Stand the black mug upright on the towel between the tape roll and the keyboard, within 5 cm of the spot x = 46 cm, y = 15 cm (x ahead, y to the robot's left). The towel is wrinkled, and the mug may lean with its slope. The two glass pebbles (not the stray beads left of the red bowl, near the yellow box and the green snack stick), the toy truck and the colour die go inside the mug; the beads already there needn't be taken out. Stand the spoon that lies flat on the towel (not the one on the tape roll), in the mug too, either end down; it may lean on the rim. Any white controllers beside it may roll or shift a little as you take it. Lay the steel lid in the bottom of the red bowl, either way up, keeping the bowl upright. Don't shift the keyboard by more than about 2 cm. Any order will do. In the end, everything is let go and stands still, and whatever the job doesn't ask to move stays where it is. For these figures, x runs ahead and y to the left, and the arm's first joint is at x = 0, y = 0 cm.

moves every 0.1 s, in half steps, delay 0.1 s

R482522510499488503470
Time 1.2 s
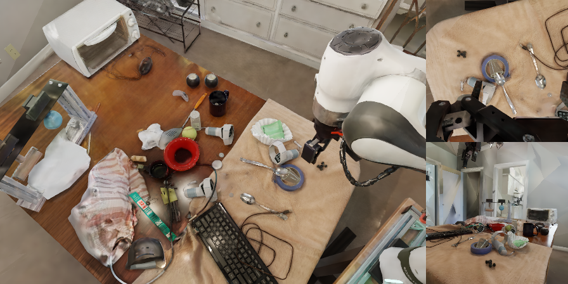C563 R570667323520598494426511433088e654601260

R464544520499478504470
R448562528498468507472
R439574533498462507483
R438576535498460507493
R438572537500460506500
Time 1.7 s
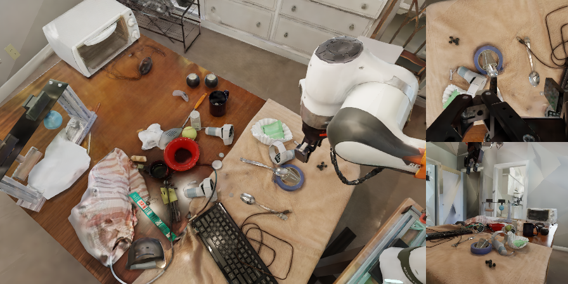C563 R563675326517598495435507424058e651601263

R439570539500460506500
R439570539500458506500
R440568536500458506500
R437568538502458506500
R435566540502458506500
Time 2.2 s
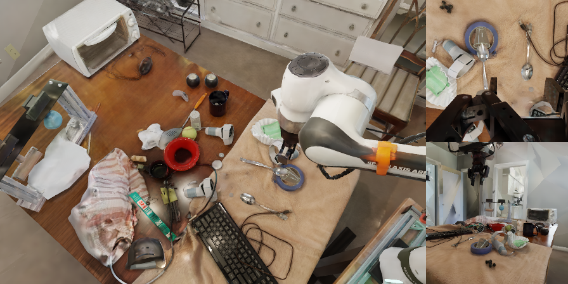C563 R553689331513599496454503411058e643603271

R435564538502458506500
R431564541500458506500
R430564542501458508500
R428562545501458508500
R428564545501458508500
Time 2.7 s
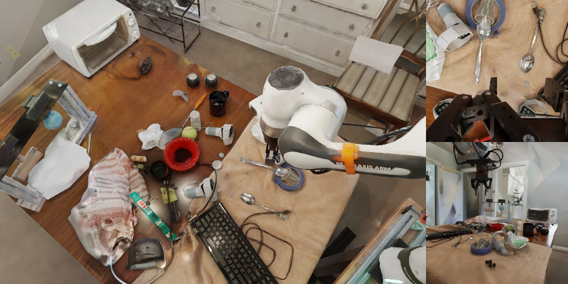C563 R542703337509600498477500403058e636607278

R426564545500458506500
R428564543500460506500
R426564545501460508500
R425566546499458509500
R426564545499458509500
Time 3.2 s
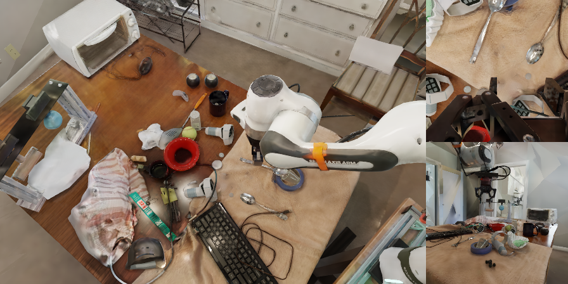C563 R532716342505600499500499400058e627612286

R425566548499458509500
R423568548501458508500
R425566548501460508500
R425568548499460509500
R423568548499460509500
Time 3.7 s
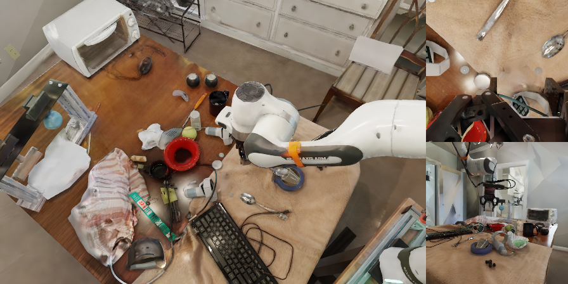C563 R521728348501600498524498403058e618621294

R424566550499460509500
R425570548499460511500
R428574545499458511500
R434574543499460511500
R447554536499470509500
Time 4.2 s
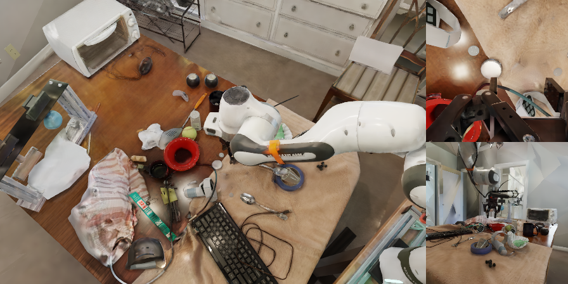C563 R511742353498600496546498411058e611633302

R457548529501476508500
R466540524500480506500
R470536518502482506500
R474534517502484506500
R478528516502486506500
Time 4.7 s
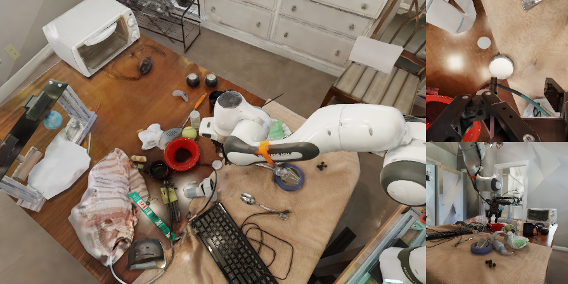C563 R506751356496600495557498418058e607641307

R480524515502488506500
R482520514502490506500
R482518514502490506500
R483518514501490504500
R483516514501490504500
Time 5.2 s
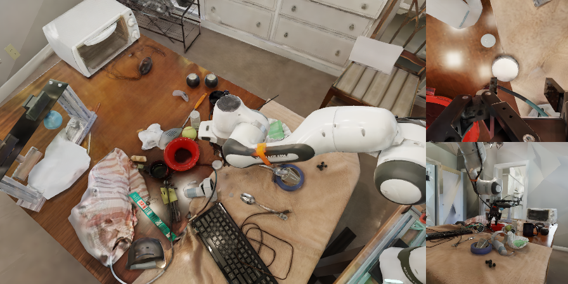C563 R505756356495600494561499421058e605645308

R485512513501492504500
R486506515501494504500
R488502514501494504500
R488498514501496504500
R489498512
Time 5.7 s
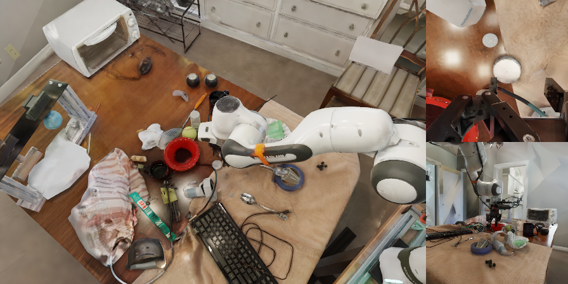C563 R504758356495600494563498422058e605646309

R489498512
R490500509
R494502506
R497502503
hold
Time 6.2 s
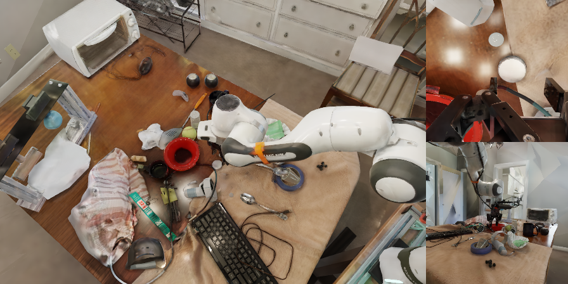C563 R503758358493600494564500423058e605648309

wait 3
R497528499
R496558499
R493578498
R491578499
R492566501
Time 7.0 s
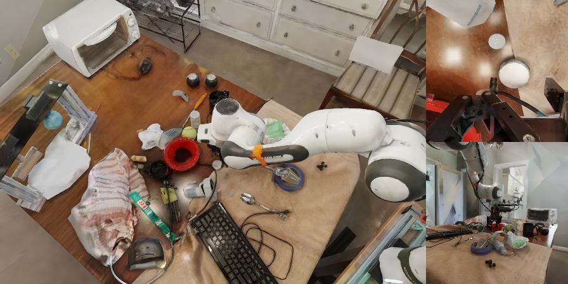C563 R503765357493600493565500424058e604651310

R490544501
R490528503
R492516502
R494510502
R496506501
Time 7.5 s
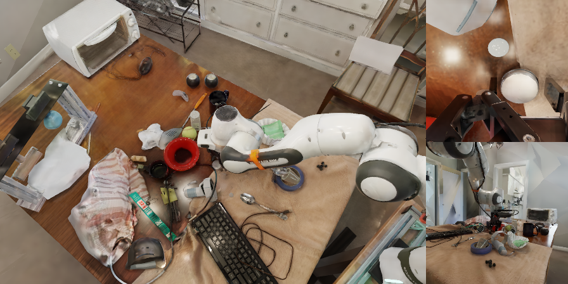C563 R502773357492599493564499424058e602656312

R496506501
R498506501
R498506501
R498506501504500499460
R498506501504500499460
R500506500504500499460
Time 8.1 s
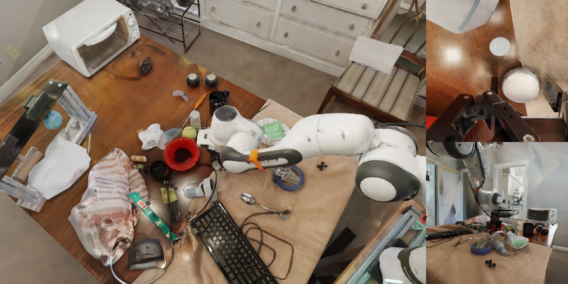C563 R501772357492599493565500424051e602657312

R503508501503500497460
R504508501501500497460
R506508500501502497460
R506508500499502498460
R506508500
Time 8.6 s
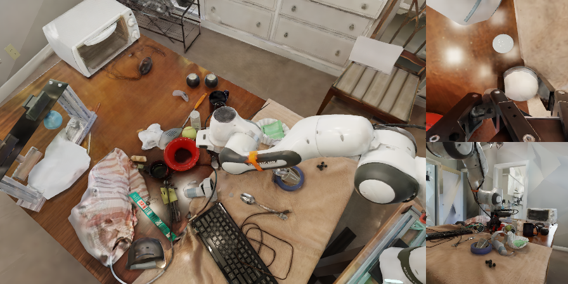C563 R500772357492600494565501424043e601656311

R506508500
R506508500
R506508500
R509460503
R512412504
R514414504
R515418499
R516438492
R519458487
R518470484494502496490
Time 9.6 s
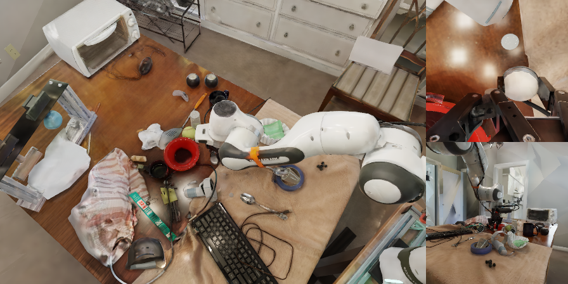C563 R500765360492600497565503424043e602653310

R518472484494502496490
R516472484
R511476488
R507484489
R504494492
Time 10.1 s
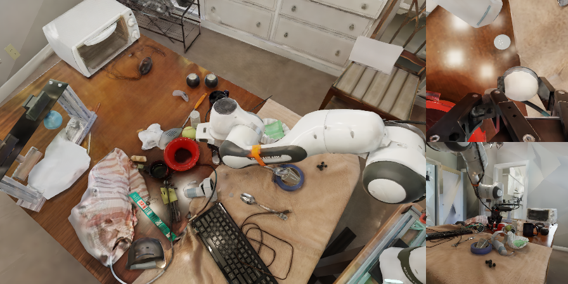C563 R502762359494600495565500424043e603651310

R501502496
R497506499
R496506501
R495504504
R493502504
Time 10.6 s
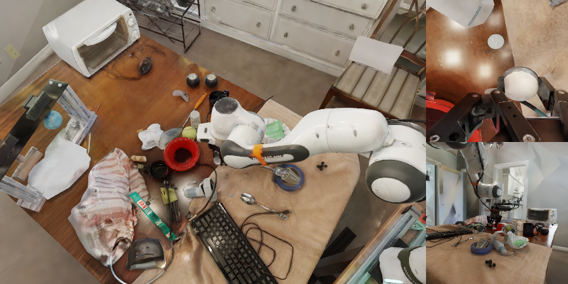C563 R503761358494600494564499423043e604649310

R493502504
R493502504
R493502504
R493502504
R493502504
R493470504500510506490
R491438505499520509490
R489416506500534513490
R490404503500542513490
R485408501500548513490
R482418495498550513490
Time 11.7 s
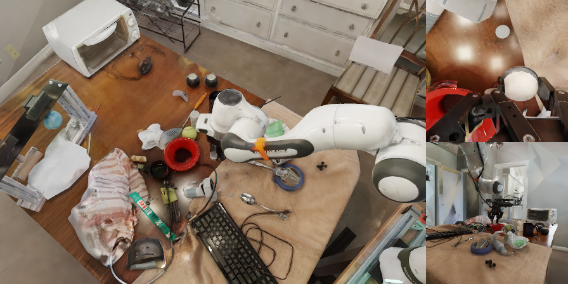C563 R499751360487599494550502414043e606646309

R468438498498550513490
R456454500498550513490
R442474502498550513490
R431488508500552513490
R423500515500552513490
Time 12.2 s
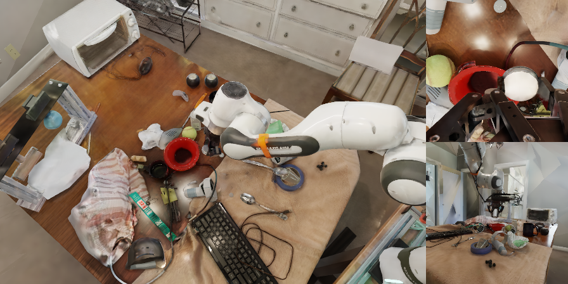C563 R491740359476597497520502402043e606642307

R414508520500552513490
R409522524501552515490
R408532526501552515490
R414546526501552515490
R420556526501552515490
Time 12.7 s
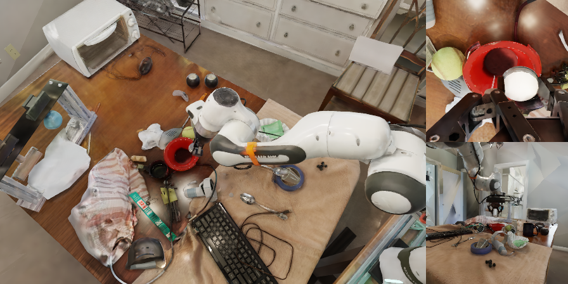C563 R478741361469595504487500401043e600648304

R433568526503552516490
R445576524503552516490
R457582523503550516490
R464578520502548514490
R474556517504536511490
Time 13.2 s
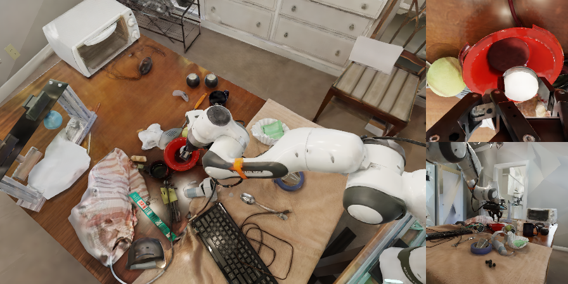C563 R469753364463592514455496411043e593660302

R478546516504524507490
R479538513504514505490
R482534514506508504490
R483532514506506504490
R485530511505504503490
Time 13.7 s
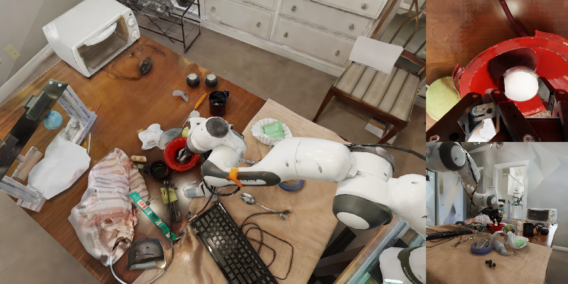C563 R467762365462591518444493418043e590667300

R484526509505504503490
R484522508505502503490
R485522507507502502490
R485522507506502500490
R487518506506502500490
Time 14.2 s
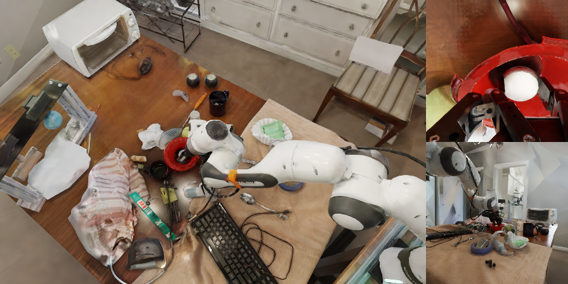C563 R466766366462590519442492419043e589672301

R487514504506502500490
R489508504
R491504505
R493502504
R495504504504500501514
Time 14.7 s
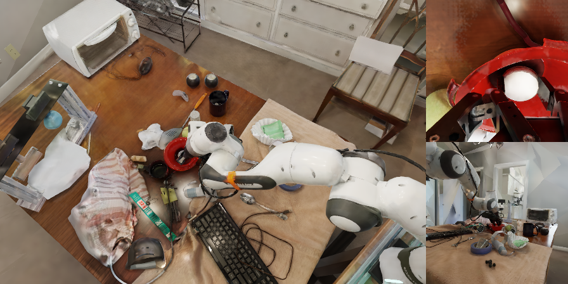C563 R465768366462590520441492420043e589674300

R494504502504500501508
R496504501502500499508
R496502501
hold
hold
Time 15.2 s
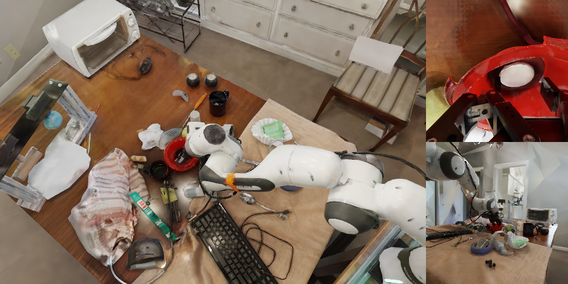C563 R464768366462590522441494419050e588676299

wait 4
R504500499
R504502499
R504500499
R504500499
hold
hold
hold
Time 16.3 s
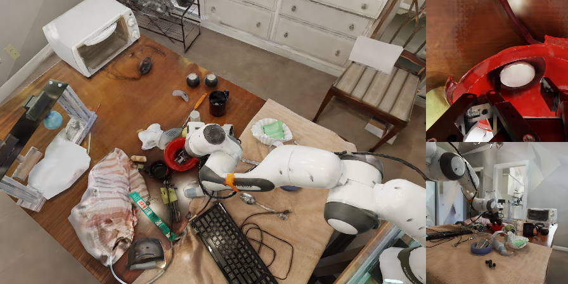C563 R464769366462590522441494420050e588676299

hold
R518454490
R534410481
R551368471
R568342463500498500500
R564380464500498500482
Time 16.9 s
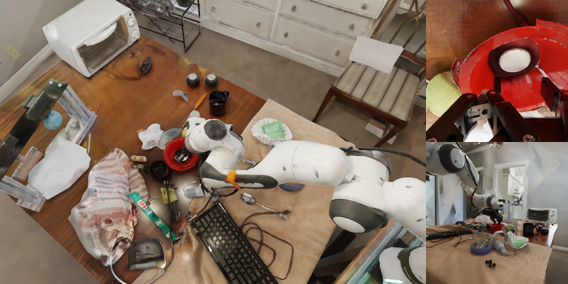C563 R465758366461590522441494420050e590667299

R582400486502498499482
R596418511504498501484
R597444538505498503495
R592460556507496502500
R583474561507492502500
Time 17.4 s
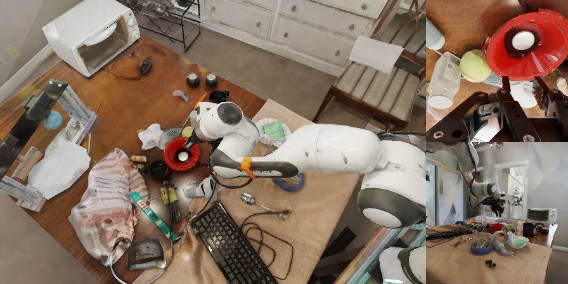C563 R477740370462589524439495421032e597647299

R559484540506492504500
R550486538506490504500
R547484541506490504500
R548480551508490506500
R542480543506492506500
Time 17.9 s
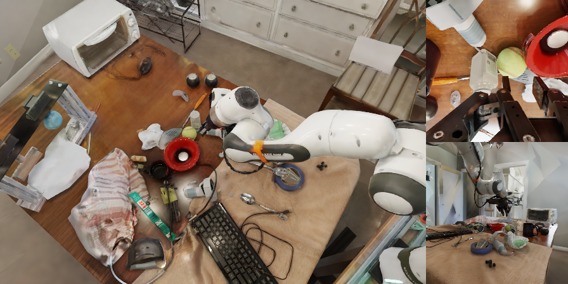C563 R488737383462589525439497421032e603643303

R545480546506492506500
R545480546506492504500
R548478556508492506500
R540480544508492504500
R539480548508492506500
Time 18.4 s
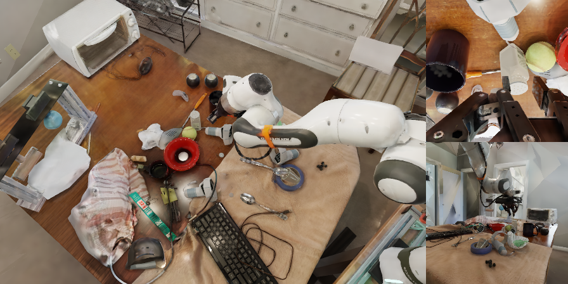C563 R497735396461588527439498421032e608642308

R536482551508492506500
R536482558508492506500
R529484551508492506500
R512498544508492506500
R495512535506492506500
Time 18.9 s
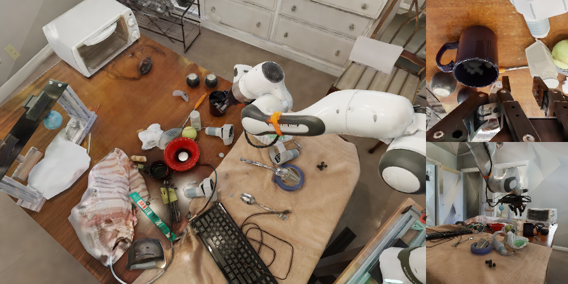C563 R505734407460587529440499420032e612642312

R482522529506492504500
R475528527506492504500
R475526527506492504500
R478522524506492504500
R480516523506494504500
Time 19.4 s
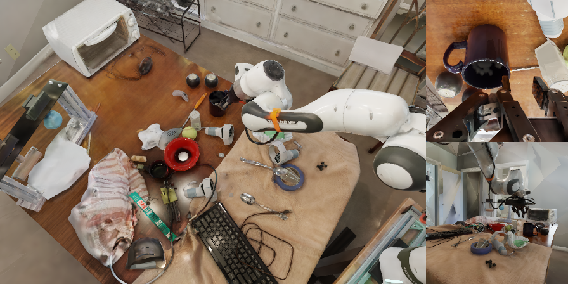C563 R506737411460587529440499420032e612646315

R482514523506494504500
R482512521506494504500
R483512520506494504500
R484510516506492504500
R485506511506492504500
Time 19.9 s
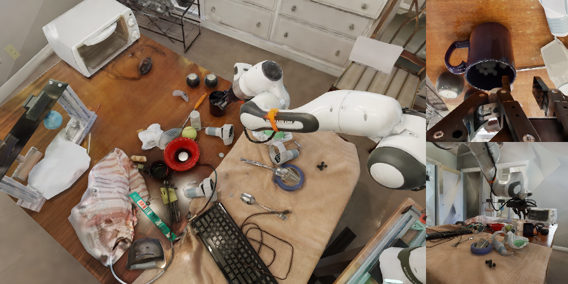C563 R505740414459586530440499420032e611650317

R486502509505494503500
R487500506505494503500
R487500504505494503500
R489500504505494503500
R489500504503494503500
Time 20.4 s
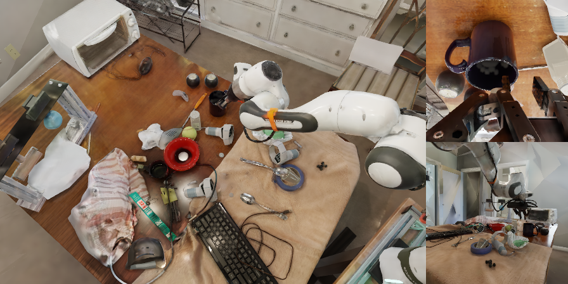C563 R504740415459586530441500419032e611651317

R492500502
R495500504
R497500503
hold
hold
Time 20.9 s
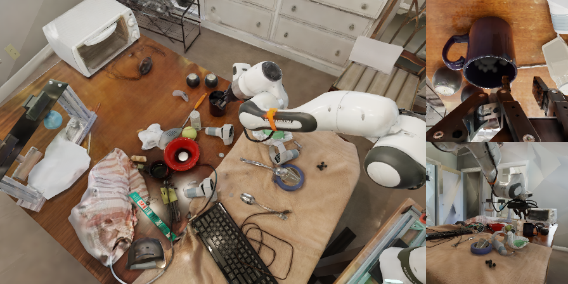C563 R503740415457585530443500418032e611653318

hold
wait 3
R489524510
R475548519503500501500
R461572528
R460570526
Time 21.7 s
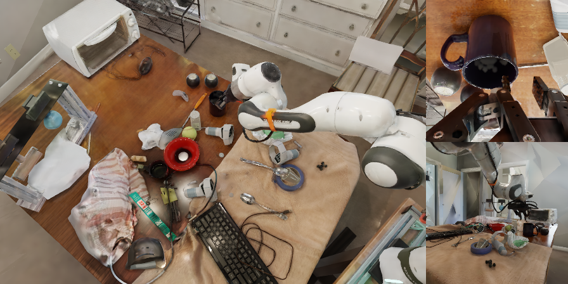C563 R502743416456585530443500418032e610656318

R460564526
R462554525
R471536520
R477524514
R486512509
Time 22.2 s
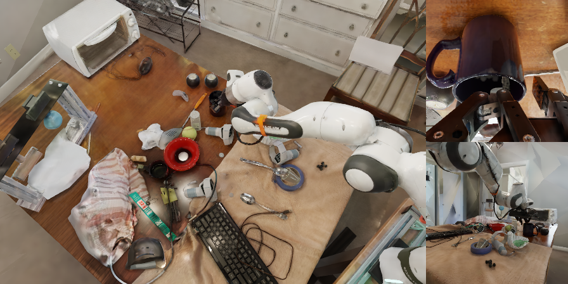C563 R497754420454583531442499418032e606671320

R490506503
R496502499
R497502497
R499502496
R500504494
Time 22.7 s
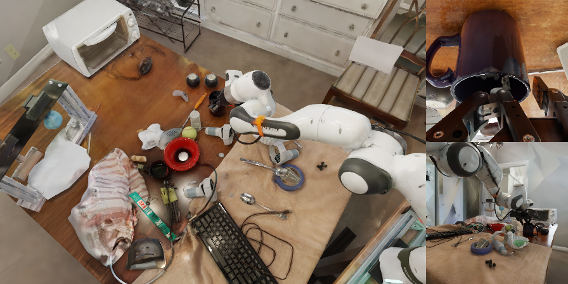C563 R495754422454583531442499418032e605675320

R501502496
hold
R503502501501502497468
R503502503502502499468
R503502503500502500470
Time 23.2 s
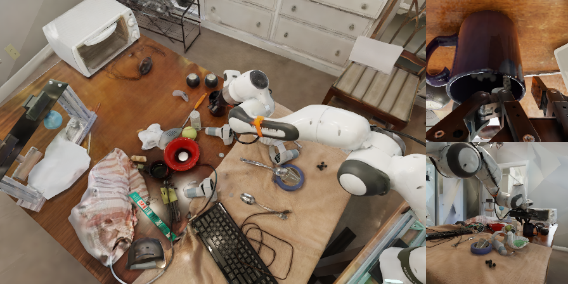C563 R495755421455584531444500417025e604676320

R503502501500502500481
R503500501499504503491
R501500502499504503491
R501500502499502503491
hold
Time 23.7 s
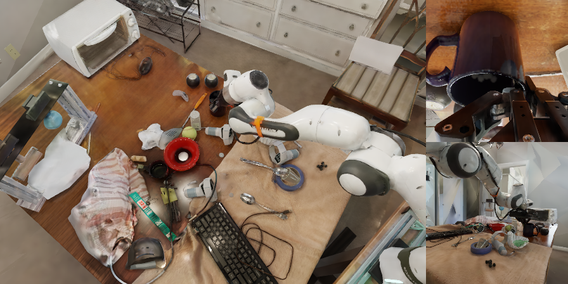C563 R495755421456584531443501418009e604676320

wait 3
R500452500
R500404500
R500406500
R501416496
R504444488
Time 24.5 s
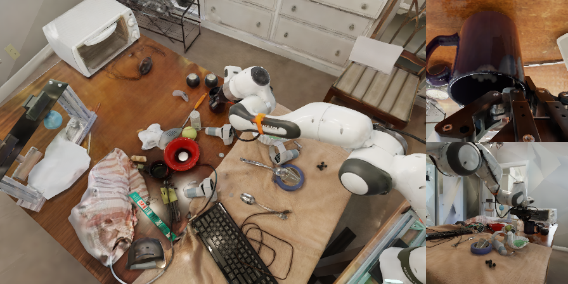C563 R494748423455583533442500419009e605674320

R507468483496498495491
R507480483496498495491
R507480483
R506478485
R504482488
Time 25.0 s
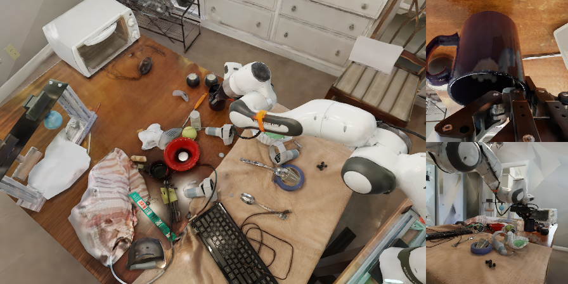C563 R494745422455583532442500419009e605671320

R506490492
R504498494
R502506499
R501508502
R499506504
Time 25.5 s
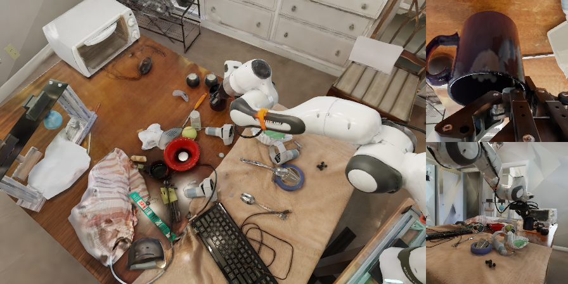C563 R495742420456584531443500418009e606667319

R498502507
R496500508
R496498506
R494498506
R493498504
R493498504
R503458489503514501491
R512416473503528501491
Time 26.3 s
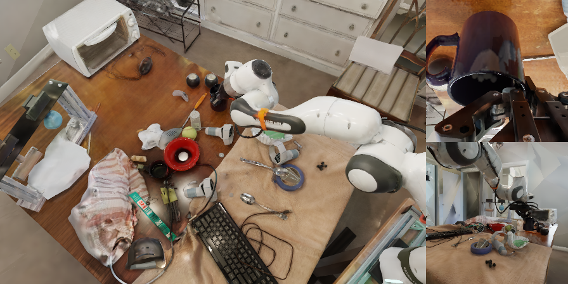C563 R496743421456585531442500419009e606665318

R529392442503538501491
R549380410501544497491
R568410393499542496491
R585444388496540495491
R596474389497538497491
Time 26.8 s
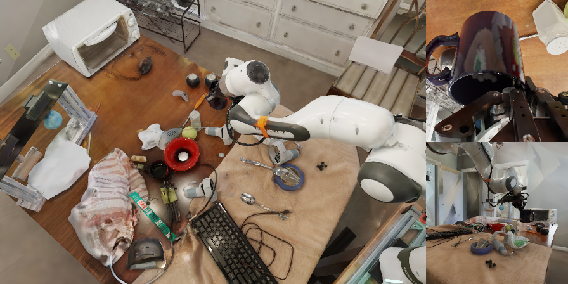C563 R495726412463583542426500433009e604648309

R599496392497536497491
R595502393497534499491
R590502390497534499491
R571498416498524501491
R569496416496524501491
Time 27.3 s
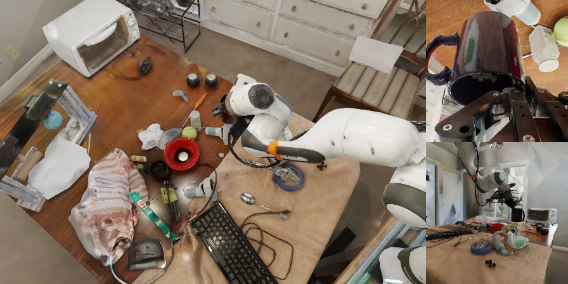C563 R505725395474584548413502450009e605632293

R569496416497526503491
R574496411499528503491
R558496426499520503491
R558498420498522501491
R560500419498524501491
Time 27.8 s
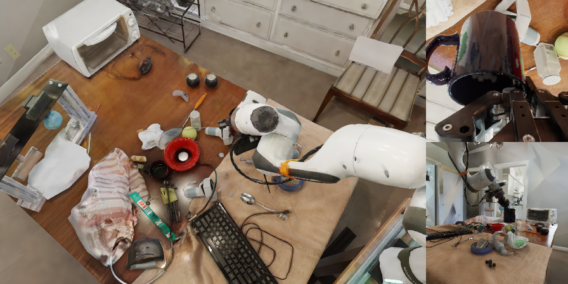C563 R513725382481584552407501464009e606624281

R568504412498528501491
R557502429496522501491
R561504423496522499491
R565504422495526497491
R573506413495530497491
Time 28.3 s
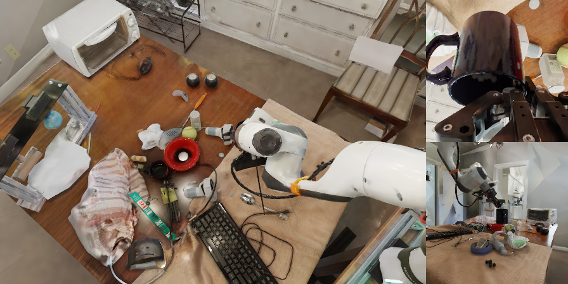C563 R519727370487583555403500478009e608620272

R559504428495524497491
R559506424495524497491
R563508423495526497491
R569510416497530497491
R557506431495522497491
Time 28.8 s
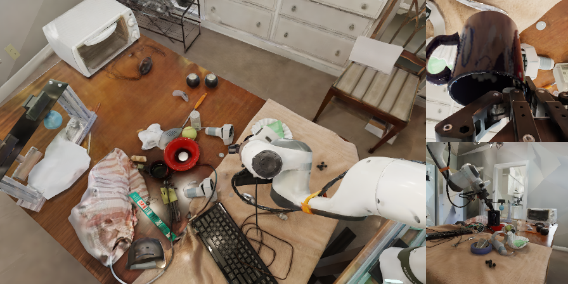C563 R526729357496583556400500493009e611616264

R558506426496522499491
R562506425496526499491
R569508416495530497491
R557506431495522497491
R554520434495522497491
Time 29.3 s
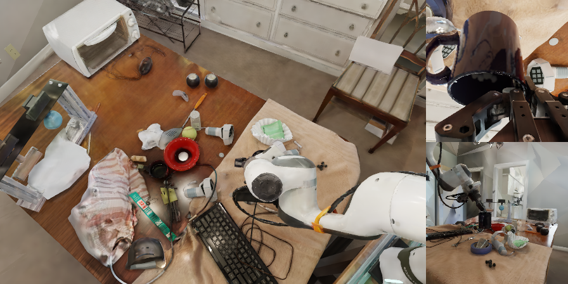C563 R532732344504583556400499509009e615614259

R555534438495526497491
R558544439497528497491
R547536451497522497491
R534540463497516497491
R525542479497512497491
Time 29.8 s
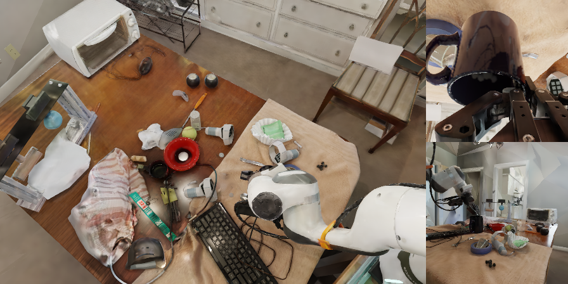C563 R538738334511583554402498522009e616613255

R522544489496512495491
R516546492497510497491
R513542494497508497491
R508536498497506499491
R504532499496504499491
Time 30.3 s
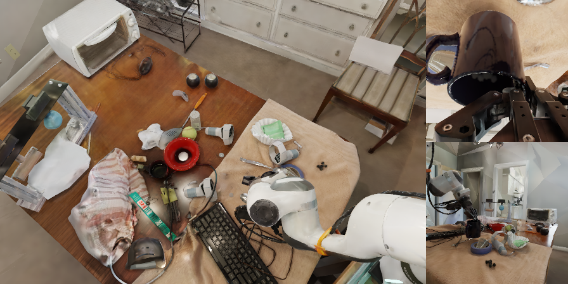C563 R541745332515583554404500527009e612616253

R503528501
R503526501496504501491
R501526502
R500520500
R500516500
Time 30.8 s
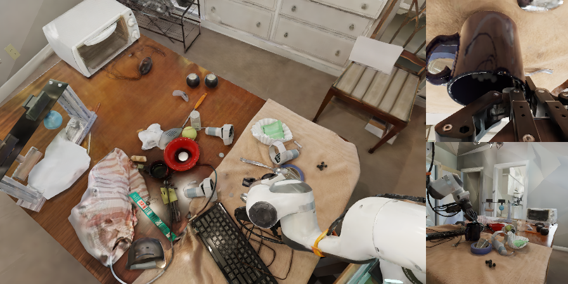C563 R542749332516583554404500528009e610618253

R500510500
R500508500
R501506502
R499504503
hold
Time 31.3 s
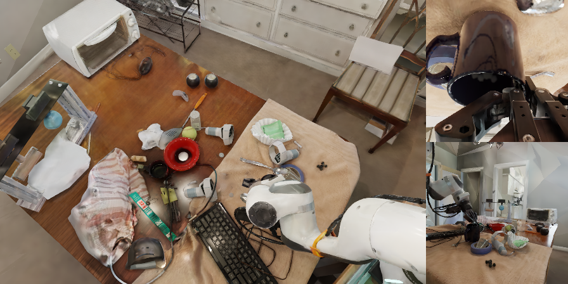C563 R542750331516583553404500529009e609618253

hold
hold
hold
hold
R502502499499500498525
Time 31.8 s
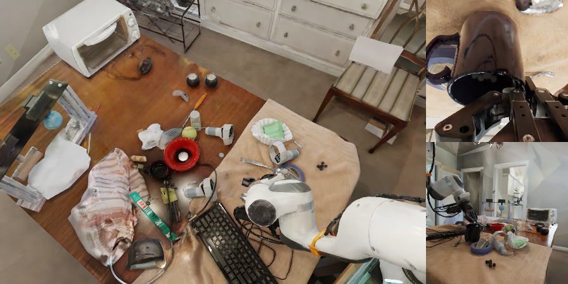C563 R541750332516584552404500529009e609618253

R502502499499500498525
R502500499500500500524
R504502499500502500515
R505502496500502500505
R505502496
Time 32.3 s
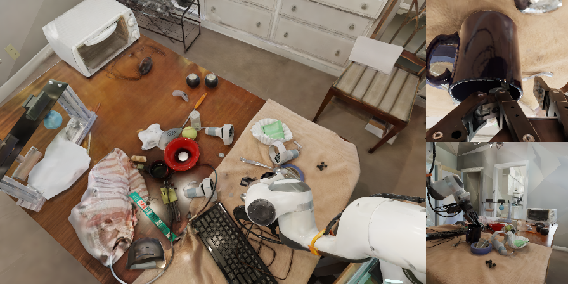C563 R541750332516584552404500529034e609619253

R505502496
R505502496
R506502498
R504502499
R504502499
R504500499
R504500499
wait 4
R494454487498498501500
R487408479
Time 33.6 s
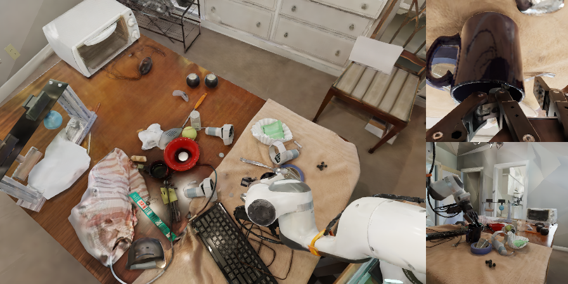C563 R541750332516584552404500529034e609618253

R466410499494490500500
R447424526487482500500
R440452553483476499500
R437484571482474497500
R431502577482474497500
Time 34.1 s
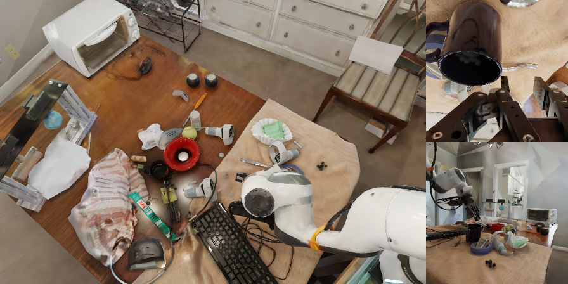C563 R535740333512587548403500524034e613615257

R421514581483472499500
R430518563489476499500
R427524566492476501500
R423528567490474501500
R415528574488472502500
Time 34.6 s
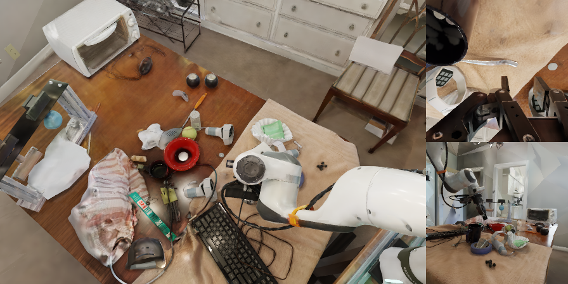C563 R526741344508592539401503513034e608619265

R429522567492476501500
R429526572492476501500
R426534570490474501500
R424538571488474502500
R437534565489478499500
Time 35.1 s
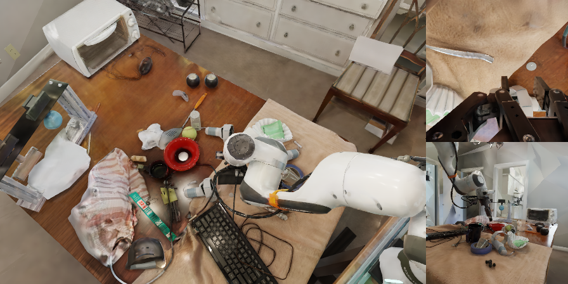C563 R516744354502595533400501501034e602627274

R451542556491480499500
R461546542493484498500
R468548531493484498500
R473544528495486497500
R476538525495488497500
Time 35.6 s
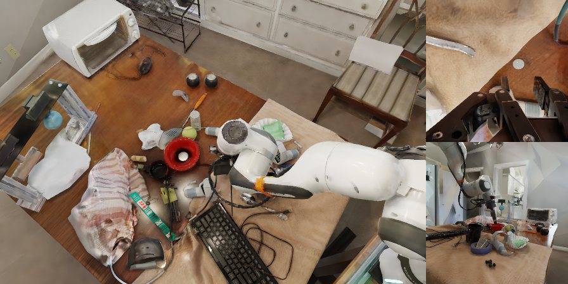C563 R510751361498596528400500493034e597634282

R478530524495488497500
R482526523497490499500
R483524520497490499500
R485524520497490497500
R485524520496490499500
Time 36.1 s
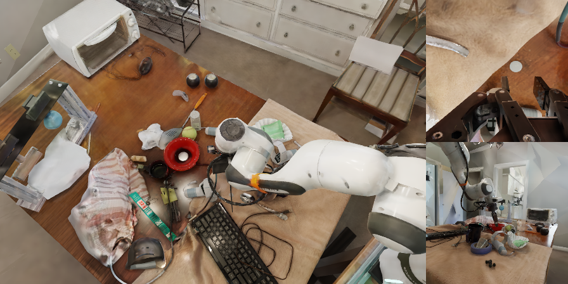C563 R508755363497597526400500490034e595638285

R487520517497490499500
R490516516497492499500
R492510513499494498500
R490508509499494498500
R492508509499494498500
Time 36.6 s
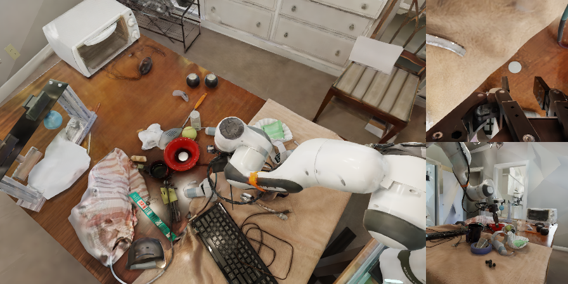C563 R507757365497597525401500489035e595640287

R492508509499494498500
R494508508
R496506508
R497504505
hold
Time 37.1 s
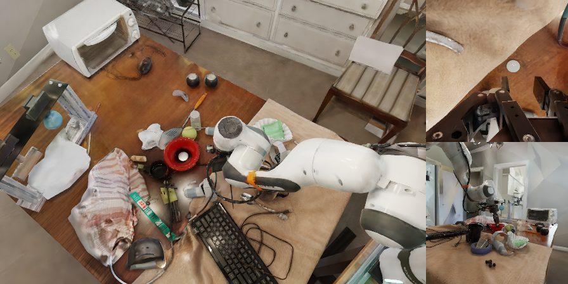C563 R506758366497597524401500486035e594642288

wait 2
R501498497
R503498497
R503498497
R503498497
R503498497
R503498497
R502528506
R502556512
R500580519
R495580523
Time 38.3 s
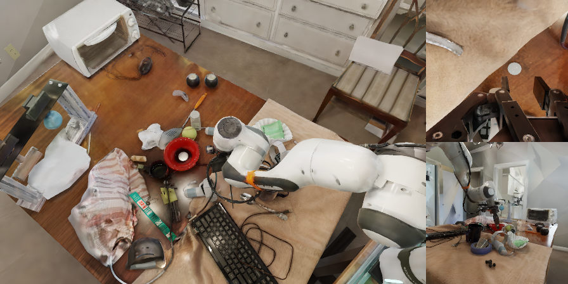C563 R507762366498597523401501486035e593644288

R485570526
R480550523504498505500
R480534521504498505500
R478522518504498505500
R480516517504498505500
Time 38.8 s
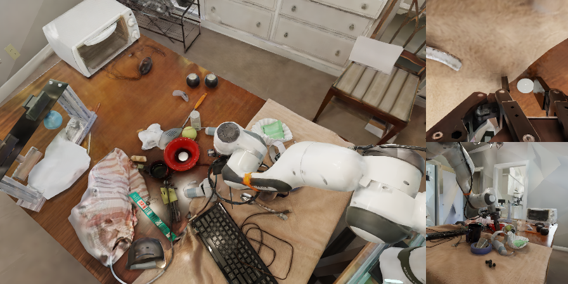C563 R508772368500597522401503487035e591650291

R483514514504498505500
R485512513504498505500
R487512511504498505500
R487512511504498505500
R487512511504498505466
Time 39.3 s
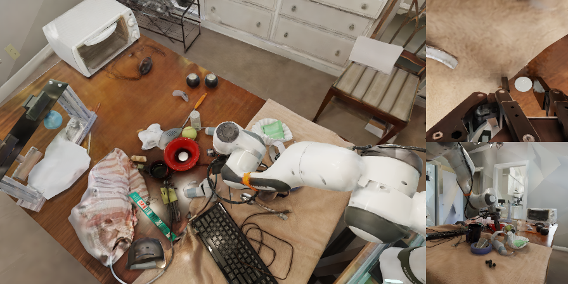C563 R507772368499597523401502487035e591651291

R490512509501498504466
R494514506501498504468
R497514503501498502479
R501516497500500500488
R503516497
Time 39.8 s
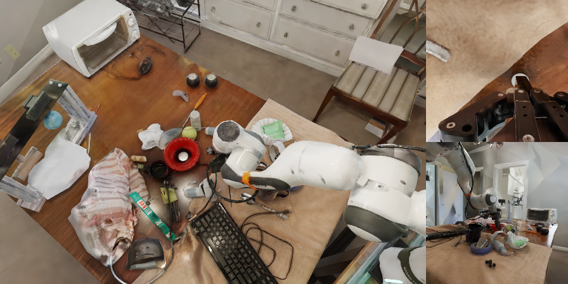C563 R505772370496597524401500486001e591652292

R505516496
R505516496
R505516496
R505516496
R505516496
R505516496
R505468484
R508422472
R508422472
R510426473
R522444476
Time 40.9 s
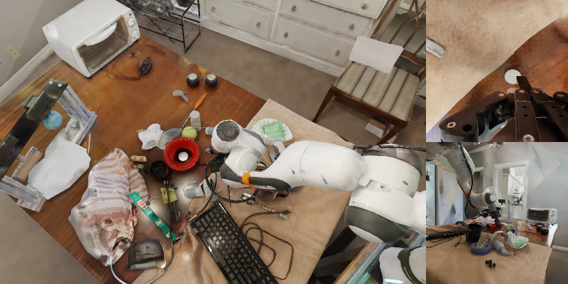C563 R503768369494597525401498485000e591651291

R531460479498502492500
R532470481498502492500
R532470481498502492500
R527470485498502494500
R522472489
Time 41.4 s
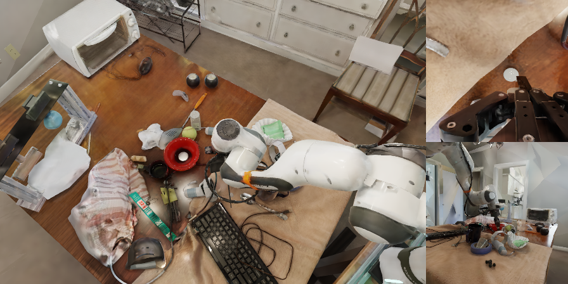C563 R504765368495597524401499485000e592648290

R515480495
R508490499
hold
R497506505
R496508506
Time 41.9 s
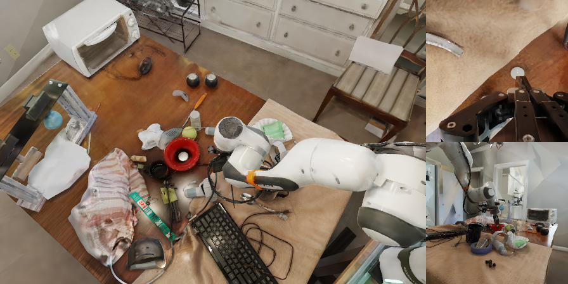C563 R507761366497597523401501485000e594643289

R493506504
R491506505
R491504505
R491504505
R491504505
R491504505
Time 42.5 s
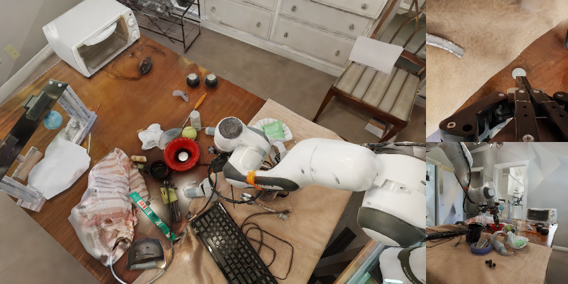C563 R507762366498597523401501486000e594643289

R491504505
R491502505
R493502504
R495500504
R497500503
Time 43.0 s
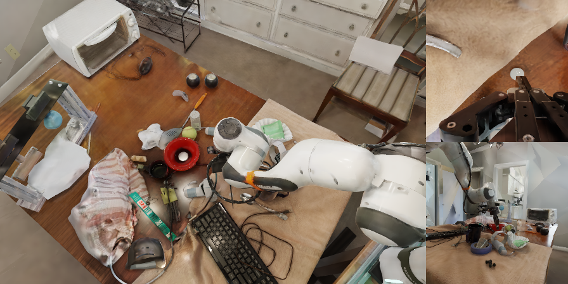C563 R506762366497597524401501486000e593644289

hold
hold
hold
hold
R503500501500500500531
R502500499500500500531
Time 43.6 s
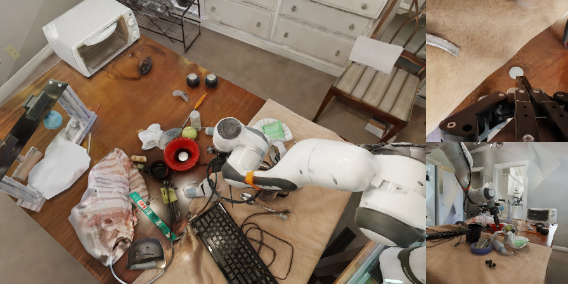C563 R506762367497597524401501486002e593645289

R502500499500500500528
R500500500500500500519
R502500499500500500509
hold
hold
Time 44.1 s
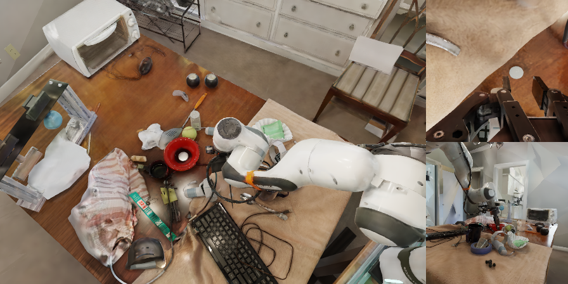C563 R506762367497597524401501486032e593645289

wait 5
R497528511496506499500
R492556521493514498500
R489558525491514499500
R485558520492512501500
R485550511492506501500
R484538501492504501500
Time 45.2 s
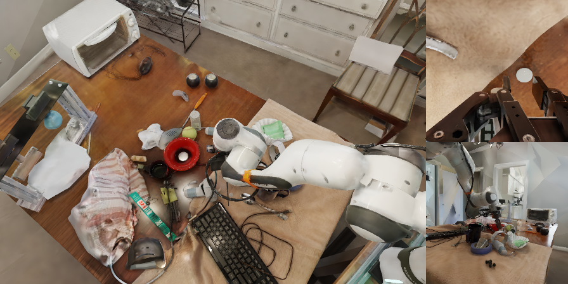C563 R507770371499597524400501491032e591651292

R482528497492502501500
R484520497492502501500
R490520495492502501500
R491516492492504501500
R495514491492504501500
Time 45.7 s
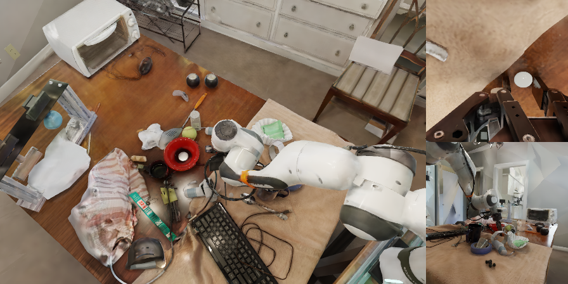C563 R505773372499597524400501492032e590655293

R494514489492502501500
R494514489492502501500
R494514489492502501469
R494514489492502501469
R496514489491502499472
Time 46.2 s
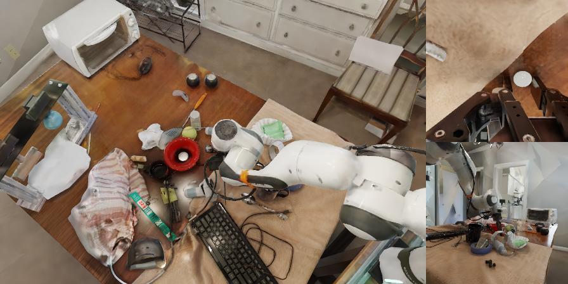C563 R505773372499597524400500493024e590655293

R497514490493500498481
R497514490496498499481
R497514490496498499481
R499514490
R499514492
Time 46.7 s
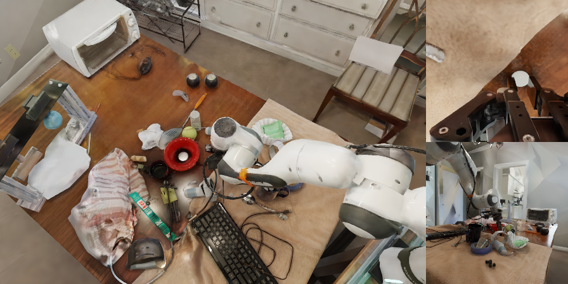C563 R505773372499598522400500494020e590656294

R499514492
R499514492
R500466481
R501420472
R504420473
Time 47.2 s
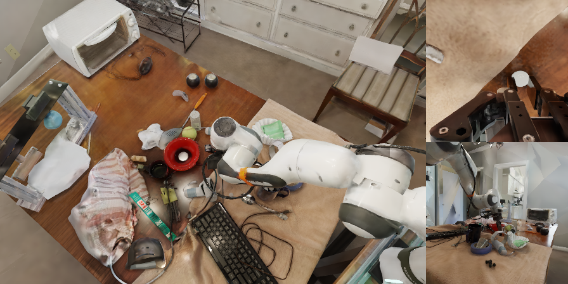C563 R504773371499598521400500494020e590655294

R508422480
R515438487
R520454491
R523464493
R523468493
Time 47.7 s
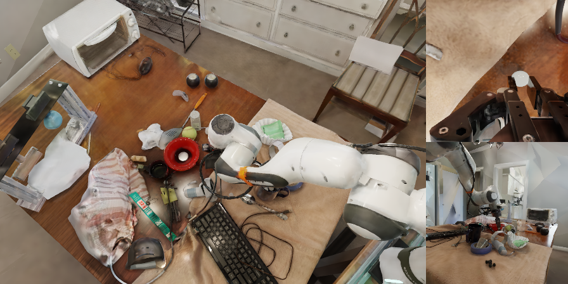C563 R502767369498598520400499494020e591652293

R521474493
R518484496
R515494499
R507504502
R501506504
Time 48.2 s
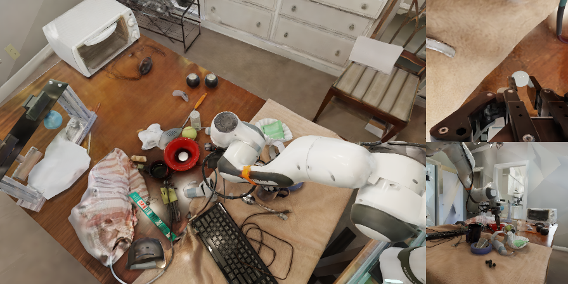C563 R505762368499598520400500493020e593647291

R497506505
R494504506
R494504506
R494504506
R494504506
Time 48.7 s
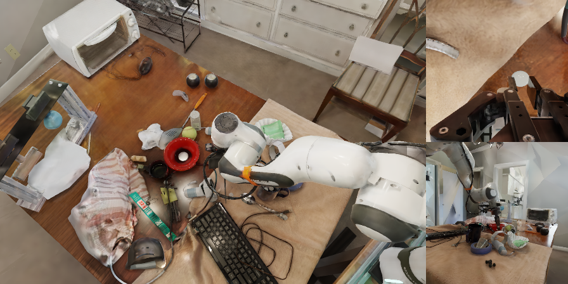C563 R506763368499598520400501493020e593647291

R492504507
R491504505
R491504505
R504458494498490501490
R516412484494480500490
R534372468487472500490
R556346452483468499490
R557378450483476499490
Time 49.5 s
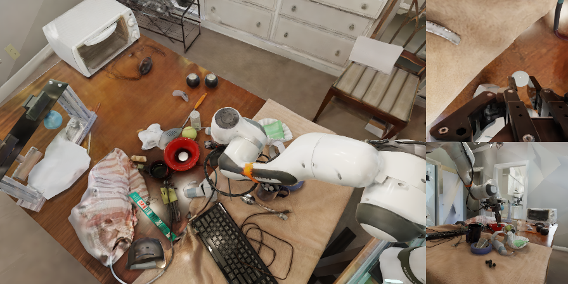C563 R505754368498598520401501484020e595643290

R571408435483478499490
R580440423483478499490
R588456414482476497490
R575466427485482499490
R578470424487482500490
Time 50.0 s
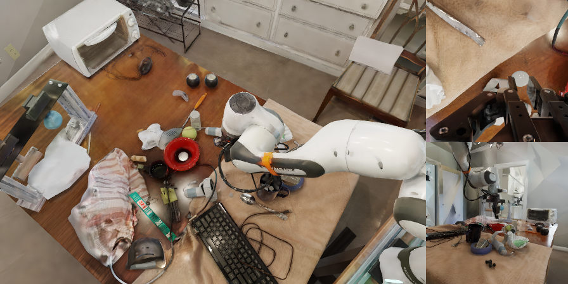C563 R514739362496599513404500471020e605628288

R583476420485480501490
R592480413485478501490
R577482426488482502490
R578480424489482504490
R578478422489480506490
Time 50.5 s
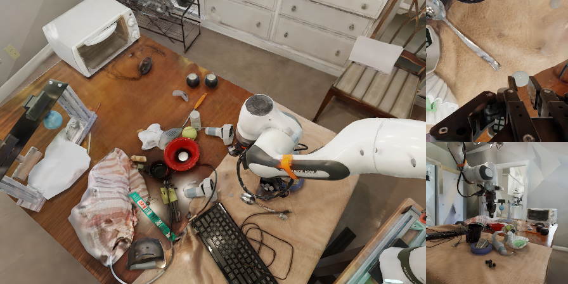C563 R526737352498600506408501461020e614619285

R584480416487478506490
R571480428490482508490
R573480428490482508490
R576482424490482508490
R582484416488480508490
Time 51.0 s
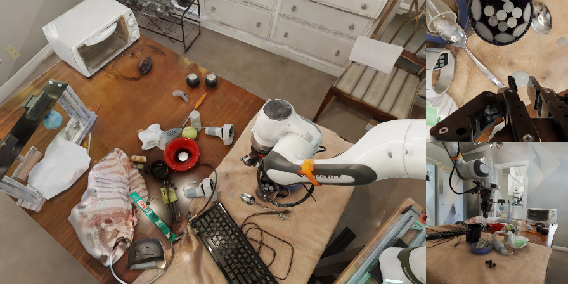C563 R537735342499600501413500451020e624612281

R567486429490484508490
R555512438490482508490
R545538443490480508490
R538560448490480508490
R529552459492484507490
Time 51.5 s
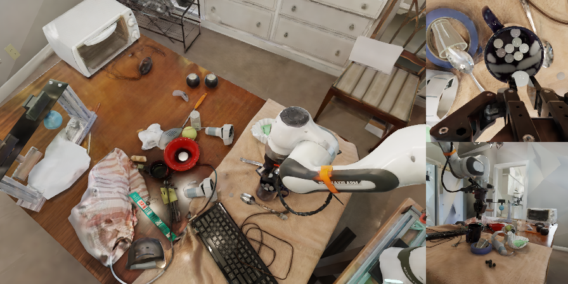C563 R548738333499600495419496441020e630609279

R516550472494490506490
R505546482496494506490
R499546485498498507490
R498544486498498507490
R498538488497500505490
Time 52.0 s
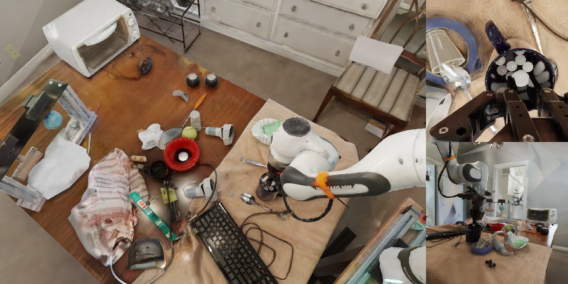C563 R550747329499600492423494436020e628610280

R498530488
R497524490497500505490
R495520491498500507490
R495520491498500507490
R498520492498500507490
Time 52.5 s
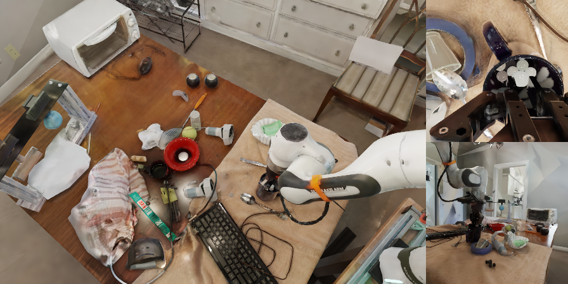C563 R550753329499600492423494436020e625612281

R498516492
R499510492
R499504492
R498500492
R498500492
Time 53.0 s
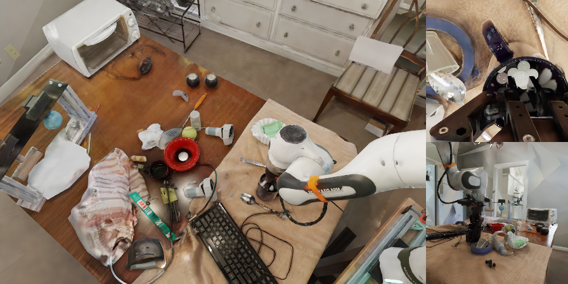C563 R550755329499600492423494436020e624613282

R498500492497500505514
R502500493499500504506
R503498495499500503506
R503498495
R503496495
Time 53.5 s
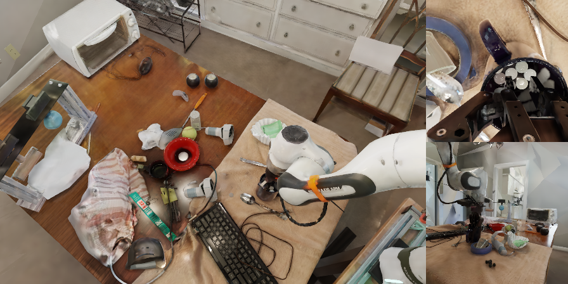C563 R550756328497600491424492436025e624613283

R501494497
R501494497
R501494497
R501496497
R502496499
hold
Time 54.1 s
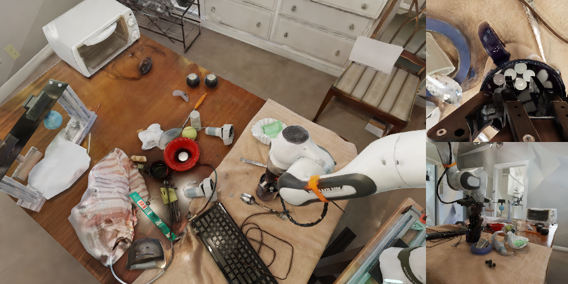C563 R550755328496600491424491436025e624612282

hold
hold
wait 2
R503454503
R505410509
R484380508501492497509
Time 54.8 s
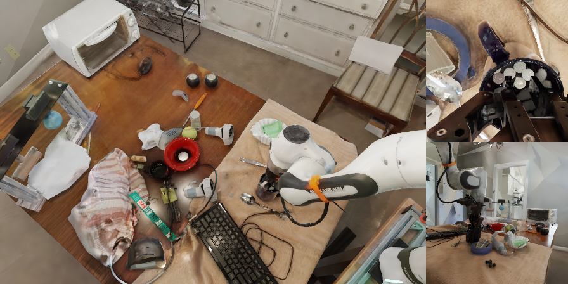C563 R549753328496600491424491436025e625612282

R465368507505484496509
R437406502507478496507
R418454495506476494500
R406496489506474492500
R425518495504482492500
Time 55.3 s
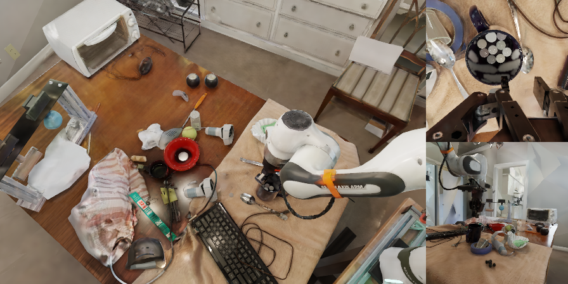C563 R541734327494600493431491428035e631608277

R420530499505480490500
R413532503505480490500
R400530503506476492500
R417526504506480492500
R424546506506480492500
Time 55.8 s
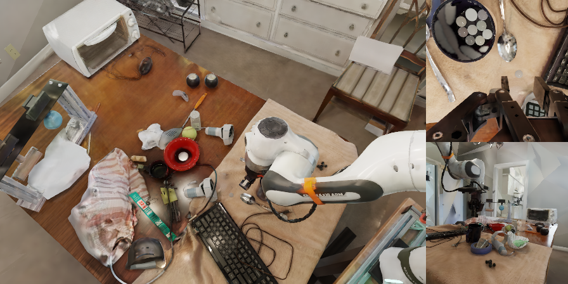C563 R528736324496600495440494421035e623612279

R430566506506478492500
R432576505506476492500
R444568508506480492500
R455568511506484494500
R466564513507486496500
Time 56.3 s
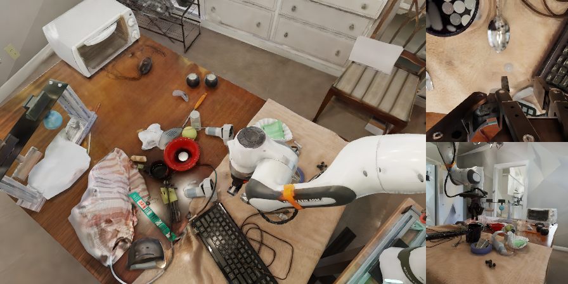C563 R519744323499600496449496414035e614618282

R473560513508488498500
R477556512506488498500
R477550512506490500500
R478544511506492500500
R478540511506492500500
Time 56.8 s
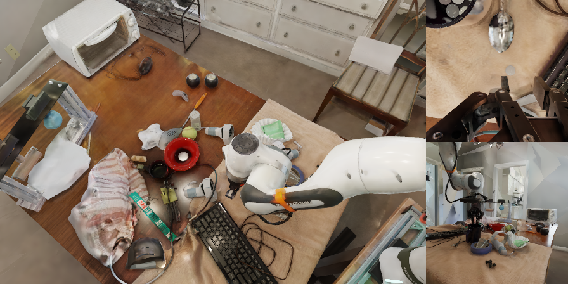C563 R518752323500600497454497411035e610622284

R480538509506492498500
R480538509506492498500
R480538509506492498500
R478532509506494500500
R480526511506496500500
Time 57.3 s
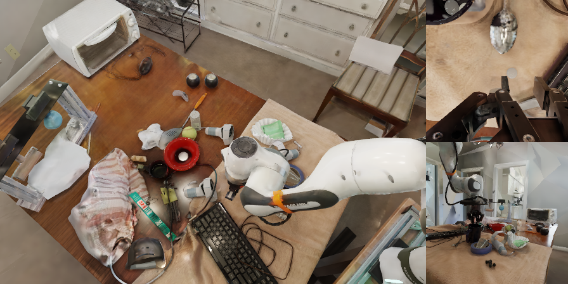C563 R518755323500600498456498410035e608624285

R480522511504496501500
R482518508
R482518508
R482518508
R484518508
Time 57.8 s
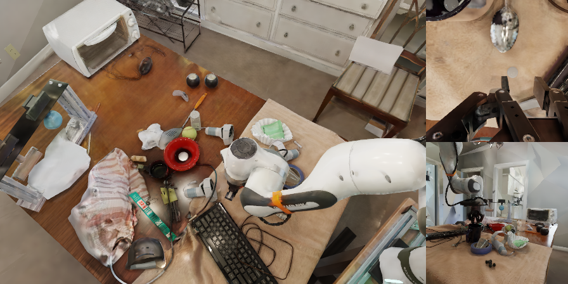C563 R517756324500600499457499410035e607625285

R487514506
R490508503
R496502501
hold
R502494499
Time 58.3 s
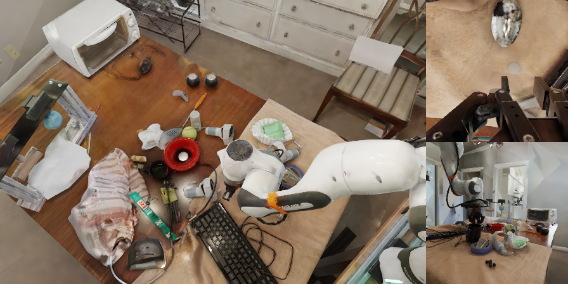C563 R515759325500600500459500409035e605627286

R504494499
R506496498
R506496498
R506496498
R506496498
R506496498
R506496498
R506526500495502497500
R506556500491500497500
R506578500486500496500
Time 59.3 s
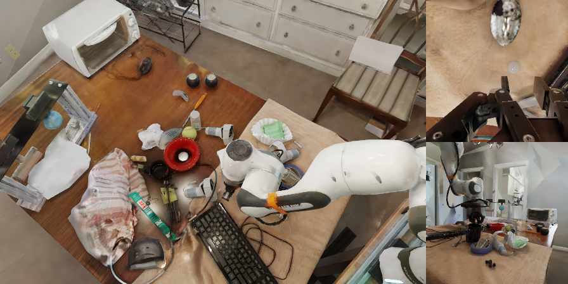C563 R515759325500600500458500409035e605628286

R503582501487500498500
R494574500490500501500
R484556501491498505500
R479542499493496504500
R479530499493496504500
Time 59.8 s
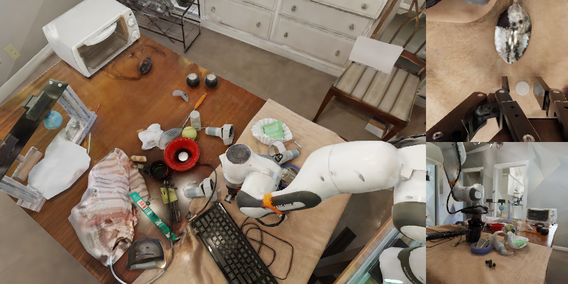C563 R518770325503600497457499410035e602632289

R479524501494496506500
R481518500494496506500
R483516499494496506500
R483514499494496506500
R484514501494498506500
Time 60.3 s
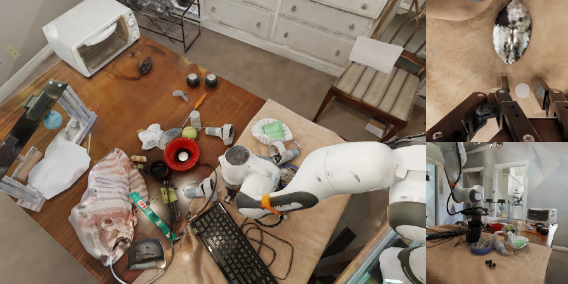C563 R518772324503600497457499410035e601634289

R484514501493498504466
R488512502493498504466
R490512501497498503469
R496512501498498501479
R500512500500498500485
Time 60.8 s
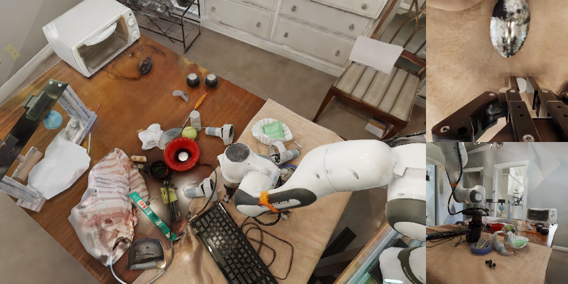C563 R515772325500600494458495410016e601634290

R502512499499500498485
R501512497499500498485
R501512497
R503512497
R503512497
R503512497
R504464501
R503416503
R503418503
R510424499
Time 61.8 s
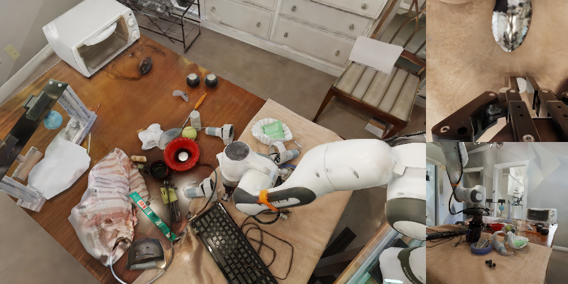C563 R514770326499600494458495409016e601634291

R516442492
R520460489
R521470487
R522472489
R520472489
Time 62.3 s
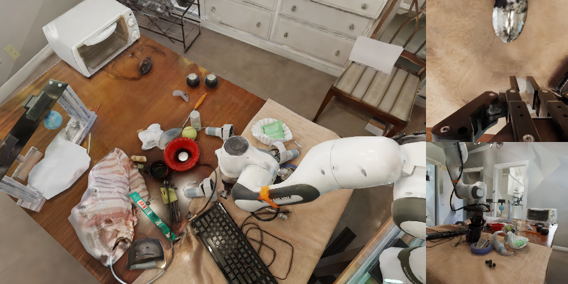C563 R513765326500600494458495409016e603632290

R516476492
R513484494
R509494495
R506502498
R502506499
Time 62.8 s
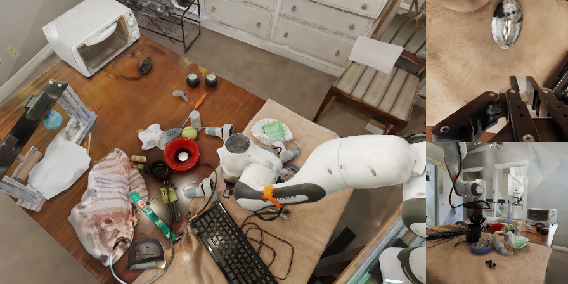C563 R516761325501600494458495409016e605629289

R498506501
R495504504
R493502504
R493502504
R493502504
R493502504
R493502504
R493502504
R493456504
R493410504501500502490
R496368501501496502490
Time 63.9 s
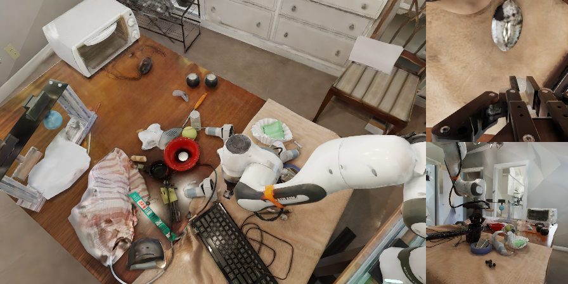C563 R515760325501600494458495409016e606628288

R508338498498494501490
R547350497496490501490
R586376499496488499490
R616426502494488500490
R632466499494488500490
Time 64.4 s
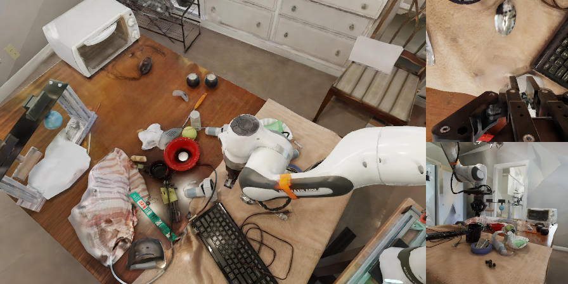C563 R517736328498600496461495408016e615618284

R633490494494488500490
R599498488494490500490
R591500489497492503490
R592500491497490505490
R601502494497490505490
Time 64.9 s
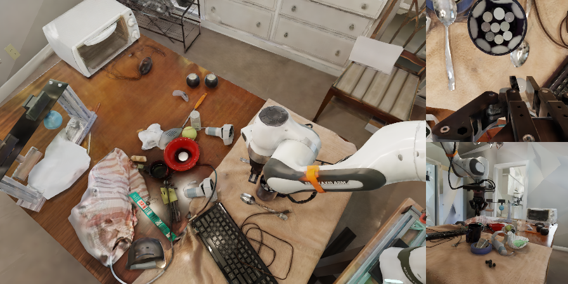C563 R535733330500600493464493407016e626611282

R583498496497492505490
R567522493498492507490
R551548490498492507490
R544570488498490507490
R535558491497492505490
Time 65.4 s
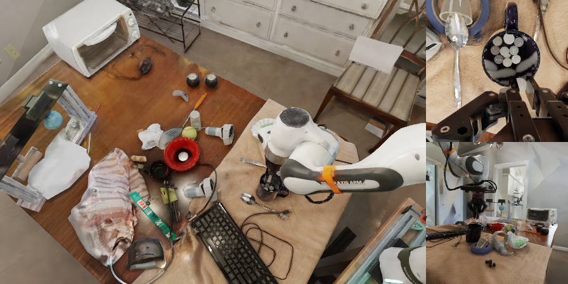C563 R547737330498600492468492406016e632608280

R521556493497494503490
R508550498499494503490
R501550497
R499548498
R499542496
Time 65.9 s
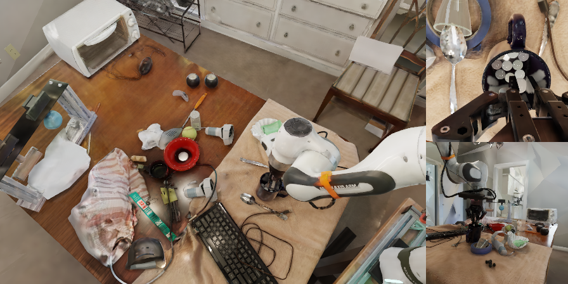C563 R550747328498600492469492405016e630609282

R497536497
R496530495
R496528495
R496526495
R496526495
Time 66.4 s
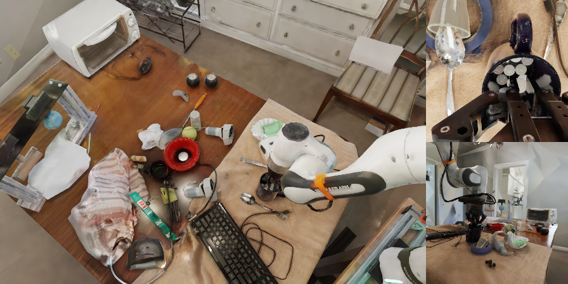C563 R550752328498600492469492405016e627611284

R498522494
R498516494
R499510496
R499506496
R499506496
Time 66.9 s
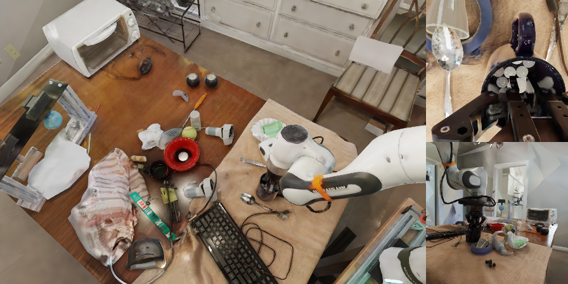C563 R550754328498600492470492405016e626612285

R499506496499498503514
R499506496499498503506
R499504498499500503506
hold
hold
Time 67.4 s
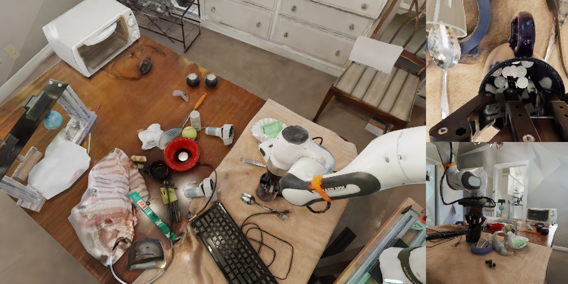C563 R550755327496600491471491405021e626612285

hold
hold
hold
hold
hold
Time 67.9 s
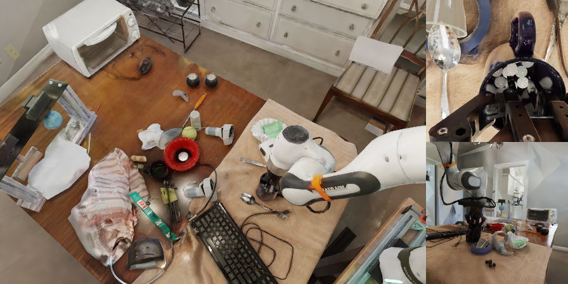C563 R550755328496600491471490405021e626612285

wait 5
R503452503
R505408509
R485376499502488499515
R470360485501478497515
R448396469503470495512
R436440458503468495500
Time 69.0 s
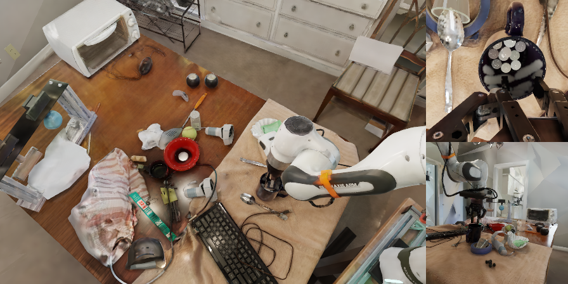C563 R546741328494599492476491403035e631609281

R428482454504468492500
R448504469501476491500
R443514473503476491500
R435516475503474491500
R420514469504470492500
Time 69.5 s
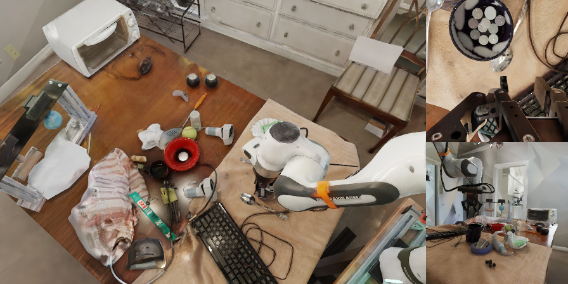C563 R535736319494600493492493401037e629609279

R436510477504476492500
R433510476504476492500
R431510474503474491500
R420510469503470491500
R436510477504478492500
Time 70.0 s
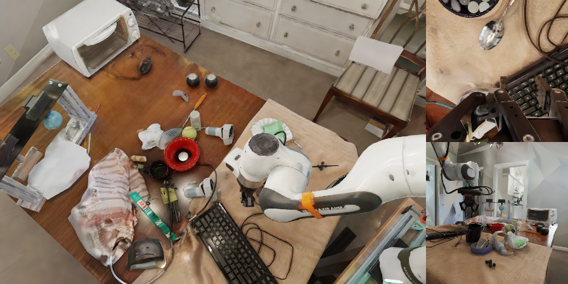C563 R522738313495600494508494400037e622613280

R431512476504476492500
R429514477506474492500
R419512472506470492500
R436510479506478492500
R431512476506478492500
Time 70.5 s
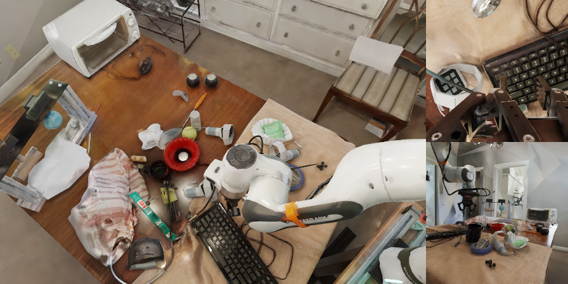C563 R510739306496600495523496403037e614618282

R427514476508476491500
R417514470508472491500
R434512479506478492500
R430518479506476492500
R428524479508474493500
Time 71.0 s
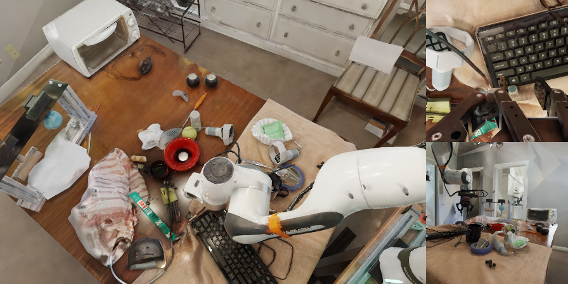C563 R497740299496600496537497407037e606625282

R423526477508472493500
R435524481508478493500
R450534489508482493500
R464542499508486493500
R474544504508486491500
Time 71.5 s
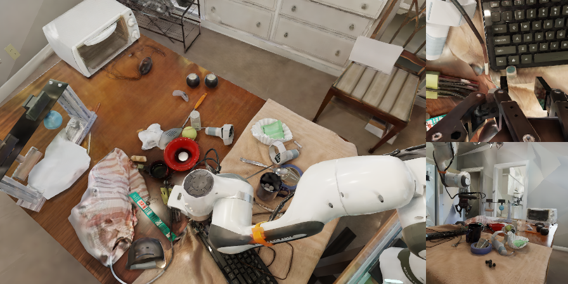C563 R487744293496600497549499413037e599632282

R480542504506488492500
R482536504506490494500
R485528505506492494500
R487524504508492493500
R487522504509492495500
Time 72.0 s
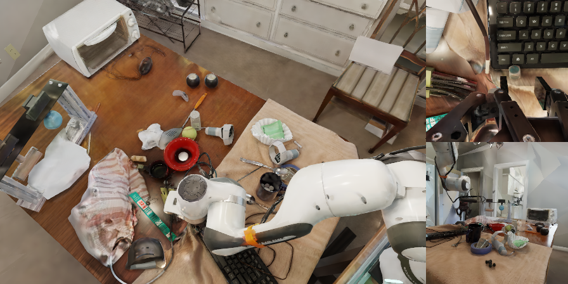C563 R484750293497600497554499416037e595637282

R489522504509494495500
R489522504507494496500
R489518506507496496500
R490512508507496496500
R490508508507498496500
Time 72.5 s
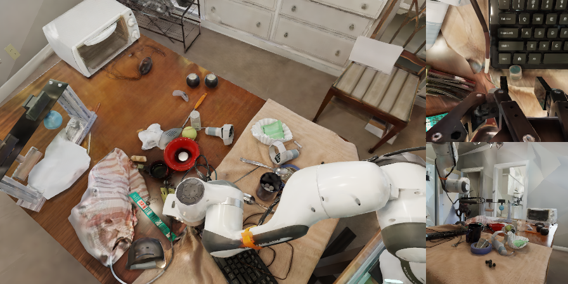C563 R483753292498600497556499417037e593639282

R492506507507498496500
R494506506507498496500
R496506508507498496500
R497506505507498496500
R499504504505500496500
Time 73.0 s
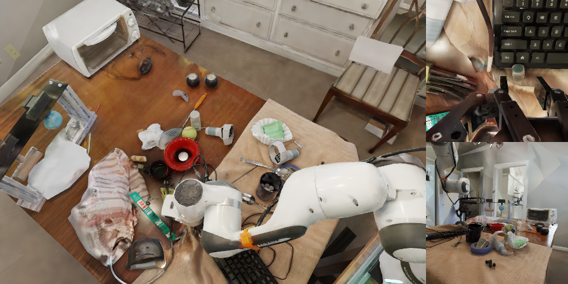C563 R482753292498600498558500418037e593641282

R500502506
R502500506
R502500506
hold
hold
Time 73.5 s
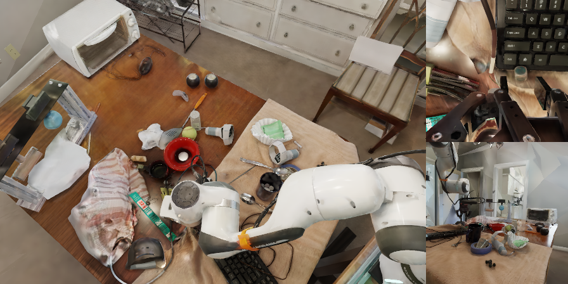C563 R482754293500600500558500419037e592642281

hold
hold
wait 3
R505526490
R506554479
R506572479
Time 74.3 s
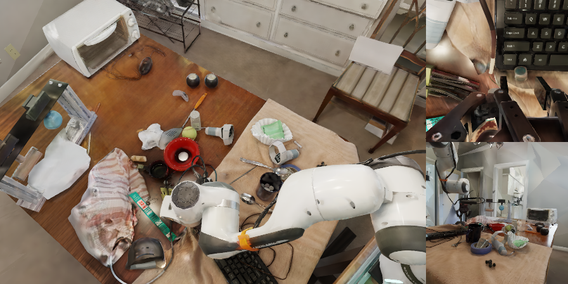C563 R482755293500600500557500418037e591642281

R501580485
R496570493
R494558500
R490540501
R488528502
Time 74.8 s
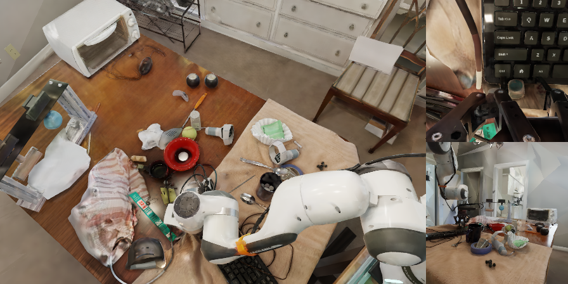C563 R484767290502600500557499418037e589647281

R487518500500500506500
R487516500
R487516500
R487516500
R487516500
R487516500
R487516500500500506464
R491516499499500504464
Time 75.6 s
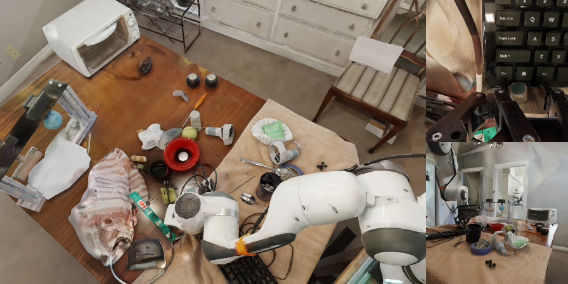C563 R483769290501600500558500418035e588648281

R495514497499500503467
R501516496498500501477
R504514499497500499483
R504514499497500499483
R504514499497500499483
R504514499
R504514499
R504512499
R504512499
R504464499
R504416499
R504418499
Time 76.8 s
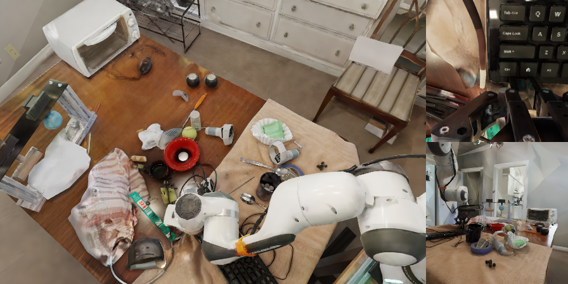C563 R482769291499600501558501418017e588648281

R508422498
R515440493
R518456492496500495490
R520466491496500495490
R518470492
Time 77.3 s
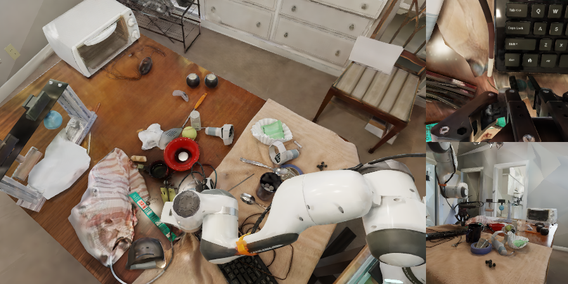C563 R481762291498600502558502418017e589646281

R515478495
R513488496
R510496499
R506502498
R502504499
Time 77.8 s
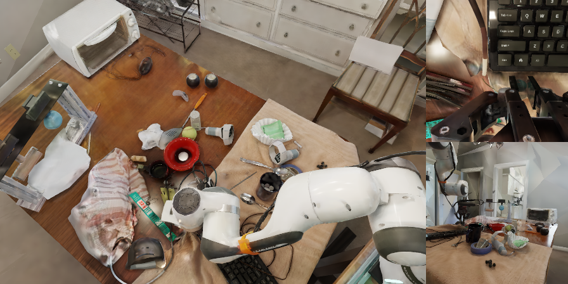C563 R483758290500600500557500418017e591643281

R497504499
R494502500
R494500500
R492500502
R492500502
R492500502
R492500502
R492500502
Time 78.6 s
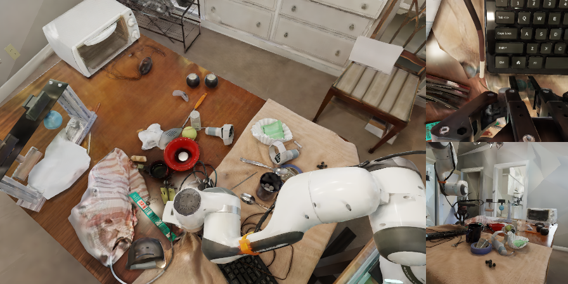C563 R483759290501600500557500418017e591642281

R513458513499502503490
R535416524
R563384538496504501490
R593368545496504499490
R614394547497504497490
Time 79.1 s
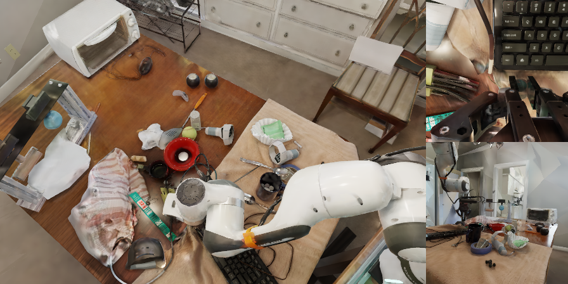C563 R484749294497600499556501417017e596637282

R624428544496502495490
R626458537498502494490
R600482522498502494490
R593492522
R588494526497502499490
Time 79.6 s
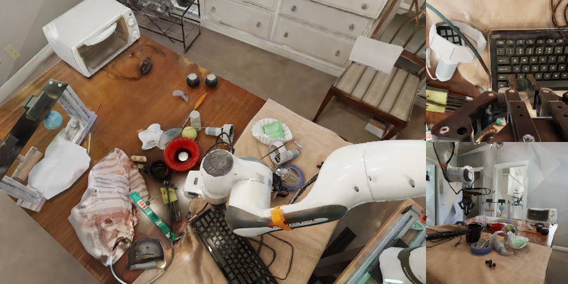C563 R501736304498600497555498416017e609622284

R593496535
R580494531
R580492533499502503490
R582490532
R589490534
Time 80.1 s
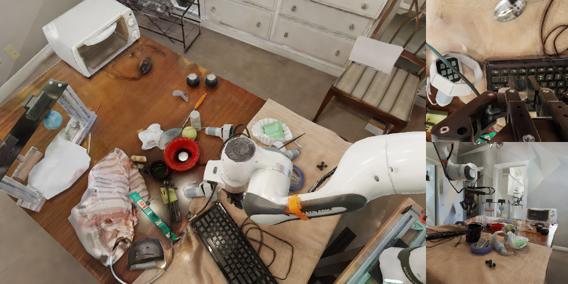C563 R515736311499600495554497416017e618617284

R576490528499502503490
R577490529
R580490533
R588490536499502503490
R573492531
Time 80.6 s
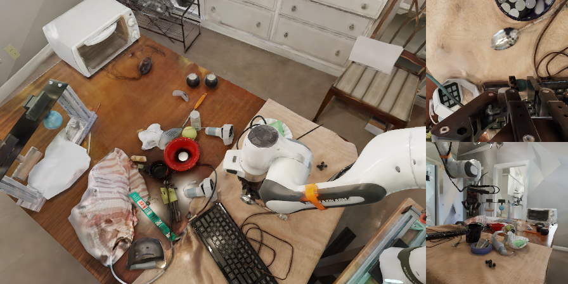C563 R528735318498600493553495415017e626612283

R576492534
R579492535501502502490
R585492542
R572492533501502502490
R559520527499502503490
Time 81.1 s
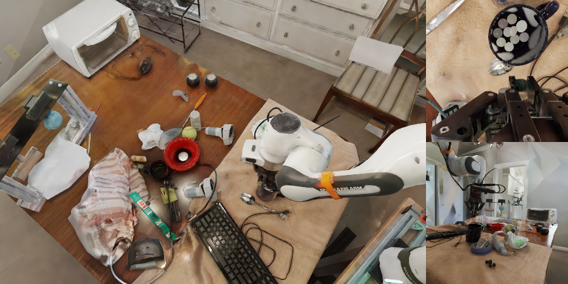C563 R542734326498600492552494415017e632609281

R547548516
R542568512499502503490
R530558507
R514558504
R501554502
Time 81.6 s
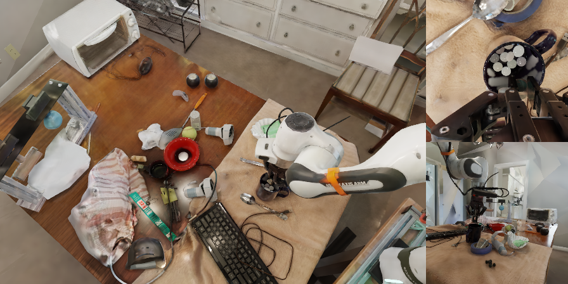C563 R551741329497600491551494414017e634608282

R494554500
R494552500
R492546501
R492538501
R492532502
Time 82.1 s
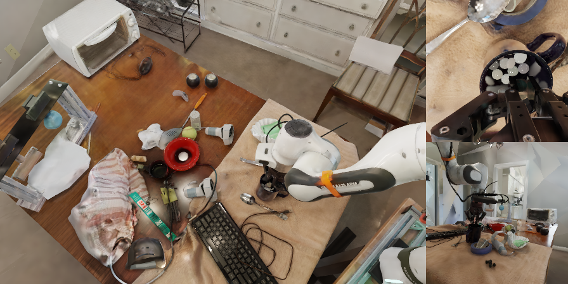C563 R551749328496599490550494414017e631610285

R494530502
R494528502
R494530502
R494526502
R494520502
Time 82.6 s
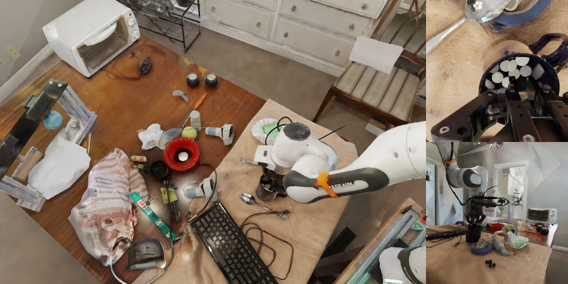C563 R551753328496599490550493414017e630612287

R495514504
R495510504
R495508504
R495508504502500499514
R497508503502502499507
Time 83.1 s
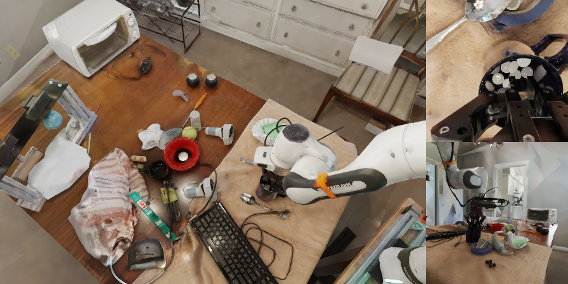C563 R550754327496599490551494414017e629612288

R497504503502502499507
R497502503
hold
hold
hold
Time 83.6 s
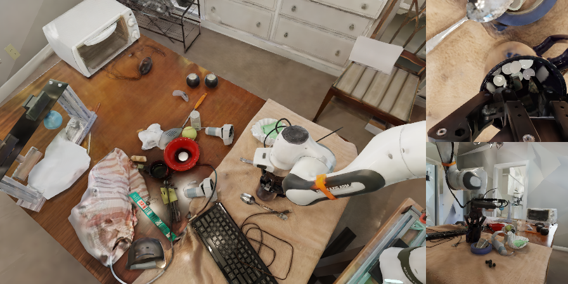C563 R550755328496600491551495414024e628613288

hold
hold
hold
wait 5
R503456503
R504412507
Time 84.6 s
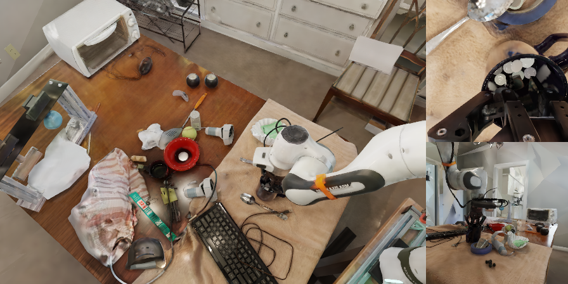C563 R550755328496600492550495414024e629612287

R526382517499498498516
R552364523499498498516
R580398526501498497514
R599440526
R610482521500494500500
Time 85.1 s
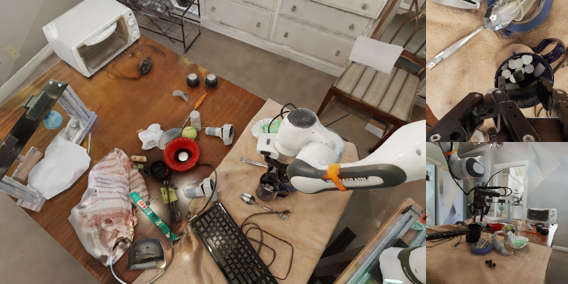C563 R553739334497600494549497413040e635608282

R614506515497492499500
R614512515498492501500
R607510518501492502500
R604508521503492503500
R604506523504492505500
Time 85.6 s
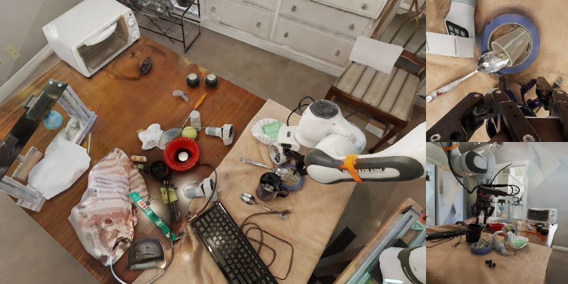C563 R571740341500600494551495414040e641605280

R602506523506492504500
R605506525506492504500
R605506525505492503500
R603506525505492503500
R603510525507490502500
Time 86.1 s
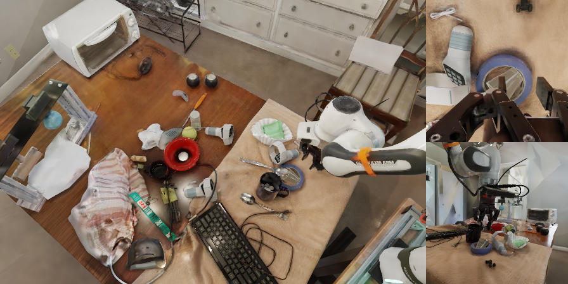C563 R588743348500600495552496415040e645604279

R599516525507490502500
R593518520507490502500
R571514510505492503500
R552522504505492503500
R535528499505492503500
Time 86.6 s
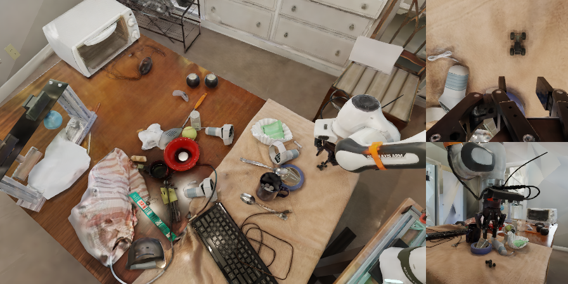C563 R603747354500600498553498415040e648604280

R527534498503492501500
R522536497503494501500
R521534499503494501500
R519530500503494501500
R519526500501494502500
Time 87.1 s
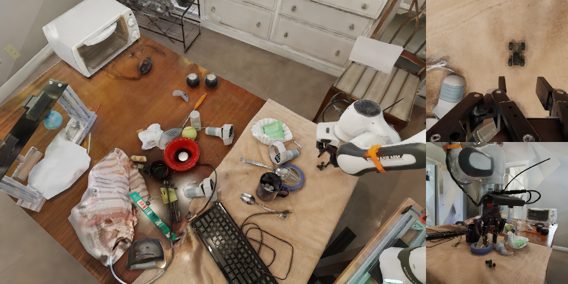C563 R606752354500600499554499416040e647605283

R519522500501494502500
R519522500501494502500
R519520500503494501500
R517514501503494501500
R515508499
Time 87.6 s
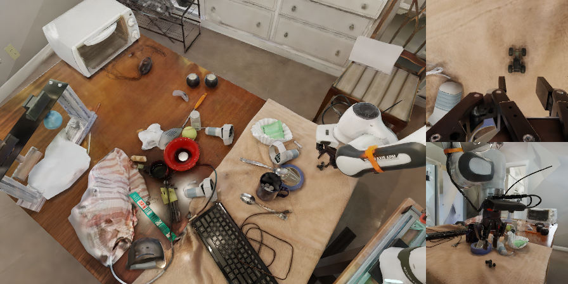C563 R607756354501600499555499416040e646606286

R514504498
R511502496
R511502496
R511502496
R511500496
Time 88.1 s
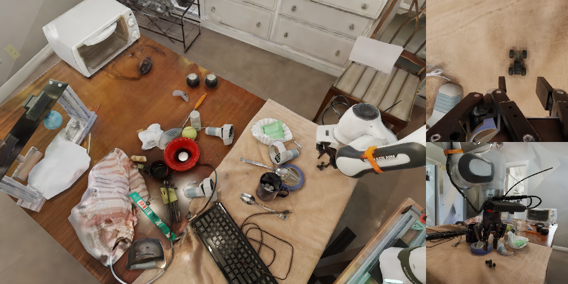C563 R607757355501600500555499417040e646607286

R507500496
R503498495
R499496496
R497494497
R497494497
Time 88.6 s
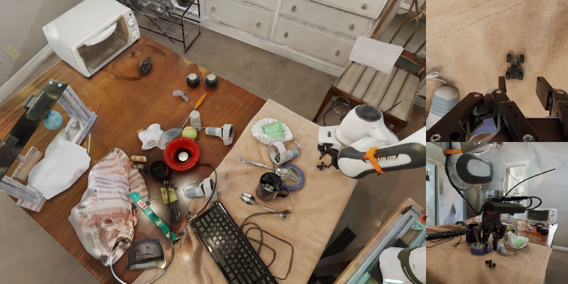C563 R609758354500600500557500418040e646607286

R497494499
R499494498
R501496497
hold
hold
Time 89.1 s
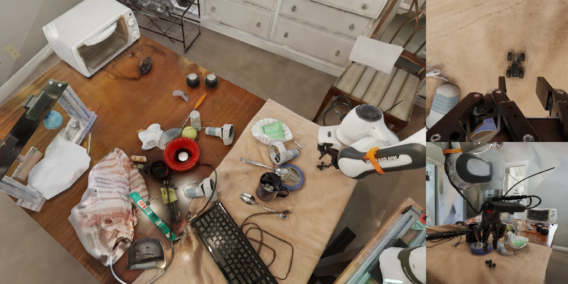C563 R609757354500600501557501418040e646606286

hold
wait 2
R500530500500502506500
R501560502501502510500
R503580503502502512500
R501584504501500508500
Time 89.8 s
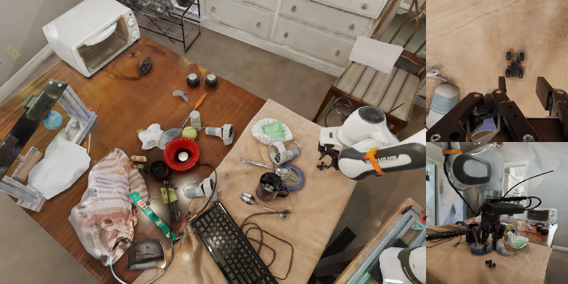C563 R609759354497600501556503417040e646607287

R498578507
R492562509
R491548511
R490536514
R489530516
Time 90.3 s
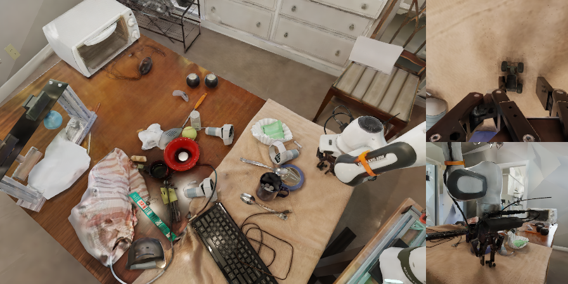C563 R610769352495600501555504417040e643611295

R490526516
R492524513
R493522511
R493522511
R493520511500498500460
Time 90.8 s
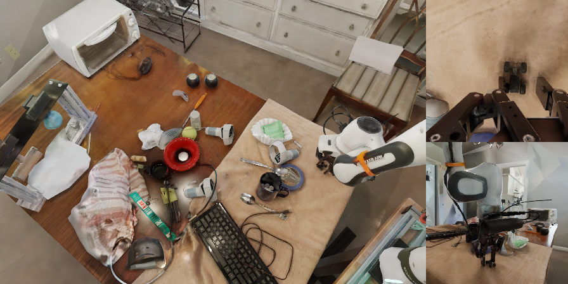C563 R610770353494600501555504417040e643611296

R493520511500498500460
R493522511500498500463
R495522510498498501473
R494522508498500501475
R496522508498500501475
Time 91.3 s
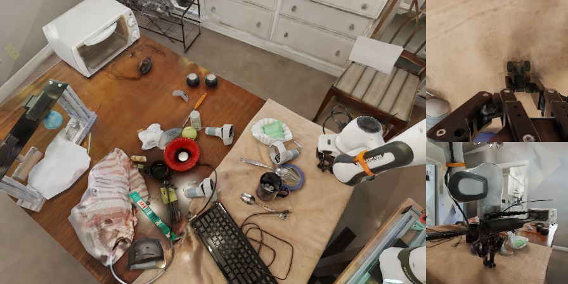C563 R609770354494600502556505417026e643611296

R497520503498500501475
R500520500
R501520497
R501520496
R501518496
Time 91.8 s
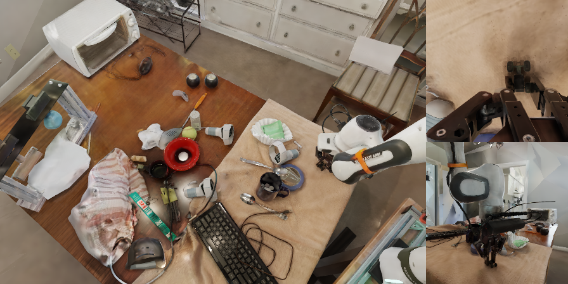C563 R609770355493600502556505417026e643612296

R501470496
R501422497
R501424496
R503426495
R505442490
R508458487
R510468484
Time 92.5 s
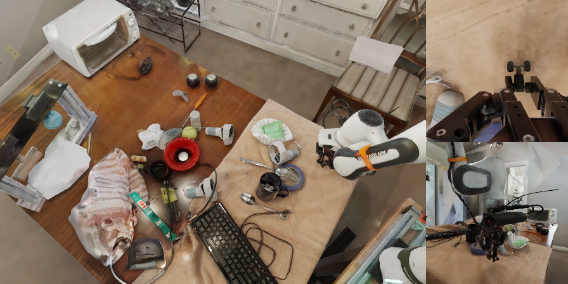C563 R607764357493600502556506417026e644609293

R509470482
R508470487
R506472492
R503480495
R501488497
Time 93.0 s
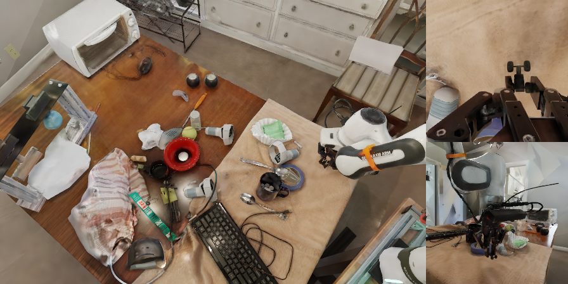C563 R609761355494600500556504417026e646608290

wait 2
R499506503
R497506505
R497506505
R497506505
R497506505
R497506505
R497506505
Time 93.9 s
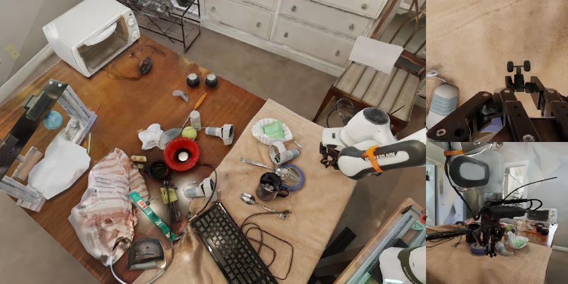C563 R609760354494600501556504417026e647607287

R497506505
R496504506
R496502508
R496500506
R497500505
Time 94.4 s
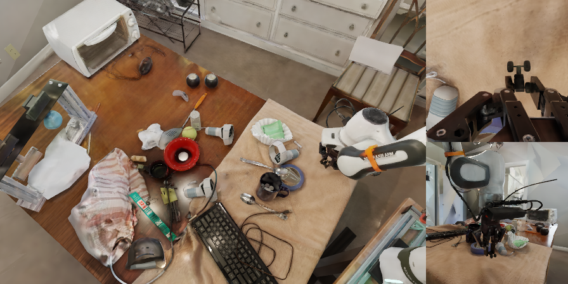C563 R609760354494600500556504417026e646607288

hold
hold
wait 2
R487458494499508498490
R473416488497516499490
R457378478495522497490
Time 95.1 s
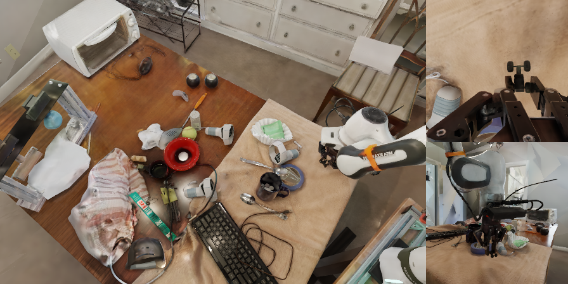C563 R608759355494600501554504416026e647607287

R450348468495524497490
R430354453494526496490
R418370443494526496490
R412410438494524496490
R413446440492522496490
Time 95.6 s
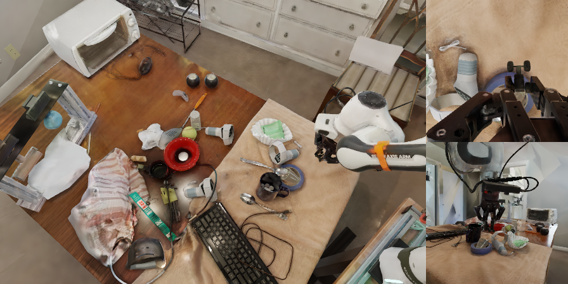C563 R595738351494600499540502408026e650603273

R419470446492520496490
R419482451491520497490
R415488454491520497490
R412490455491520497490
R410492456491520497490
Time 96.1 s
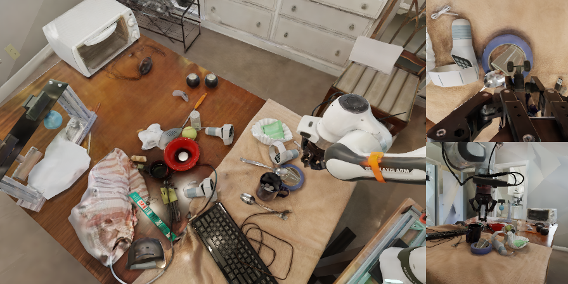C563 R578732342495600498527500404026e649602270

R408492457491518497490
R410492456491518497490
R410502456490518495490
R412510455490520495490
R415518460490518495490
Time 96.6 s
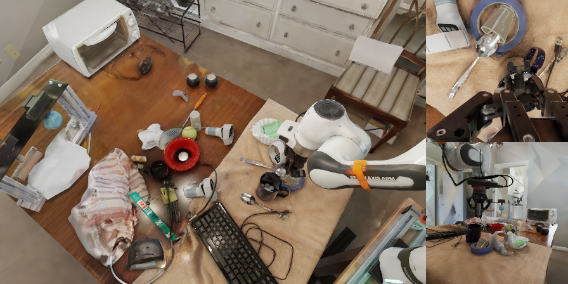C563 R561731335494600496515497401026e643604274

R439546467492518494490
R461568477492518494490
R476582485494516494490
R483570493495512497490
R486562496497508499490
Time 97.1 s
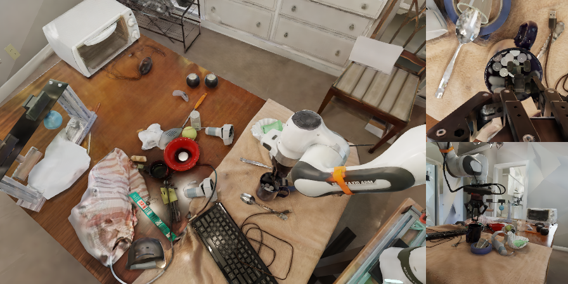C563 R552740329496600492503492400026e637607281

R489552497
R491544499
R493538498
R495534497
R496528499
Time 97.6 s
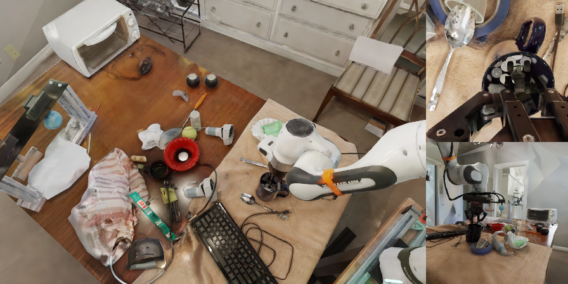C563 R551749328495599490500490400026e632610287

R497524499
R498522501
R498522501
R498522501
R501516502
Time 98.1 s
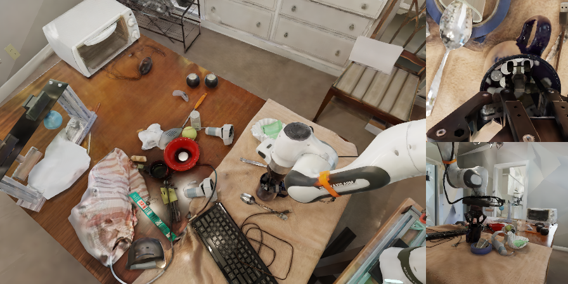C563 R550753328495599490500490400026e631612289

R501510502
R501506502
R501502502
R501502502504500499514
R501502502502500499507
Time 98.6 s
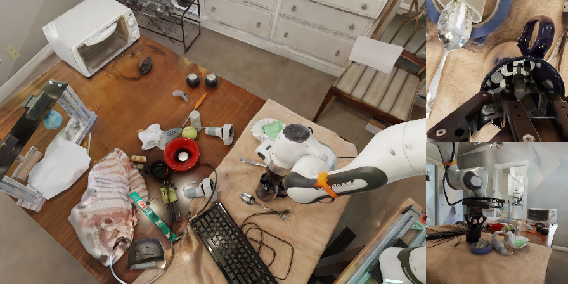C563 R550755328495599490500490400026e630613290

R501502502502500499507
hold
hold
hold
hold
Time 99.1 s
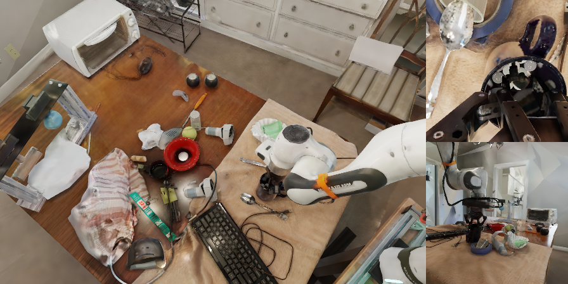C563 R550755328496600492500492400032e630612289

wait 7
R503458503
R504416507
R492382507500508494519
R484360501501516489519
R458390487499524485516
R437432474500528481506
R432472467500526481500
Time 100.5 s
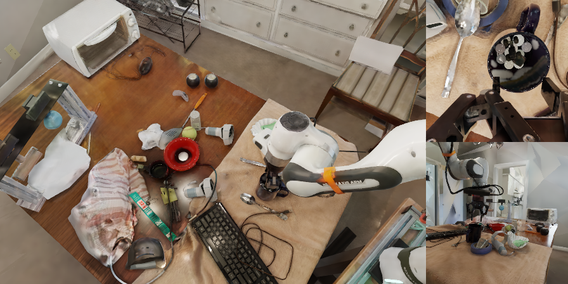C563 R545739330498600494492494401052e632609284

R422506469498528480500
R415524473497530478500
R420528482498528480500
R434550486497528478500
R453564490497528478500
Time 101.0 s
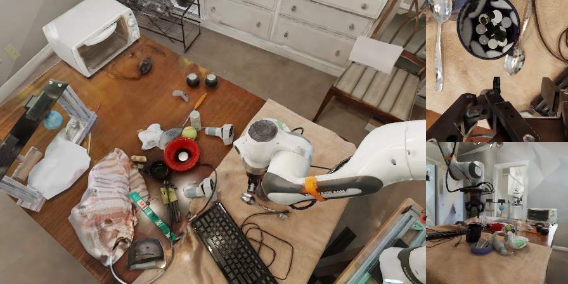C563 R532739324507600496474498404051e624614286

R468570492498528480500
R480552496499520484500
R493542498499514485500
R502532499498512488500
R508526499498510488500
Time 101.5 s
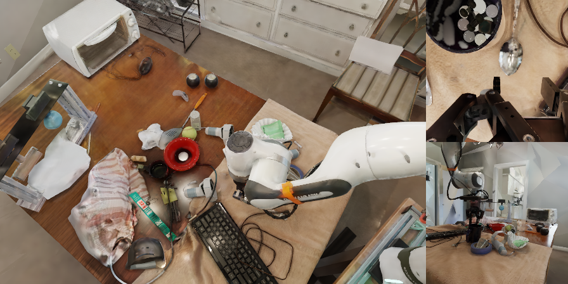C563 R527751323514599495460501408051e614622291

R510522499499508490500
R508520498499506490500
R507516496499506490500
R505514496499506492500
R505514496498506492500
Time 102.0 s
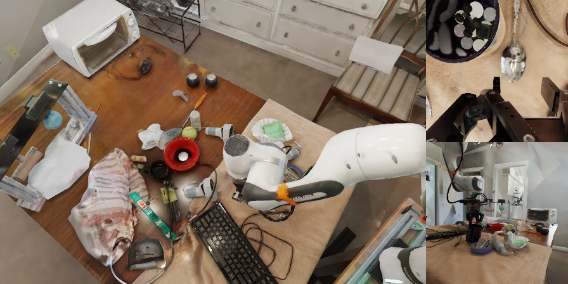C563 R528756322517598495456503410051e611625292

R506512498498504492500
R504510499498504494500
R502504499498502494500
hold
R499496498
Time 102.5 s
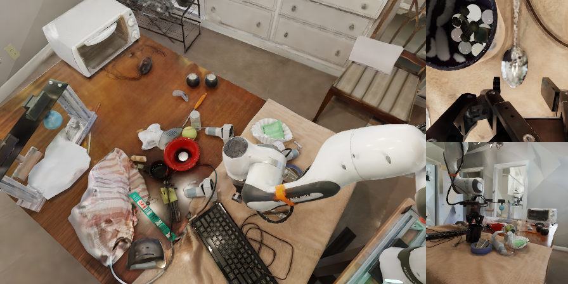C563 R529759322518598494453503412051e610626293

R499494498
R501494497
R501496497
R502496499
hold
hold
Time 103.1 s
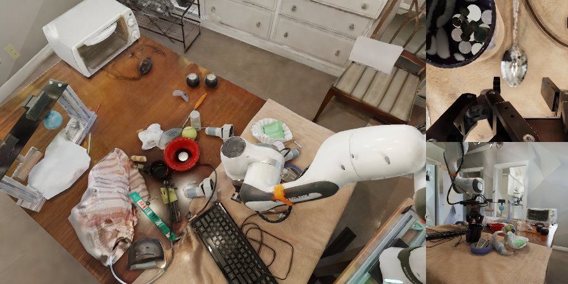C563 R528758322520598494453504412051e609627293

hold
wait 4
R507528496
R513558494
R516574492
R513574494
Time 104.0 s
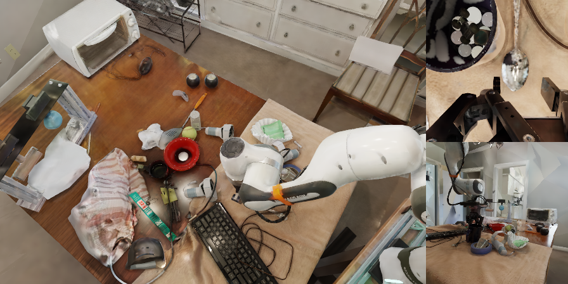C563 R530761322521597493453504412051e608628293

R510564497
R506546498504500505500
R504532501504500505500
R503520501506500504500
R503514501506500504500
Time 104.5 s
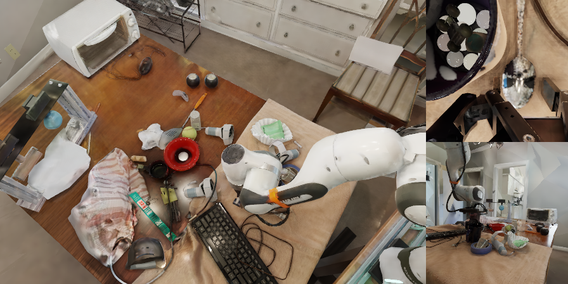C563 R532771321522597491453503412051e605633295

R500510500506500506500
R500508500504500507500
R500506500504500505500
R503504501504500505500
R503504501504500505460
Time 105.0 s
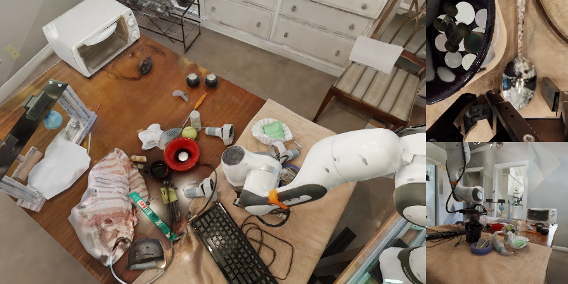C563 R531772321522597492453503412051e605633295

R503504501504500505460
R504504501503500503460
R509506501503500503460
R509506501503500501460
R509506501500500500460
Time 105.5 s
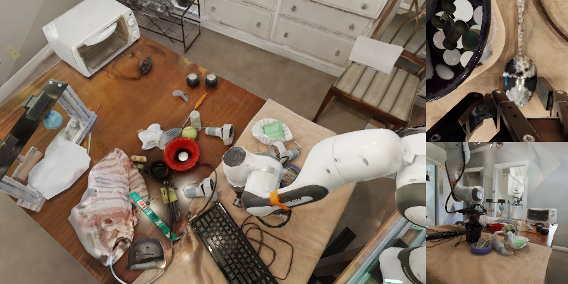C563 R531772321520598493453503412041e605633295

R509506501
R509506501
R509506501
R509506501
R489498510
R469492521
R441490532
R415488543
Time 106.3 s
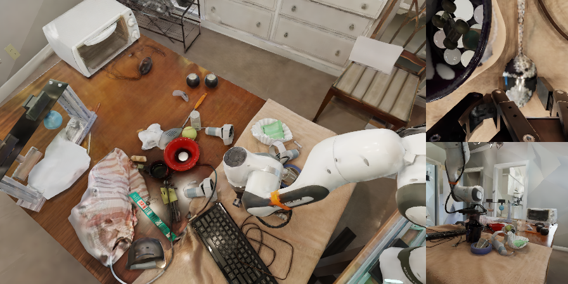C563 R530772322519598494453504412041e605633295

R423490534
R429474527
R435458521
R448414515
R457380510
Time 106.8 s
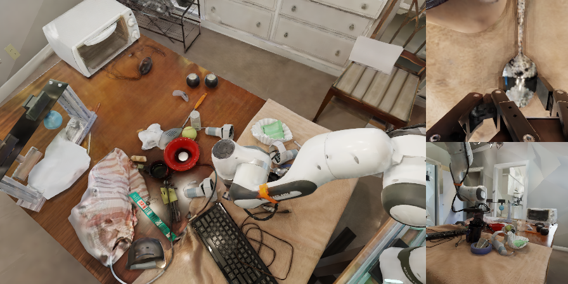C563 R520769327519598494451504413041e602638297

R471396501497496497490
R483420493495496497490
R492450488495496497490
R495470485492496496490
R497478484492496496490
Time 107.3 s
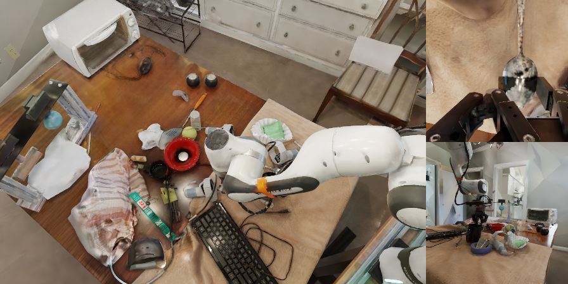C563 R516758330518598496451506413041e603635295

R497478484492496496490
R494478487493496498490
R493482492494498500490
R496488495
R499494498
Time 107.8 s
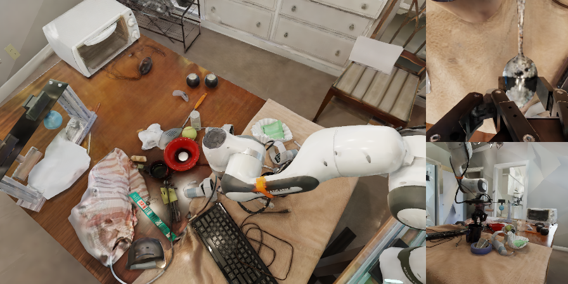C563 R516756328520598494453504412041e603635295

hold
hold
hold
R499460492499496504490
R499418484501492508490
R496392470501482521490
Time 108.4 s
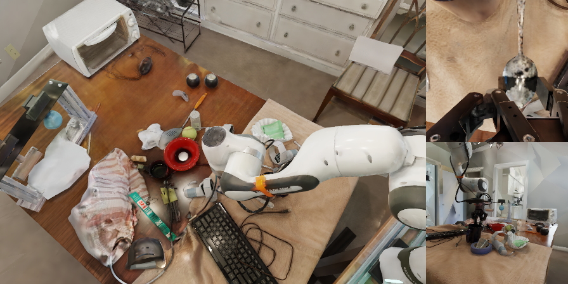C563 R515754328519598493454503411041e604634294

R499380458500474532490
R510384455500468538490
R517396456502466544490
R527408466502466546490
R532414475504466545490
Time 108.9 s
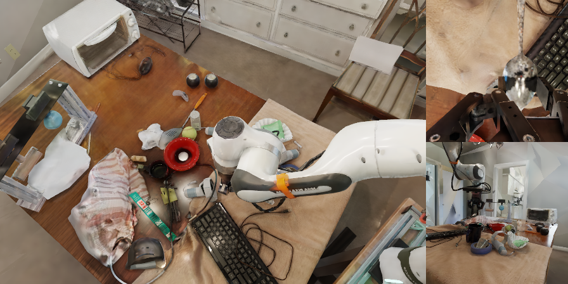C563 R511732321501600493470493405041e615621289

R537424486505466547490
R541428491507466546490
R546438498507466546490
R551444500509466546490
R554448505509466546490
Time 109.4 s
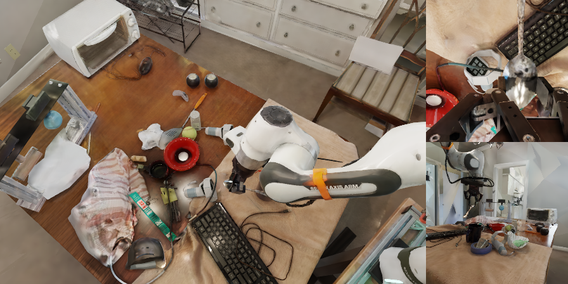C563 R513717317474596487496485401041e630609281

R558452510509468546490
R562454515511468545490
R565456519512470544490
R570462521512470542490
R576468519509470541490
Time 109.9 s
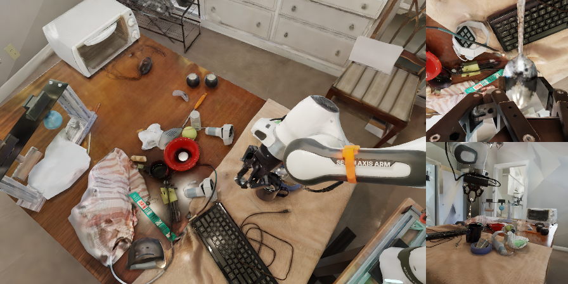C563 R520707317451584478522487403041e641604272

R582478517507468542490
R585486516507468542490
R570526515507478529490
R552562512505488515490
R536588507504496505490
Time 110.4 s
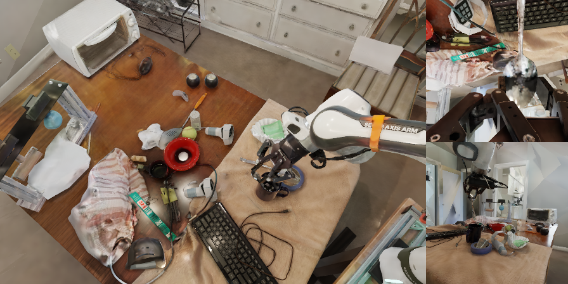C563 R531704319436570468543498410041e647602267

R523580505
R516578511
R513574519505504496490
R511570522505506496490
R511566520505506496490
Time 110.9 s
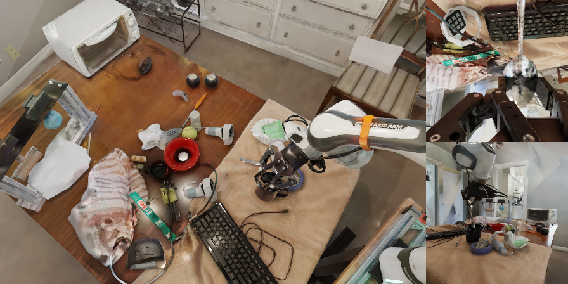C563 R534715318435568465546499411041e645603271

R510558518505506496490
R510552518507506496490
R510546518507506496490
R509544516506504494490
R509544514506504494490
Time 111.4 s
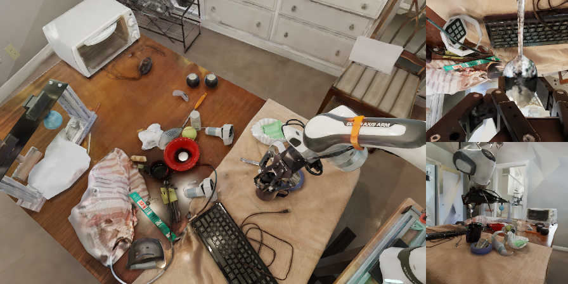C563 R535721318434567466546499411041e643604275

R509544514504504494490
R509540514504506494490
R507534515505506496490
R507528515507506496490
R507524515506506494490
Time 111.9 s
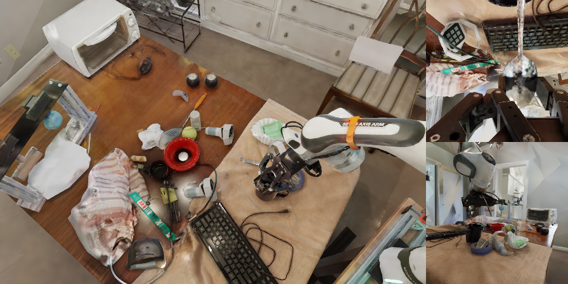C563 R535724318434567465546499411041e641605277

R509522514506506494490
R509522514506506494514
R508520510504504494514
R506514506503502497514
R503508503501502497507
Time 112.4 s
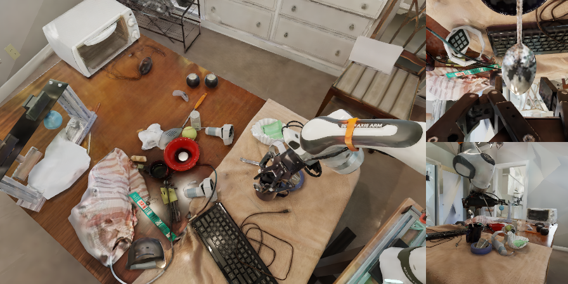C563 R536727320435569468544500410051e641605277

R503504501
hold
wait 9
R528464514
R557428527
R569384532500500500505
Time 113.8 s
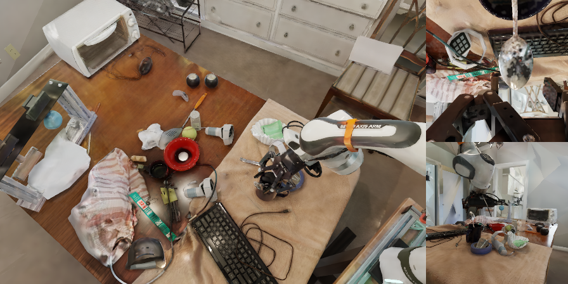C563 R537727321435570469544501410055e642605276

R574350528498498501505
R566332514497498499505
R558326502
R542376493
R529424491
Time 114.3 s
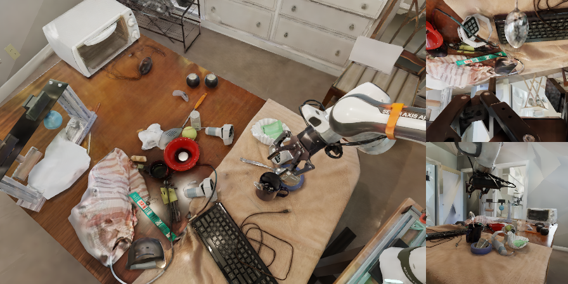C563 R545702327434569470543502410060e651601264

R523470493
R519496494495498497500
R518504496495498497500
R518502496495498497500
R515498499
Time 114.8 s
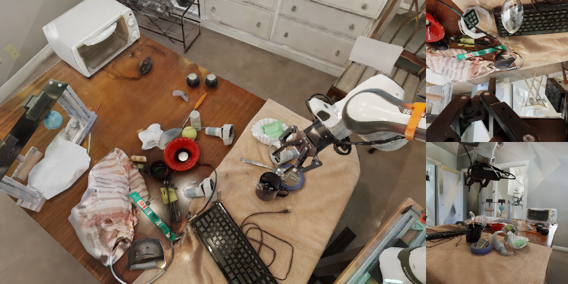C563 R547696326435570470543502410060e655601258

R509496501
R504494501
R500494500
R497494499
R496494499
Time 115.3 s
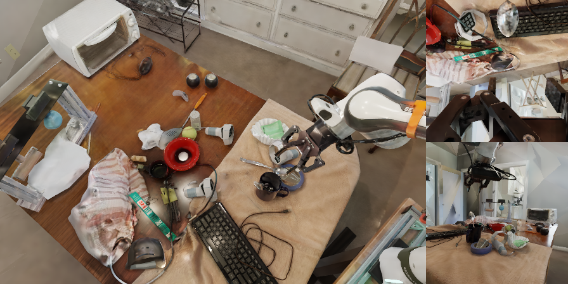C563 R549696326435570469544500410060e655601259

R496494501
R496496501
hold
hold
hold
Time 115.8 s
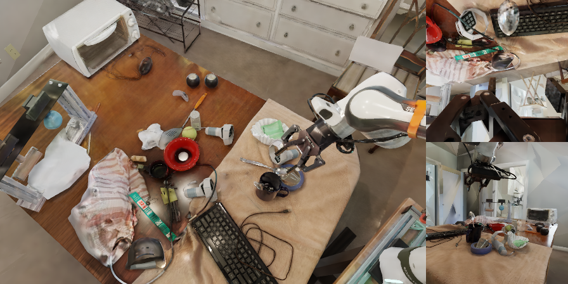C563 R548695326435570469543501410060e655601258

hold
hold
hold
hold
hold
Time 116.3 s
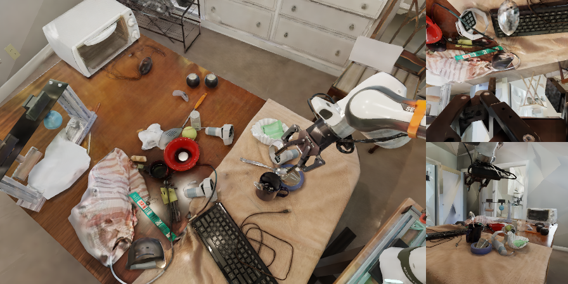C563 R548695326435570469543501410060e655601258

hold
hold
hold
hold
hold
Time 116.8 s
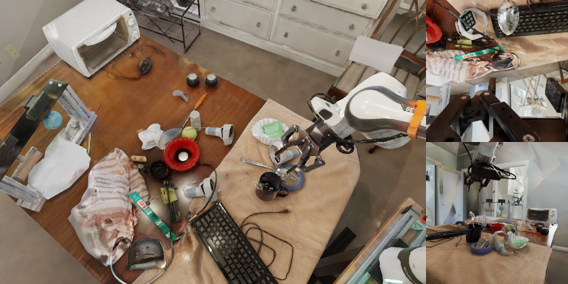C563 R548695326435570469544501410060e655601258

done
